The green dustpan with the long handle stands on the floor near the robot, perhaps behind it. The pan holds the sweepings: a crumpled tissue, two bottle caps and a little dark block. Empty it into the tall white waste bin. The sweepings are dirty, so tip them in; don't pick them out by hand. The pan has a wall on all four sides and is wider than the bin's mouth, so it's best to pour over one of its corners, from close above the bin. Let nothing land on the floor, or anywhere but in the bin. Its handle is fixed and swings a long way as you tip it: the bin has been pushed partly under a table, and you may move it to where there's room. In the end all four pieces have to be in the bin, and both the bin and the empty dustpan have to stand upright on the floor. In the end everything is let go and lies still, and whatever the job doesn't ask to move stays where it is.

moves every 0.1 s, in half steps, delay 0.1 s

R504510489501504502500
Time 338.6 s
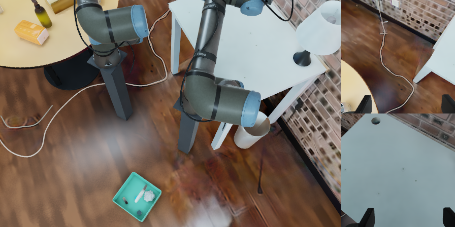C565 R592730488524588540587498450087 L449727571526587542586499449087

R507520477501506506500
R517546450501514513467
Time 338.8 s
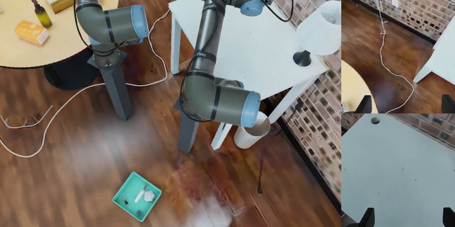C565 R593731487524589539586499449087 L449727571526587542586499449087

R524562432503518516467
R531584409504526518470
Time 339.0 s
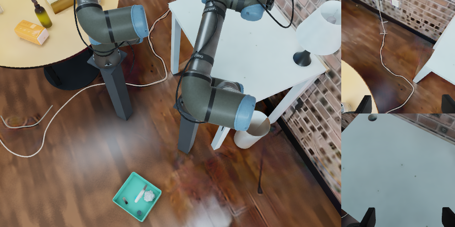C565 R594735482522589539584503446077 L449727571526587542586499449087

R535592398503530521487
R539602392502532523500
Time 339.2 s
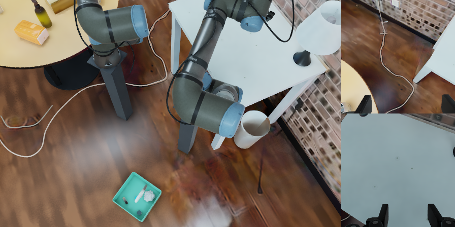C565 R597743474520590538579508439055 L449727571526587542586499449087

R539602394503532525500
R539604398502532523500
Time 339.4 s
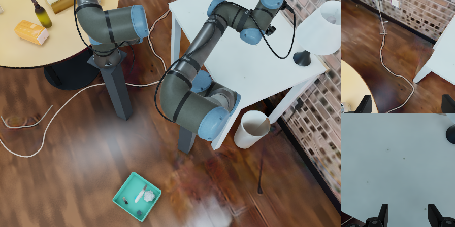C565 R601752464517591537571515431055 L449727571526587542586499449087

R540606400502534523500
R544608403500534524500
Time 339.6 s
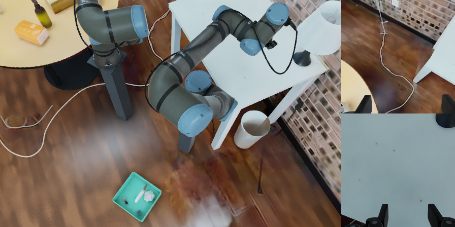C565 R604762454514592536562520424055 L449727571526587542586499449087

R545608402501532526500
R546608404502532528500
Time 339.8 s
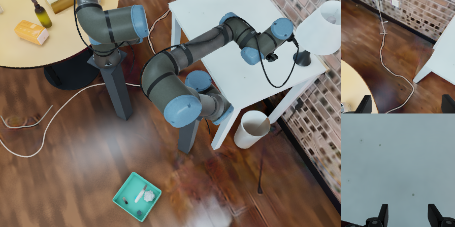C565 R608772446510593535552525418055 L449727571526587542586499449087

R546610404502532528500
R547612406503532530500
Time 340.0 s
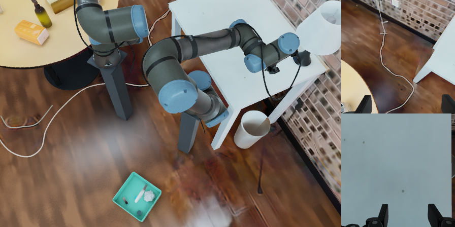C565 R613781437506594534541529414055 L449727571526587542586499449087

R547612406503532530500
R549614409503532530500
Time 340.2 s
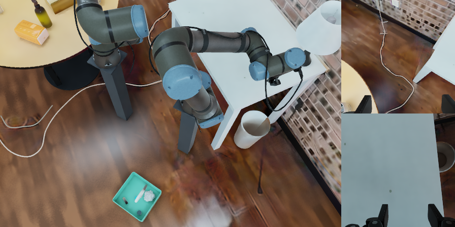C565 R617792428500594535529533410055 L449727571526587542586499449087

R551614415503530530500
R550620422503528530500
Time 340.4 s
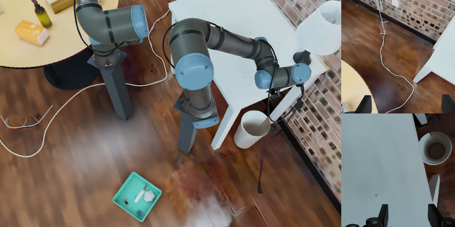C565 R621802420495593536516536408055 L449727571526587542586499449087

R548622427503528530500
R544630438503526530500
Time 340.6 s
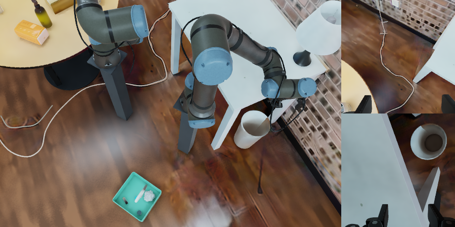C565 R626813413489592537504538408055 L449727571526587542586499449087

R542634443503526530500
R536642455503524530500
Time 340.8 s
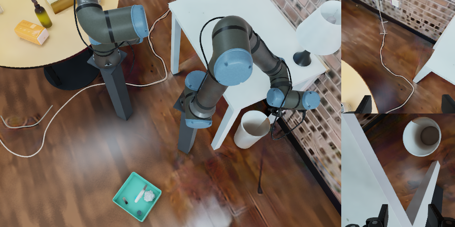C565 R630825407483591539493538408055 L449727571526587542586499449087

R533644461500524529500
R528650474500522529500
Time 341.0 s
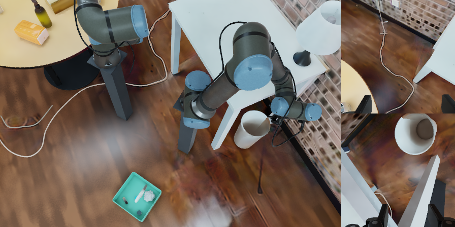C565 R633838403478589541482538409055 L449727571526587542586499449087

R526650479500520529500
R521654488500520529500
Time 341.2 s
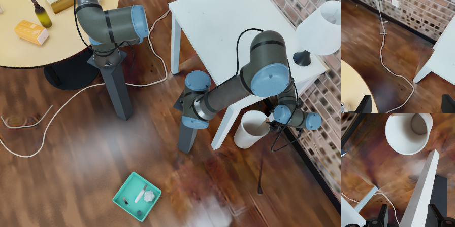C565 R635852400473586543472535411055 L449727571526587542586499449087

R518654492497520528500
R514658498497520528500
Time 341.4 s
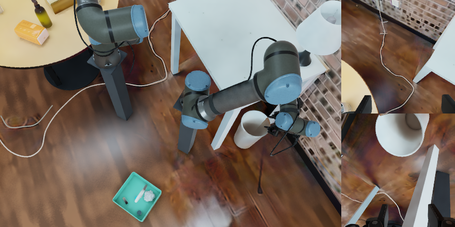C565 R637866399468584544464532413055 L449727571526587542586499449087

R513658500497520528500
R512660501498520525500
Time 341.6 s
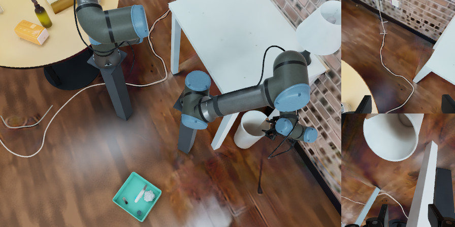C565 R639880399464581546456528415055 L449727571526587542586499449087

R510658502496520524500
R509656505497520523500
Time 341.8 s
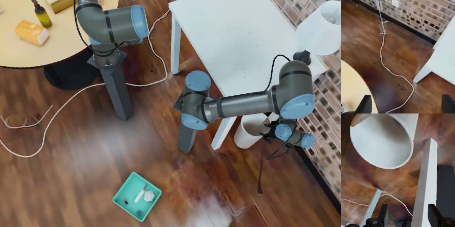C565 R640895399460578547448523418055 L449727571526587542586499449087

R507652506496520524500
R505630506498516519500
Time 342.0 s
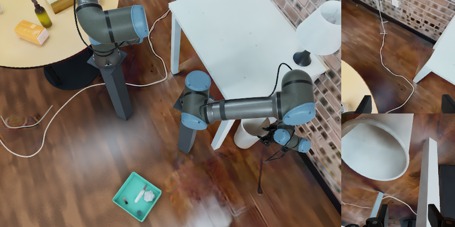C565 R641909400457576549442518421055 L449727571526587542586499449087

R502610505496514515500
R502574504498510510500
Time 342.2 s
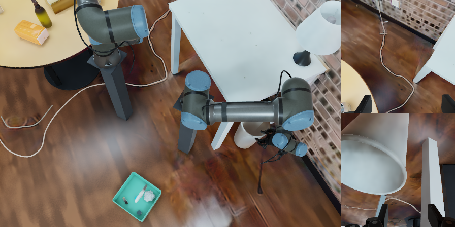C565 R641921400456574550437514424055 L449727571526587542586499449087

R501552502499508507500
R500524500
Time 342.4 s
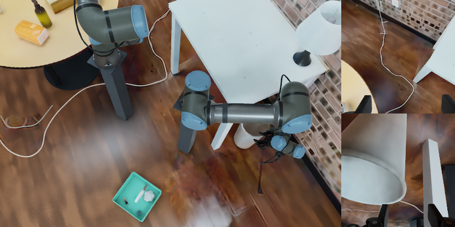C565 R642927401455573551434511426055 L449727571526587542586499449087

R498512501
hold
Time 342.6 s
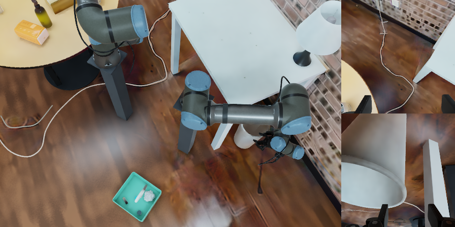C565 R642929401455573552433511426055 L449727571526587542586499449087

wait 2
R495508504
R493516510
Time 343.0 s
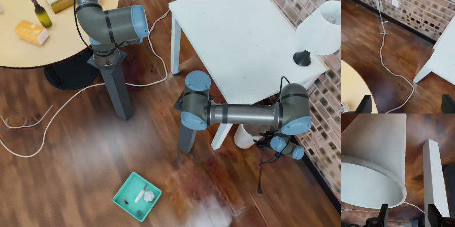C565 R642929401455573552433511427055 L449727571526587542586499449087

R485536520
R478550530
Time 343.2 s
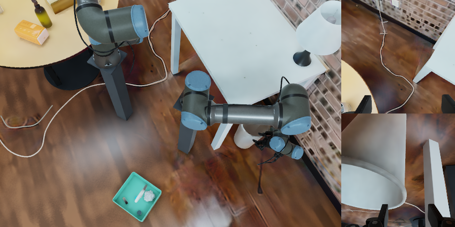C565 R641931402455573552433511427055 L449727571526587542586499449087

R474558534
R473558537
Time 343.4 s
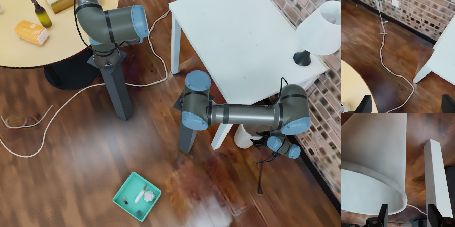C565 R639936405455573552433511427055 L449727571526587542586499449087

R475550531
R478542528
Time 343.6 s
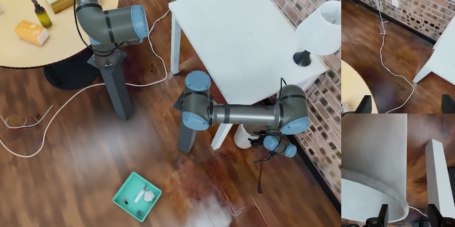C565 R636941408455573552433511427055 L449727571526587542586499449087

R484526518499500503460
R489518514499500503460
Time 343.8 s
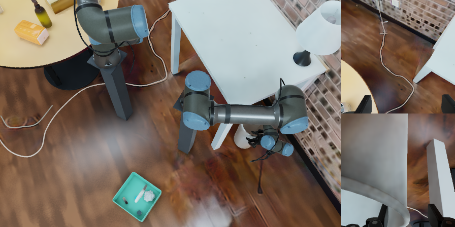C565 R634945410455573552433511427054 L449727571526587542586499449087

R496508506500500500460
R497504503500498500465
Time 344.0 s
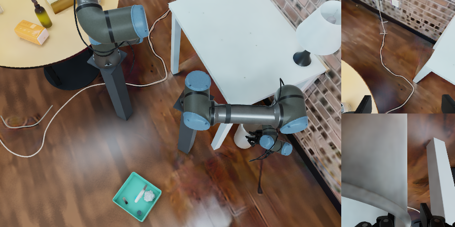C565 R633946411454572552433510427027 L449727571526587542586499449087

R498500501500498500481
R498500501500500500489
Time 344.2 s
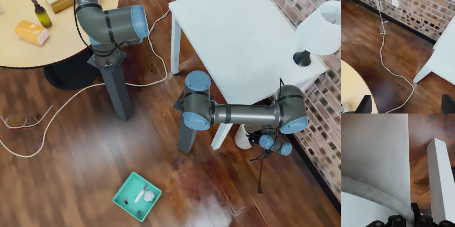C565 R633946411454572552433510426010 L449727571526587542586499449087

R500500500500500500492
R500500500500500500492
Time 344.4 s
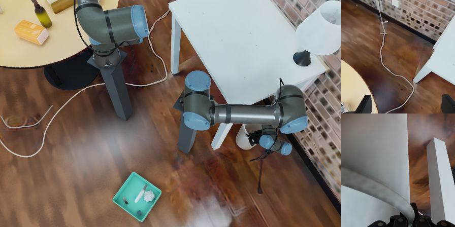C565 R633946411454572552433510426008 L449727571526587542586499449087

R498490495500500500492
R493480490
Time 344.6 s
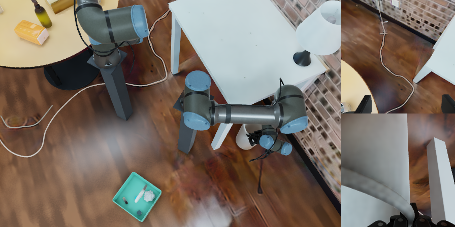C565 R633946411454572552433510426008 L449727571526587542586499449087

R480470465500506500492
R471468445499510498492
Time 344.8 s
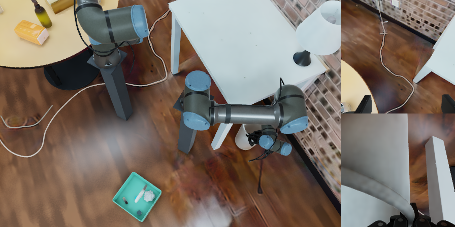C565 R632944410454572552433510427008 L449727571526587542586499449087

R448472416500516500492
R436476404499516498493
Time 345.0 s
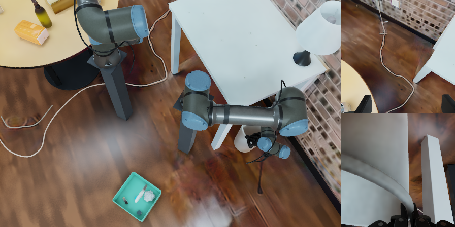C565 R628942404456572553430510429006 L449727571526587542586499449087

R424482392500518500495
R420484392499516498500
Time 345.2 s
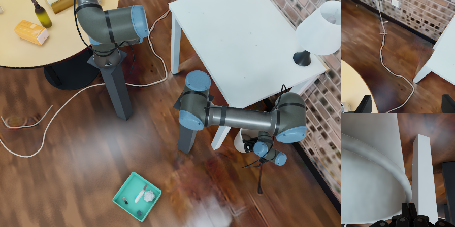C565 R622940395459572556426510433002 L449727571526587542586499449087

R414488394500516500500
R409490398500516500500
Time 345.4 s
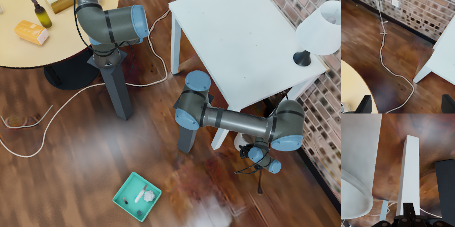C565 R614938385462572558423510437000 L449727571526587542586499449087

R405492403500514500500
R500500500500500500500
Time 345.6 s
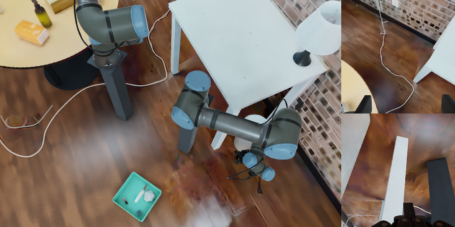C565 R605938376465572560420510441000 L449727571526587542586499449087

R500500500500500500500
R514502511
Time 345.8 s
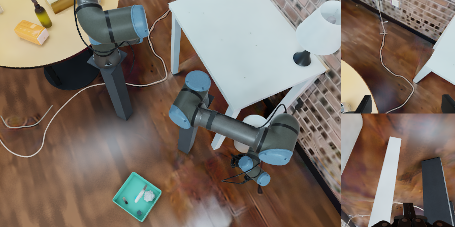C565 R604938375465572560420510441000 L449727571526587542586499449087

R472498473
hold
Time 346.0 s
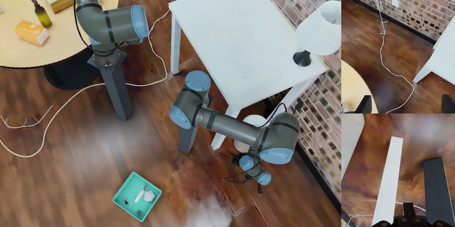C565 R603938374466572560419510442000 L449727571526587542586499449087

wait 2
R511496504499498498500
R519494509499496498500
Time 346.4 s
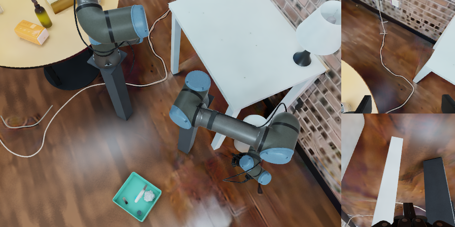C565 R603938374466572560419510442000 L449727571526587542586499449087

R545490521496492495540
R562488531493488494540
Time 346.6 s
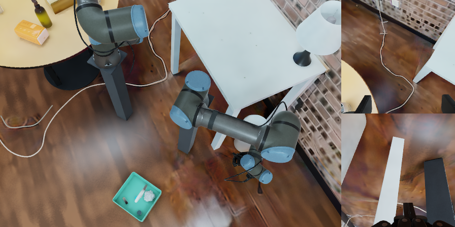C565 R605937375465573559420510441001 L449727571526587542586499449087

R590482547489484490540
R603478556488480488539
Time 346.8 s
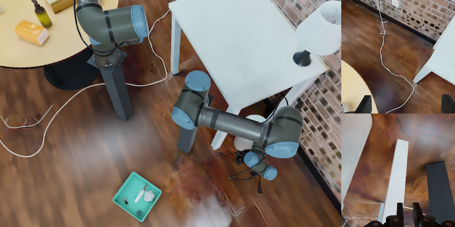C565 R611936378464575556423510437023 L449727571526587542586499449087

R608476558487480486526
R603478556488480488512
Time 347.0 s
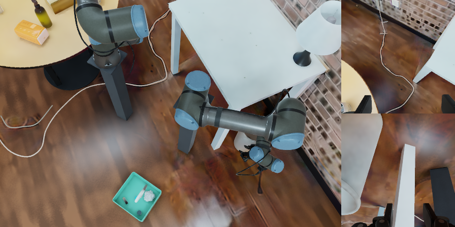C565 R621934384464578551427510432049 L449727571526587542586499449087

R584482545491486489500
R572486537491488491500
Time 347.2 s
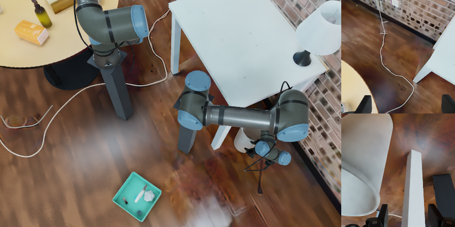C565 R630932389464581545432510427055 L449727571526587542586499449087

R546490523495492494500
R534494517496494495500
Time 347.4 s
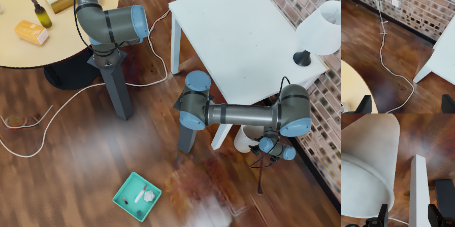C565 R635931392465583542435510425055 L449727571526587542586499449087

R515496509
R508498503
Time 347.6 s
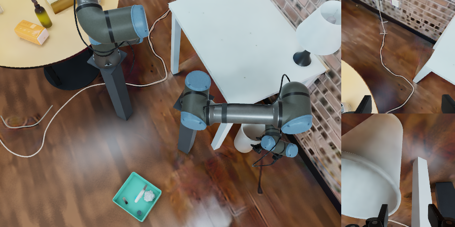C565 R638930393465584541436510424055 L449727571526587542586499449087

hold
hold
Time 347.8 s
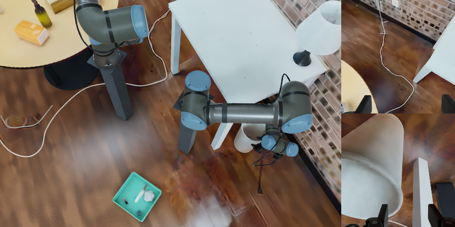C565 R638930394465584541436510424055 L449727571526587542586499449087

hold
R500508504
R498514510
R492534521
R485550529
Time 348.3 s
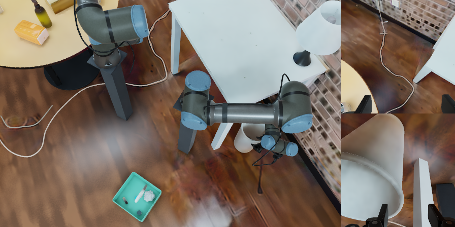C565 R638932395465585541436511424055 L449727571526587542586499449087

R480560533
R479560532
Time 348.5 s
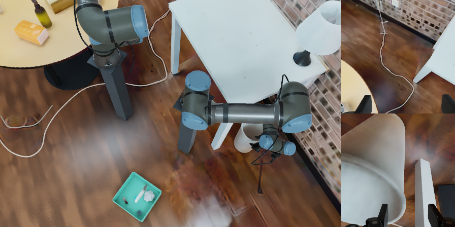C565 R637936397465585541436511424055 L449727571526587542586499449087

R479552527
R482546524
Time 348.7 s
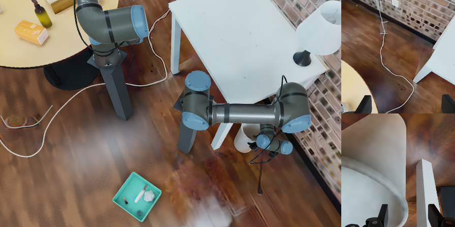C565 R635942400465585541436511424055 L449727571526587542586499449087

R485532516500500500460
R490522511500500500460
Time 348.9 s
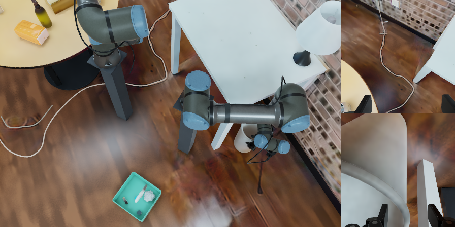C565 R634945402465585541436511424054 L449727571526587542586499449087

R494510505500500500460
R497506503501500502465
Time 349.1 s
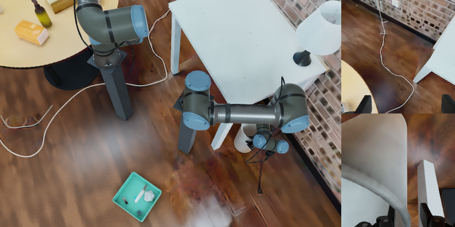C565 R633947403465585540436511424027 L449727571526587542586499449087

R498502501501500502481
R496502500501500502489
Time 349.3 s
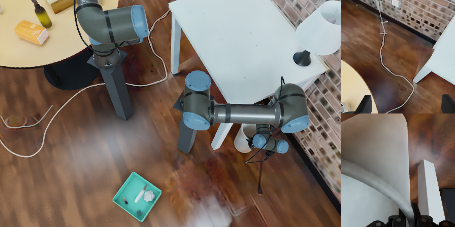C565 R633947403465585541436511424010 L449727571526587542586499449087

R496502500500500500492
R496502500500500500492
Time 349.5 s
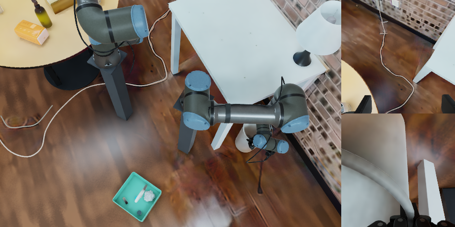C565 R633947403465584541436510424008 L449727571526587542586499449087

R498502501500500500492
R496490495
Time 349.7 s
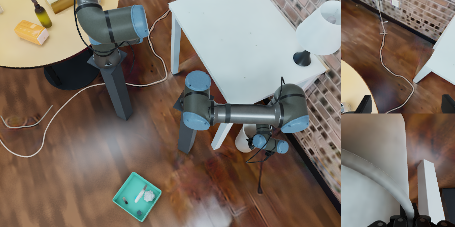C565 R633947403465584541436511424008 L449727571526587542586499449087

R492480488
R476470462
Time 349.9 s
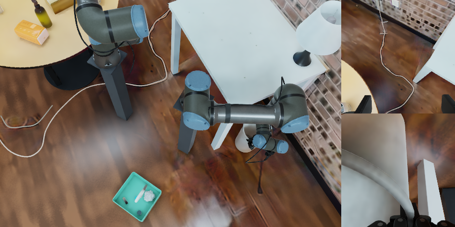C565 R632947402465584541436510424008 L449727571526587542586499449087

R467466442499502498492
R443470414500504500492
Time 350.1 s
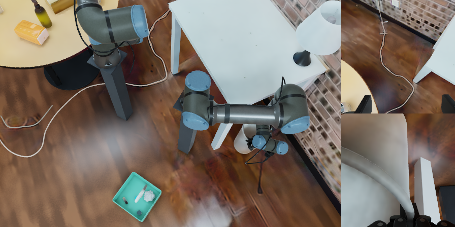C565 R630944399465584541436510424008 L449727571526587542586499449087

R432474399
R419482390500504500492
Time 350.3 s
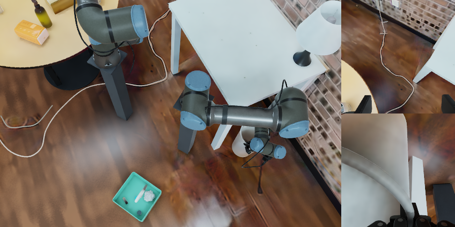C565 R624941391465584541435510425008 L449727571526587542586499449087

R415484392
R410490394
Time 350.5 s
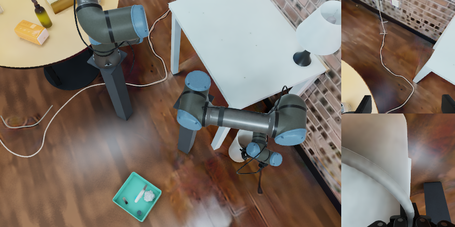C565 R616940381466584542434510425008 L449727571526587542586499449087

R408490395
R398492402
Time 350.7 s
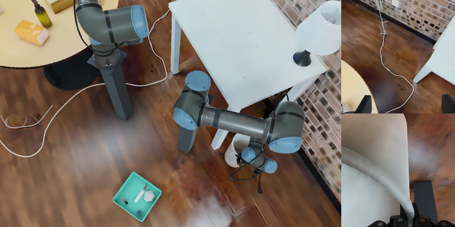C565 R608939371466584542434510425008 L449727571526587542586499449087

R394492408500496500492
R385494416500494500492
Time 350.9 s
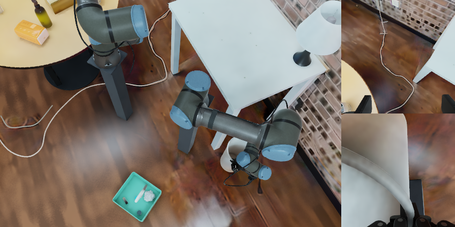C565 R598939362466584542434510425008 L449727571526587542586499449087

R383494422500492500492
R377496429499492498492
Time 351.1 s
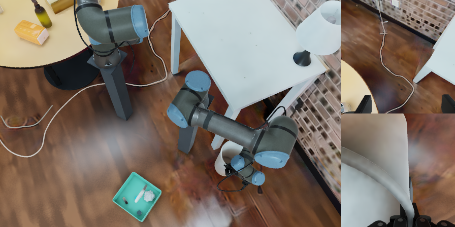C565 R587938355465584541436510424008 L449727571526587542586499449087

R379496432499490498492
R375498434499488498492
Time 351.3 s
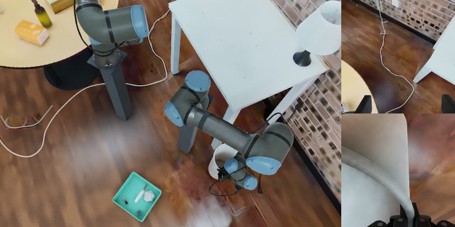C565 R576938349464584540438510422008 L449727571526587542586499449087

R377500433500488500492
R378502431500490500492
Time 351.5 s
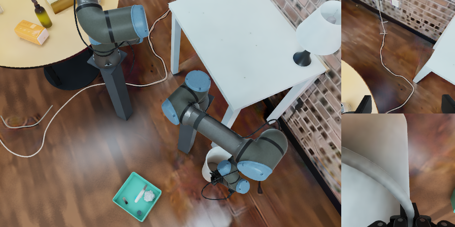C565 R564938343462584538441510420008 L449727571526587542586499449087

R376502431500492500492
R377504429500492500492
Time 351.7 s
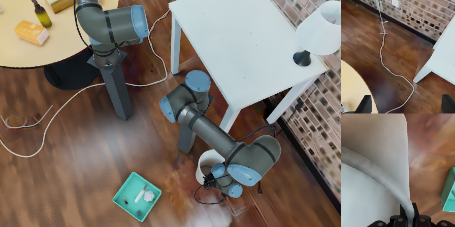C565 R553938336461584537443510418008 L449727571526587542586499449087

R379506428500492500492
R389510430500492500492
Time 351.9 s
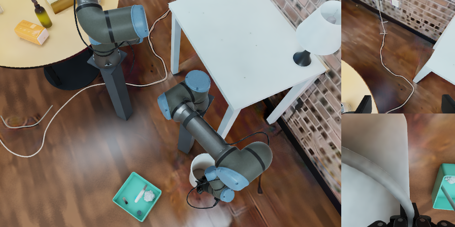C565 R542939330460584536446510417008 L449727571526587542586499449087

R396510436500494500492
R412514443500494500492
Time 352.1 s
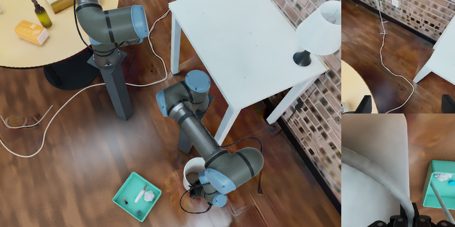C565 R532940324460584535448510415008 L449727571526587542586499449087

R422516450
R441520463500496500492
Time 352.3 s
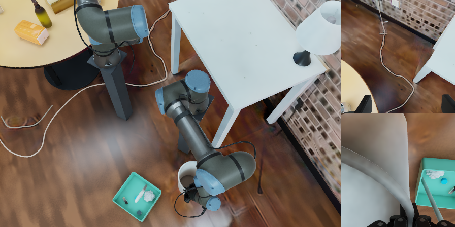C565 R524941318459584535449510415008 L449727571526587542586499449087

R454522471
R473520484
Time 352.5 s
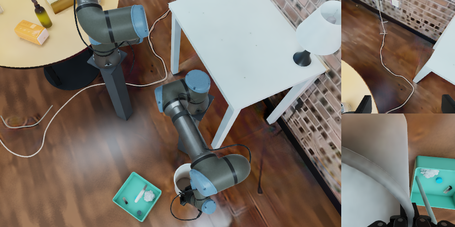C565 R518943315459584534450510414008 L449727571526587542586499449087

R483518488
R495510498
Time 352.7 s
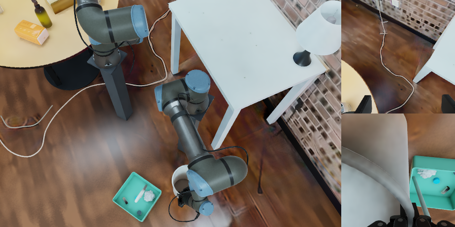C565 R516945313459585534450510414008 L449727571526587542586499449087

R497506499
hold
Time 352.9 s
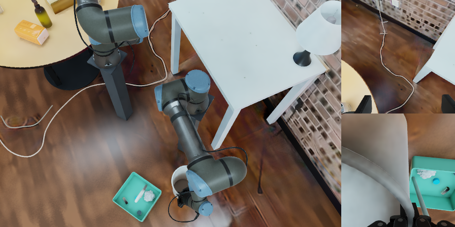C565 R516946313459585534450510414008 L449727571526587542586499449087

hold
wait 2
R500498500500498500540
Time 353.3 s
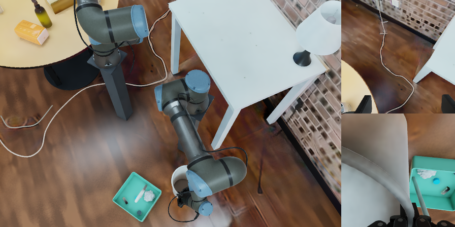C565 R516946313459584534450510414008 L449727571526587542586499449087

R502498499500500500540
R506486495500500500540
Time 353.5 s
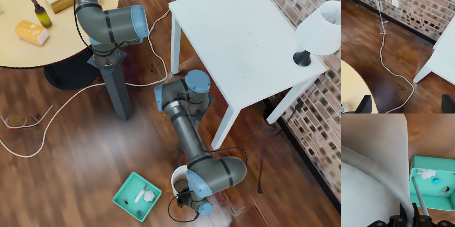C565 R516946313459584534450510414015 L449727571526587542586499449087

R514476487500500500533
R527446477500500500519
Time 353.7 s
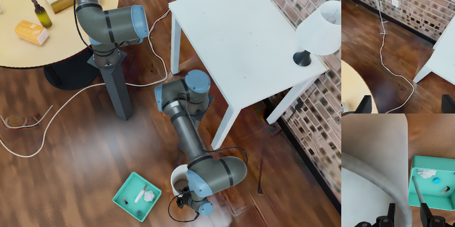C565 R516945313459584534450510414042 L449727571526587542586499449087

R537426470500500500506
R535406471495502494500
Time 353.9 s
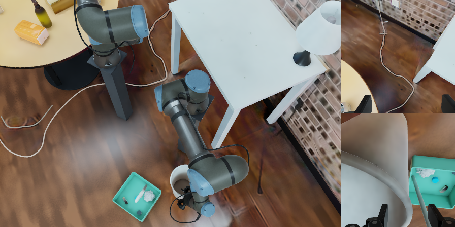C565 R518940311458584534450510414055 L449727571526587542586499449087

R526404479492504488500
R486440508485508476500
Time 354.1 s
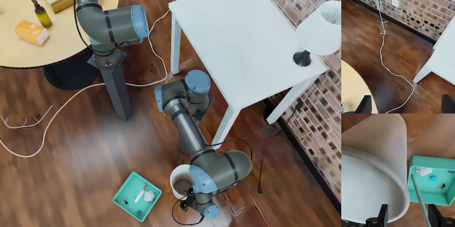C565 R522931309460586533450510414055 L449727571526587542586499449087

R455478532480512470500
R427508553475514465500
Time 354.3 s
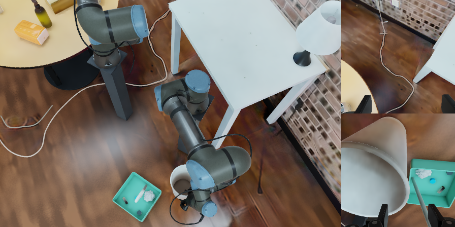C565 R520926309468590530448510415055 L449727571526587542586499449087

R427508553473514466500
R424514559472512467500
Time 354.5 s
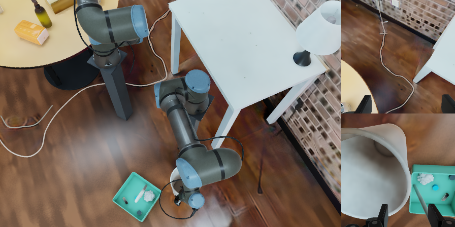C565 R514927314480595523445509417055 L449727571526587542586499449087

R425518561472514467500
R423526562470514468500
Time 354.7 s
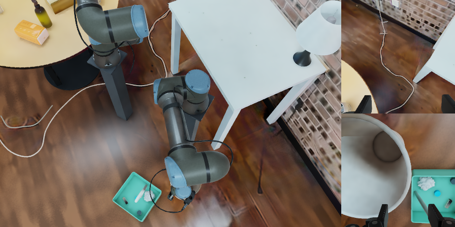C565 R507928319491598515443507418055 L449727571526587542586499449087

R423530562467516467500
R425542561463518468500
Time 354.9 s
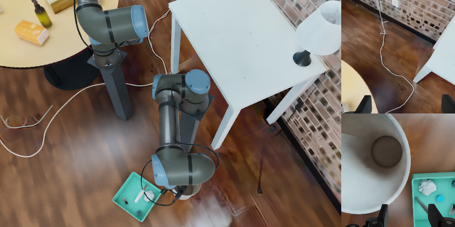C565 R500930325502600505439505421055 L449727571526587542586499449087

R426550560463520467500
R431566551462522469500
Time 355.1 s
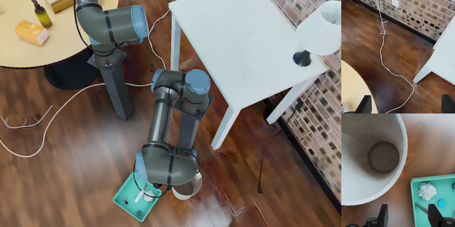C565 R493934330512599493435503424055 L449727571526587542586499449087

R434574543462524469500
R439588530462526469500
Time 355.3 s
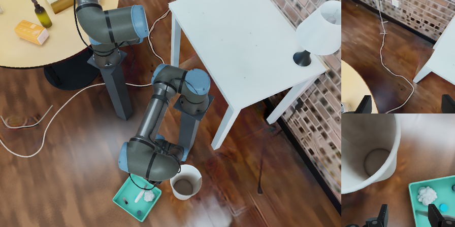C565 R486940335521596480430500429055 L449727571526587542586499449087

R437594520462528469500
R437600511464526470500
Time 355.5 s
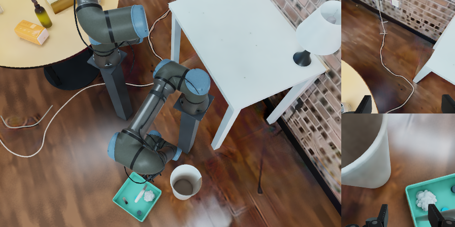C565 R480948337528590466424499435055 L449727571526587542586499449087

R438600509468526468500
R439598506468524468500
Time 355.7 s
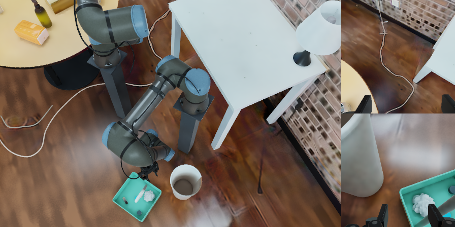C565 R474958338533582454419500442055 L449727571526587542586499449087

R439594506469522470500
R444588508470518472500
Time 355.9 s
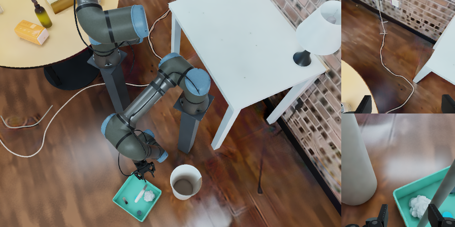C565 R469967338537574443415503448055 L449727571526587542586499449087

R447582509470516474500
R458566508476512480500
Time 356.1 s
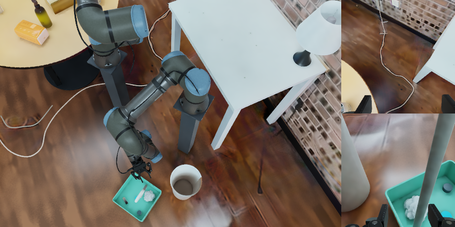C565 R463975339539564434412506453055 L449727571526587542586499449087

R465554510480508485500
R479532507487502491500
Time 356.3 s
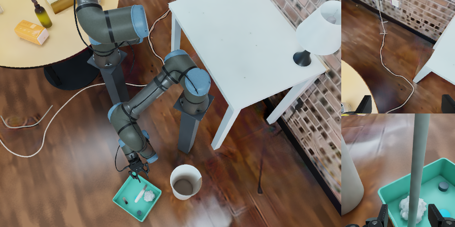C565 R459981340541556428411507456055 L449727571526587542586499449087

R484522507490502492500
R495510504
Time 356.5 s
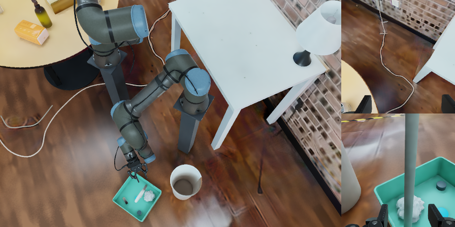C565 R457984340542552425411508456055 L449727571526587542586499449087

R496506502
hold
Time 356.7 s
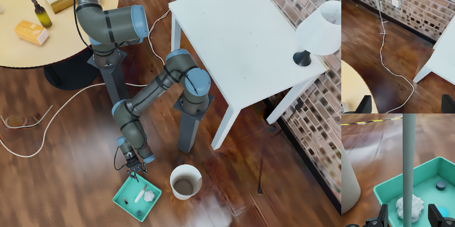C565 R457984341542550425411509456055 L449727571526587542586499449087

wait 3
R505506491
R509512481
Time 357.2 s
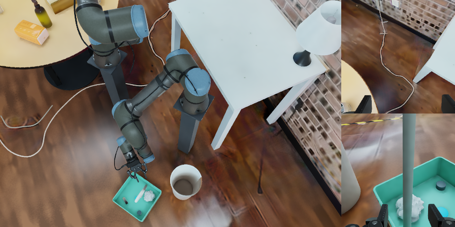C565 R457985341542550425411509456055 L449727571526587542586499449087

R517528461
R524538447
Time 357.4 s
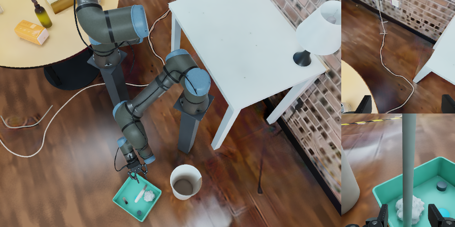C565 R458986338542550425411509456055 L449727571526587542586499449087

R531546438
R531544438
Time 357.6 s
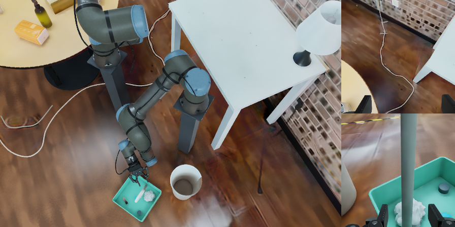C565 R460990333542550424411509456055 L449727571526587542586499449087

R529538447
R526530455
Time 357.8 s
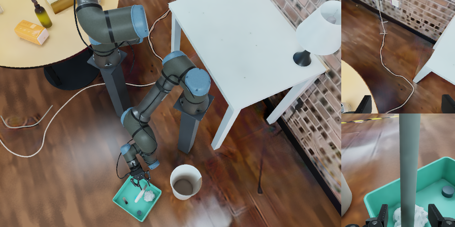C565 R463994328542550425411509456055 L449727571526587542586499449087

R518520472501500502460
R511514480501500502460
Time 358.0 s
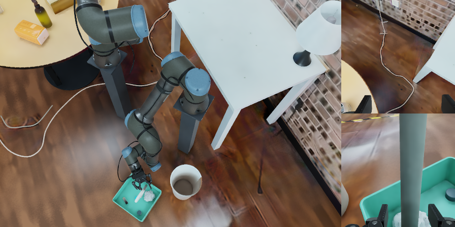C565 R465996324542550425411509456054 L449727571526587542586499449087

R505506491501500502460
R502504495500500500465
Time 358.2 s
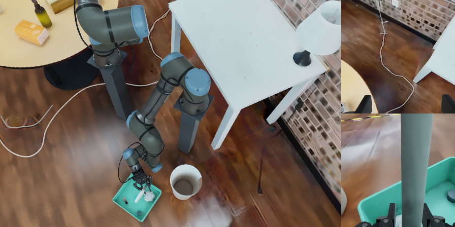C565 R466997322542551425411509456027 L449727571526587542586499449087

R500500500500500500481
R497500499500500500483
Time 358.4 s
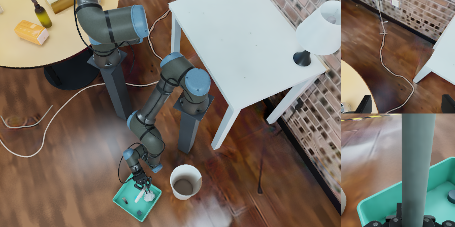C565 R466998322542551425411509456017 L449727571526587542586499449087

R501500502500500500483
R498500501500500500483
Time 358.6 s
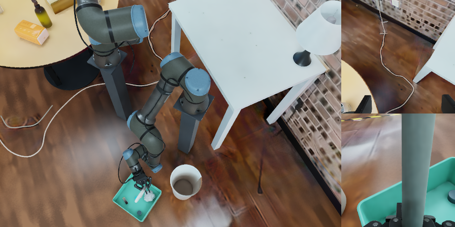C565 R466998322542551425411509456017 L449727571526587542586499449087

R500494500
R500486500
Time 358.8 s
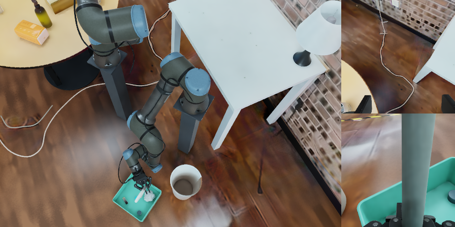C565 R466998322542551425411509456017 L449727571526587542586499449087

R500470500503498501490
R499456498
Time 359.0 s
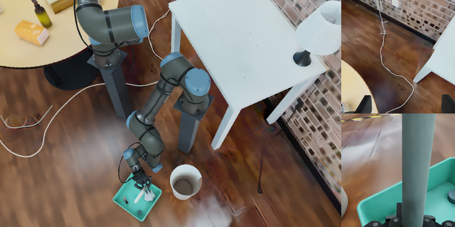C565 R467997323542551425411509456017 L449727571526587542586499449087

R501438502505496502490
R504426505508494503490
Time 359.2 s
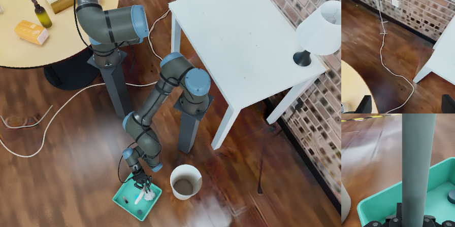C565 R467992323543552426411510455017 L449727571526587542586499449087

R510412513513490505490
R514402516516488506490
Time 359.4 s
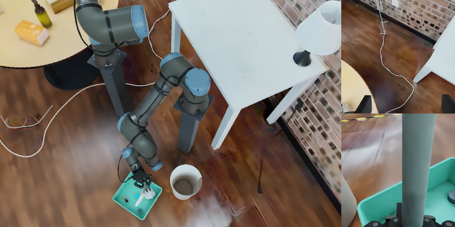C565 R468986324544555429412511454017 L449727571526587542586499449087

R520396524521486508490
R521394526526484508490
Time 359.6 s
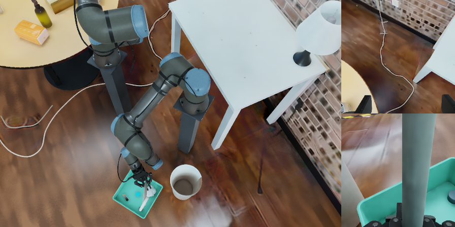C565 R469977326546560434413512451017 L449727571526587542586499449087

R520390528527480510490
R520388530527480510490
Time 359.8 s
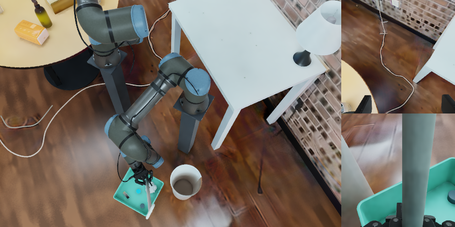C565 R472967329547566442416514448017 L449727571526587542586499449087

R524384533526478513490
R524382533526478514490
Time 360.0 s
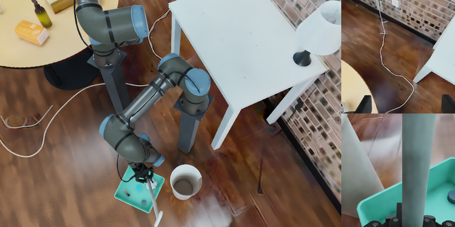C565 R474957332549573451419516444017 L449727571526587542586499449087

R527382534527478516490
R529382535525478517490
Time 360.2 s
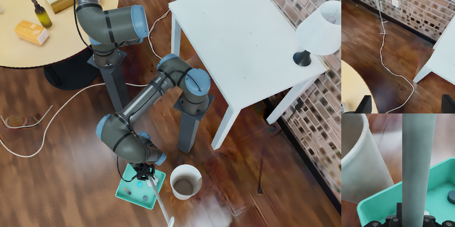C565 R476947336548579461422518440017 L449727571526587542586499449087

R532384536524476518490
R534382535524476518490
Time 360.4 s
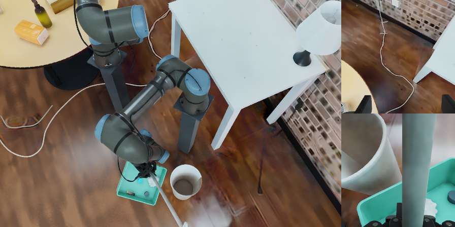C565 R479936339546584472426519436017 L449727571526587542586499449087

R538384535524474520490
R541384536523474520490
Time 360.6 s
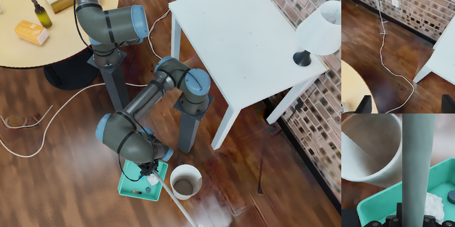C565 R482926343543588482430520432017 L449727571526587542586499449087

R545386536519472522490
R550388537518474520490
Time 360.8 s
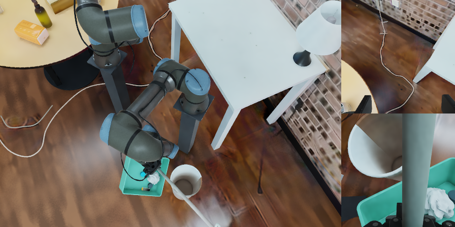C565 R486915347538592492435521427017 L449727571526587542586499449087

R555392534516472521490
R558394535516470521490
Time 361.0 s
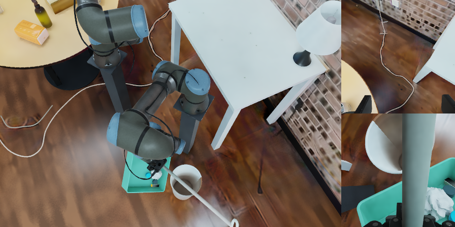C565 R491905350532595501440521423017 L449727571526587542586499449087

R567406535514466520490
R573418535512464517490
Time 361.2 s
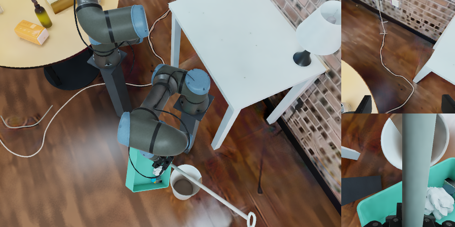C565 R497895354525596509446521419017 L449727571526587542586499449087

R575444529510466508490
R570464523509470505490
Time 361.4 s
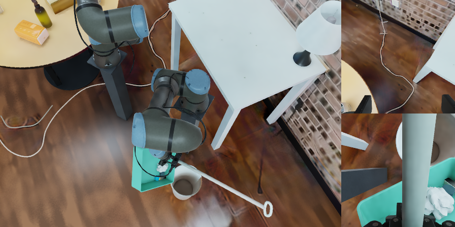C565 R503889357519597515455522414017 L449727571526587542586499449087

R551486514507480501490
R537494509506486499490
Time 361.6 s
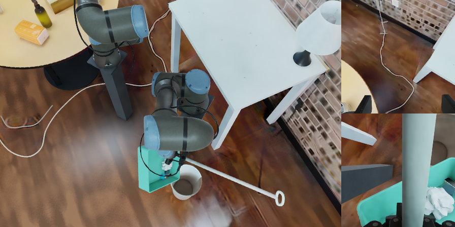C565 R509886359517597520462525411017 L449727571526587542586499449087

R516498501502494499490
R509498500
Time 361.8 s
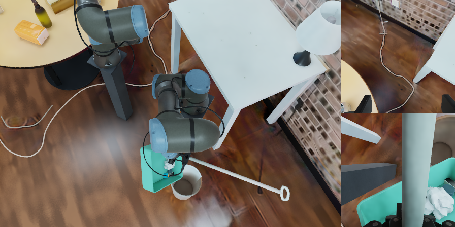C565 R512886360516596522466526410017 L449727571526587542586499449087

hold
hold
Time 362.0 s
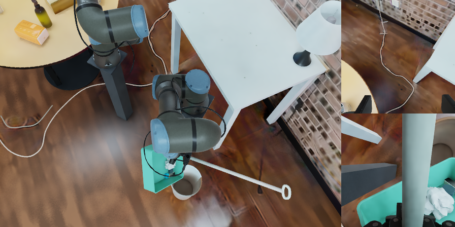C565 R513885360516596522466526410017 L449727571526587542586499449087

hold
R505500498502500504490
R508500494503500507490
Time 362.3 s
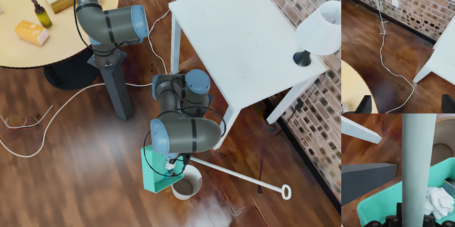C565 R513885360516596522466526410017 L449727571526587542586499449087

R522500490510500517490
R529500482513498523490
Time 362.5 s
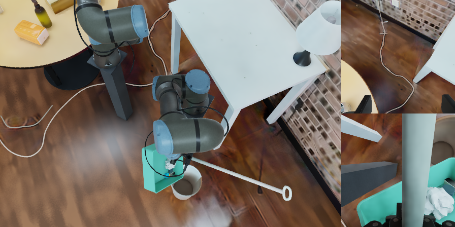C565 R514885360513596524465527410017 L449727571526587542586499449087

R540504477514498531490
R540506477515498533490
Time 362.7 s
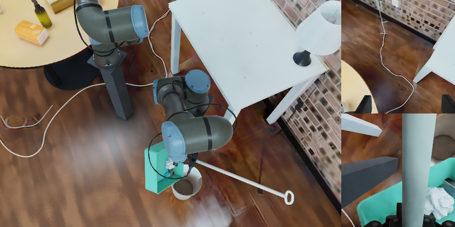C565 R517886358505596528464528411017 L449727571526587542586499449087

R545510477516500535490
R545512477516498535490
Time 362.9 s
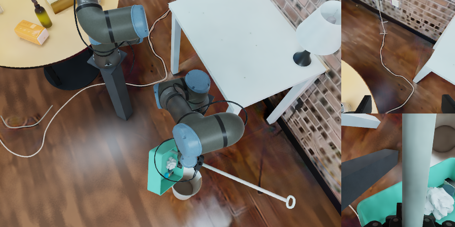C565 R520886357494594533461528412017 L449727571526587542586499449087

R546518477516498535490
R545522477516498535490
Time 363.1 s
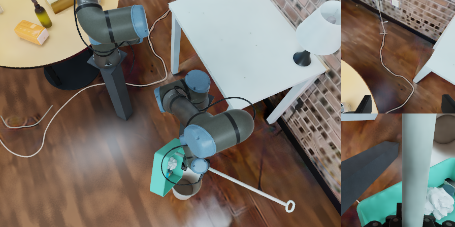C565 R525888355484591538458528414017 L449727571526587542586499449087

R545528479516500535490
R544530482516500535490
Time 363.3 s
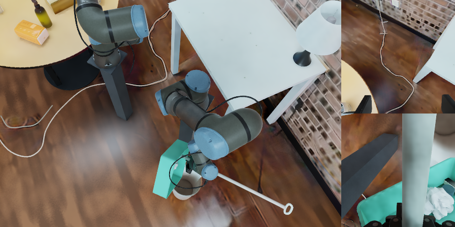C565 R529890353474587542455528415017 L449727571526587542586499449087

R546530481516498535490
R544528480515498533490
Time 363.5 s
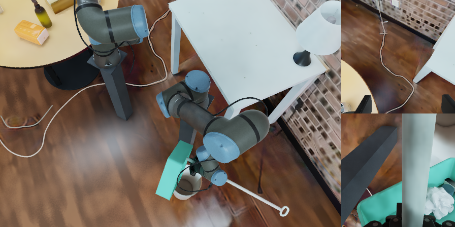C565 R533893351464581547452527416017 L449727571526587542586499449087

R544530480513498534490
R544532480514498535490
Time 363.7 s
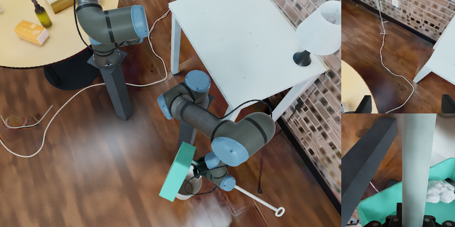C565 R537895349456574550450526417017 L449727571526587542586499449087

R543532483514498535490
R543530483516498535490
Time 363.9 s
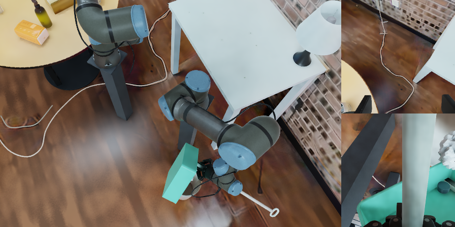C565 R541898347447567553448524418017 L449727571526587542586499449087

R538528487512500532490
R537528485512498532490
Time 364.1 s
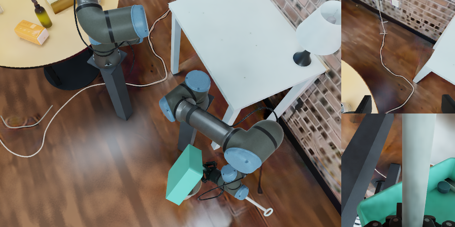C565 R545901346440558556446522419017 L449727571526587542586499449087

R526524490510498526490
R522520490510498522490
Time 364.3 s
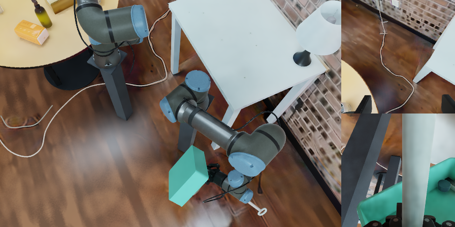C565 R548903345435550557444520419017 L449727571526587542586499449087

R514514496506500513490
R511510495504500509490
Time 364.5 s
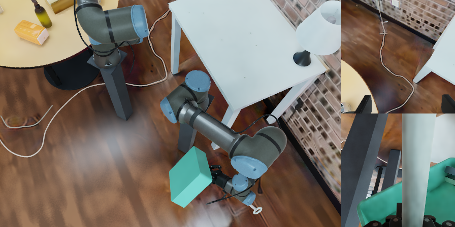C565 R550905344432544558443518420017 L449727571526587542586499449087

R504504500
hold
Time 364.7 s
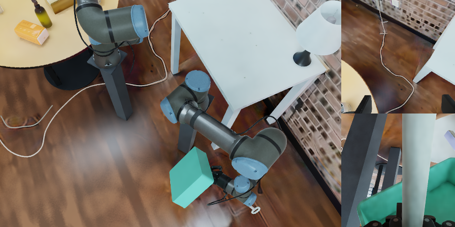C565 R551906343431542559443518420017 L449727571526587542586499449087

hold
hold
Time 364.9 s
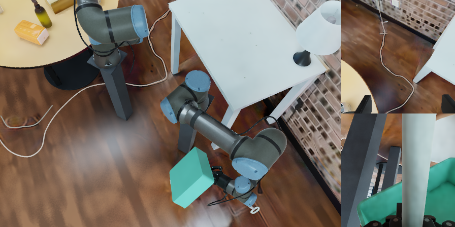C565 R551906343431541559443518420017 L449727571526587542586499449087

hold
hold
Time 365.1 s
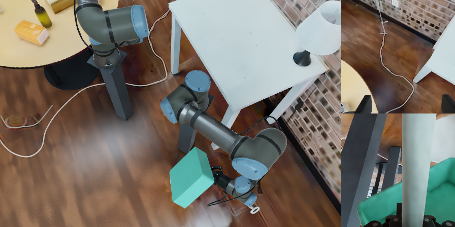C565 R551906343431541559443518420017 L449727571526587542586499449087

hold
hold
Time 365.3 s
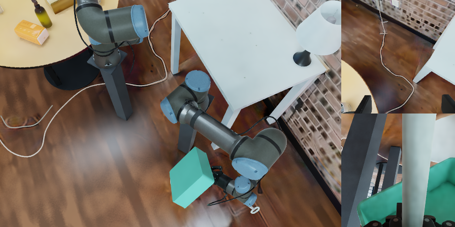C565 R551906343431541559443518420017 L449727571526587542586499449087

hold
hold
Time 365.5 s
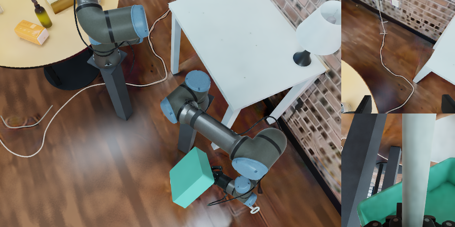C565 R551906343431541559443518420017 L449727571526587542586499449087

hold
hold
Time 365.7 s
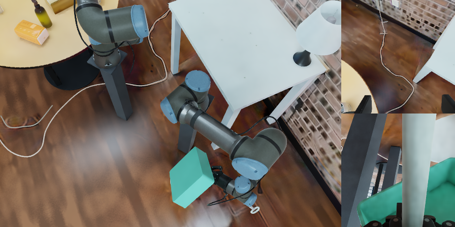C565 R551906343431541559443518420017 L449727571526587542586499449087

hold
R495494502498500495490
R488488503495500489490
R476476509491500476490
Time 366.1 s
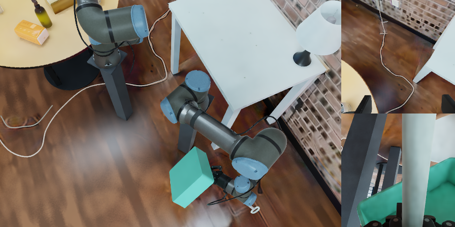C565 R550905344431543559443518420017 L449727571526587542586499449087

R466470511487500466490
R451460518483500457490
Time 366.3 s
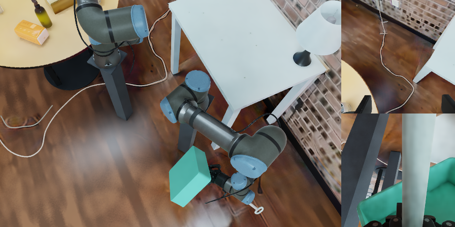C565 R548903345435550557445520419017 L449727571526587542586499449087

R449460519481500454490
R442456522480500452490
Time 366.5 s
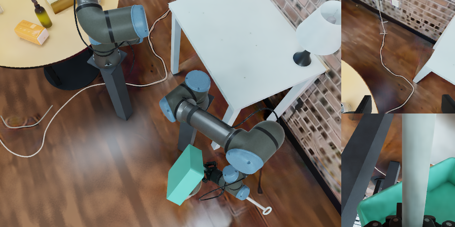C565 R543900347442561554447523418017 L449727571526587542586499449087

R442456522480500452490
R437456522479500450490
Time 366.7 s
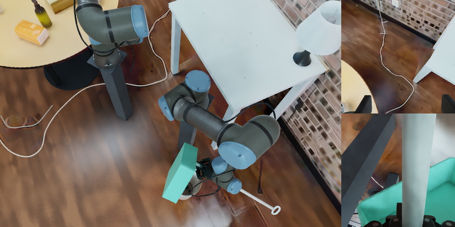C565 R538896349453572550451526417017 L449727571526587542586499449087

R437458522479500450490
R436462523479500450490
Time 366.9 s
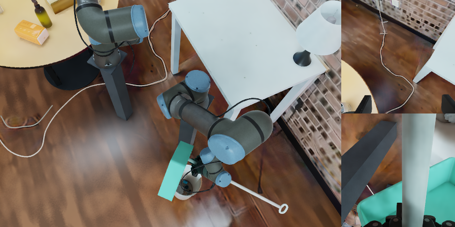C565 R532892351465582545455528415017 L449727571526587542586499449087

R434464524479500450490
R434472524478498448490
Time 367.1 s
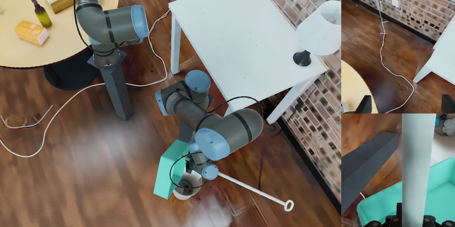C565 R526889354479589540460529413017 L449727571526587542586499449087

R434478524478498448490
R433488522480500452490
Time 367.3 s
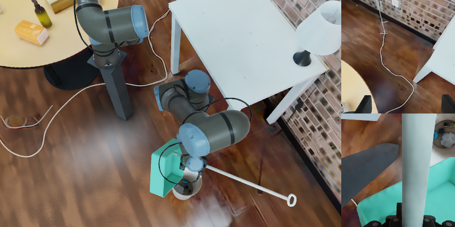C565 R520886356494594533465529411017 L449727571526587542586499449087

R429496524483502457490
R406518521487510475490
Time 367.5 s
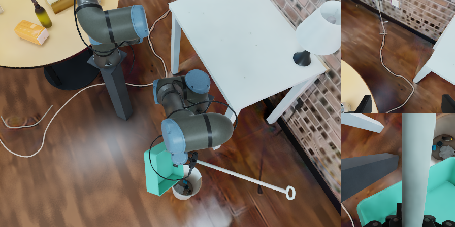C565 R513885358508596528470529409017 L449727571526587542586499449087

R385534522490516492490
R380564516491520495490
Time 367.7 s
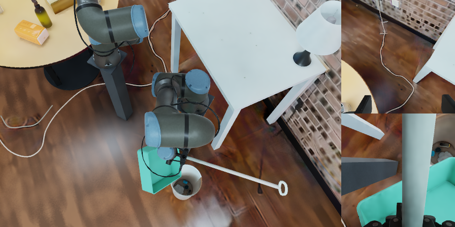C565 R505887361516596523469528409017 L449727571526587542586499449087

R388582516491518489490
R407606514488514479490
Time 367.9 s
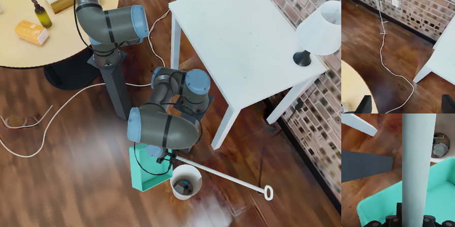C565 R494893362519596520463526411017 L449727571526587542586499449087

R421614514488510475490
R440624514486506469490
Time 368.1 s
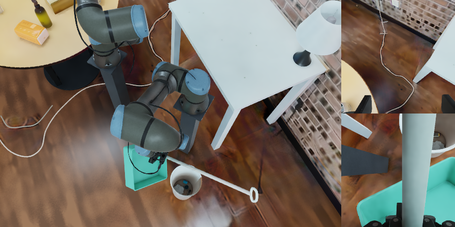C565 R485903364527595515461525411017 L449727571526587542586499449087

R450628512484504465490
R464632512482502464490
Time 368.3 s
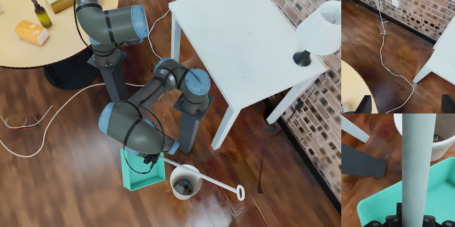C565 R480914365536593511462525411017 L449727571526587542586499449087

R470632512479500463490
R475632513480500465490
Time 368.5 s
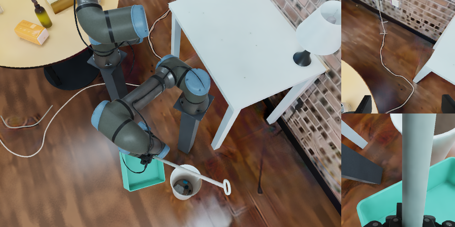C565 R477926366547588505465524410017 L449727571526587542586499449087

R477632513480500465490
R480632514480500465490
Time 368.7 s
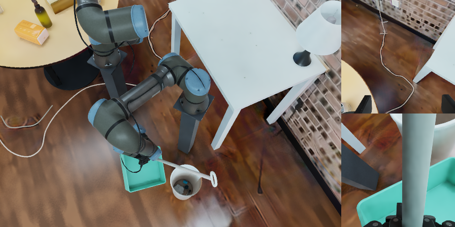C565 R475938367557582500467522408017 L449727571526587542586499449087

R482630513478500466490
R485628511479500468490
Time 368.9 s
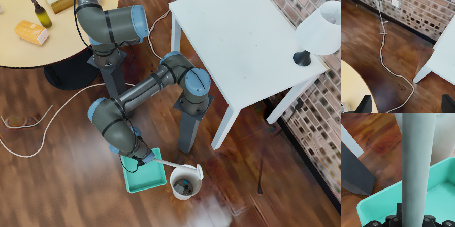C565 R473950368566575495470520407017 L449727571526587542586499449087

R487626510480500470490
R492618510481500473490
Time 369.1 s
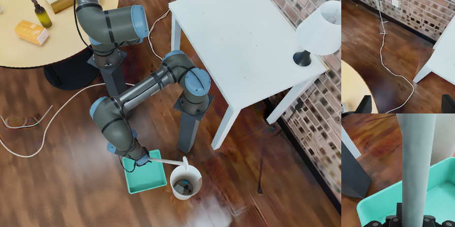C565 R472962369573568490472517406017 L449727571526587542586499449087

R493608510485502476490
R497594508487502482490
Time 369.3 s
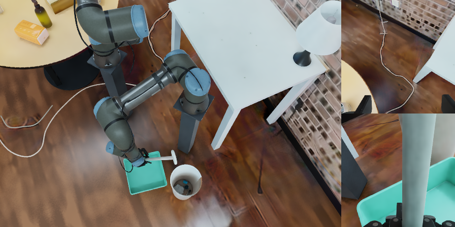C565 R471973370579560486473514405017 L449727571526587542586499449087

R495586504491502484490
R500574504493500490490
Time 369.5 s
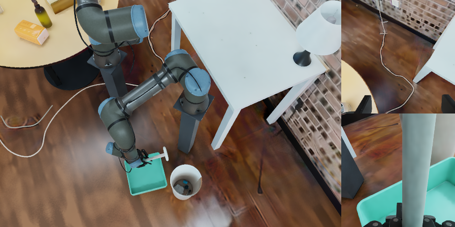C565 R471981371582555484473512404017 L449727571526587542586499449087

R499566503494500492490
R501552502
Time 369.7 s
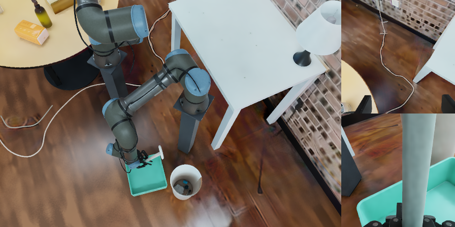C565 R471988371584552483473511404017 L449727571526587542586499449087

R499544503
R500530500
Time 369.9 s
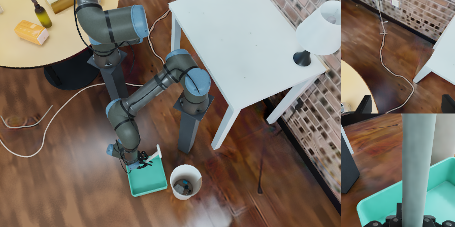C565 R471993371585550482473510404017 L449727571526587542586499449087

R498522501
R500510500
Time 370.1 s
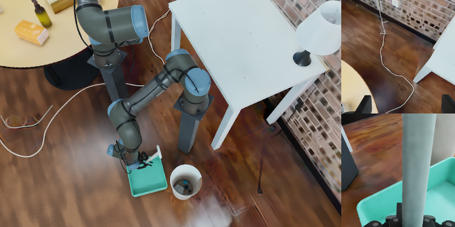C565 R471995371584550482473510404017 L449727571526587542586499449087

R497504499
hold
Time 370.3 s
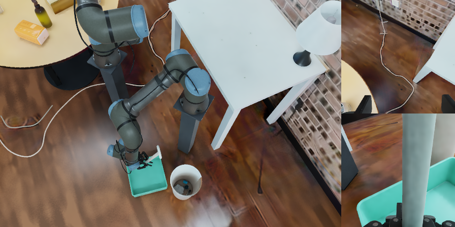C565 R471996371585550482473510404017 L449727571526587542586499449087

hold
R500500500500500500538
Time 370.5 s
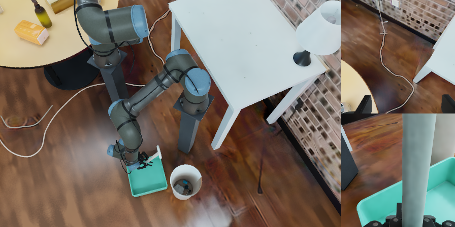C565 R471996371585550482473510404017 L449727571526587542586499449087

R500500500500500500538
R488494503500500500538
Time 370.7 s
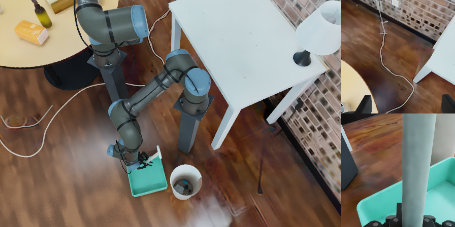C565 R471996371585550482473510404023 L449727571526587542586499449087

R478488506500500500526
R448470511500500500513
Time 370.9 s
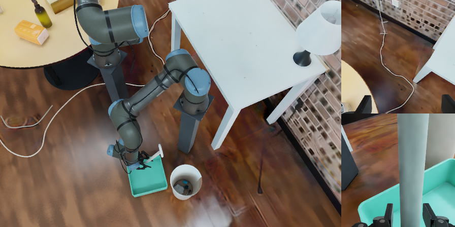C565 R470996372585550482473510404048 L449727571526587542586499449087

R426456512
R405444517
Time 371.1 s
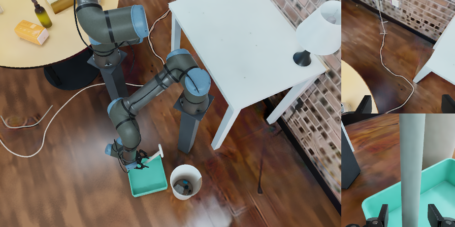C565 R466993373585550482473511404055 L449727571526587542586499449087

R401442519
R417454516
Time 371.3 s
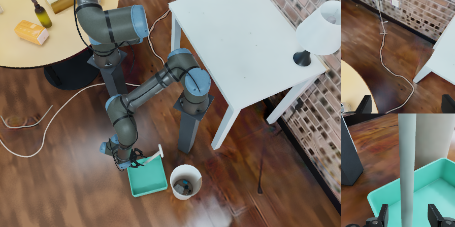C565 R457988375585550482473511404055 L449727571526587542586499449087

R441466511
R472484506
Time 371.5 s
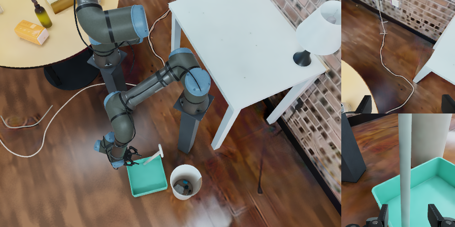C565 R450984376585550482473510404055 L449727571526587542586499449087

R486492502
R496500500
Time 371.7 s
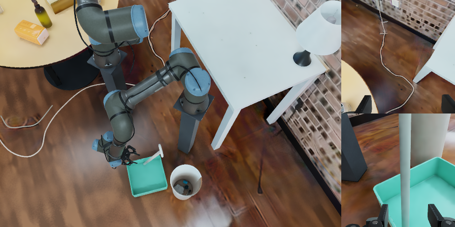C565 R448983377585550482473510404055 L449727571526587542586499449087

hold
hold
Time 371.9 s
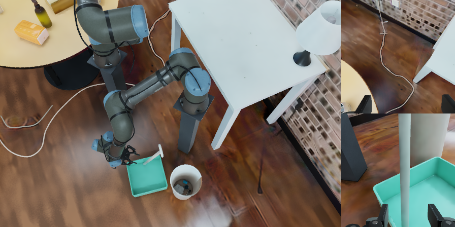C565 R448983377585550482473510404055 L449727571526587542586499449087

hold
hold
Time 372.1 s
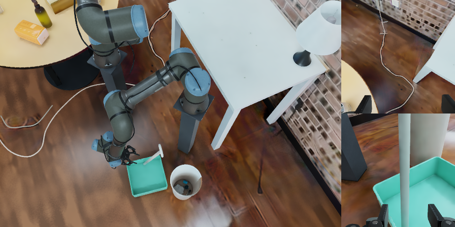C565 R448983377585550482473510404055 L449727571526587542586499449087

hold
hold
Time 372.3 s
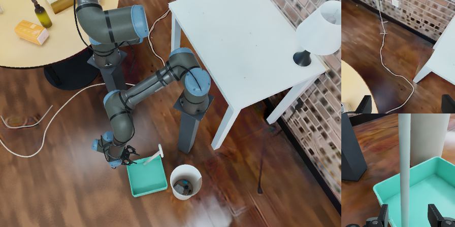C565 R448983377585550482473510404055 L449727571526587542586499449087

hold
hold
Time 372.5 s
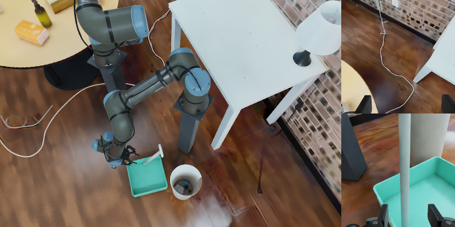C565 R448983377585550482473510404055 L449727571526587542586499449087

hold
hold
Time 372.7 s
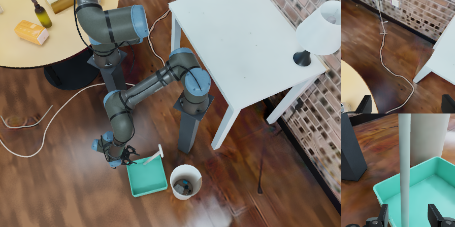C565 R447983377585550482473510404055 L449727571526587542586499449087

hold
hold
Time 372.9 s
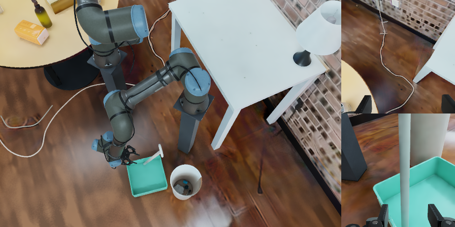C565 R447983377585550482473510404055 L449727571526587542586499449087

hold
hold
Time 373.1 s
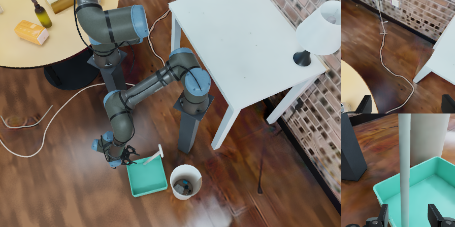C565 R447983377585550482473510404055 L449727571526587542586499449087

done
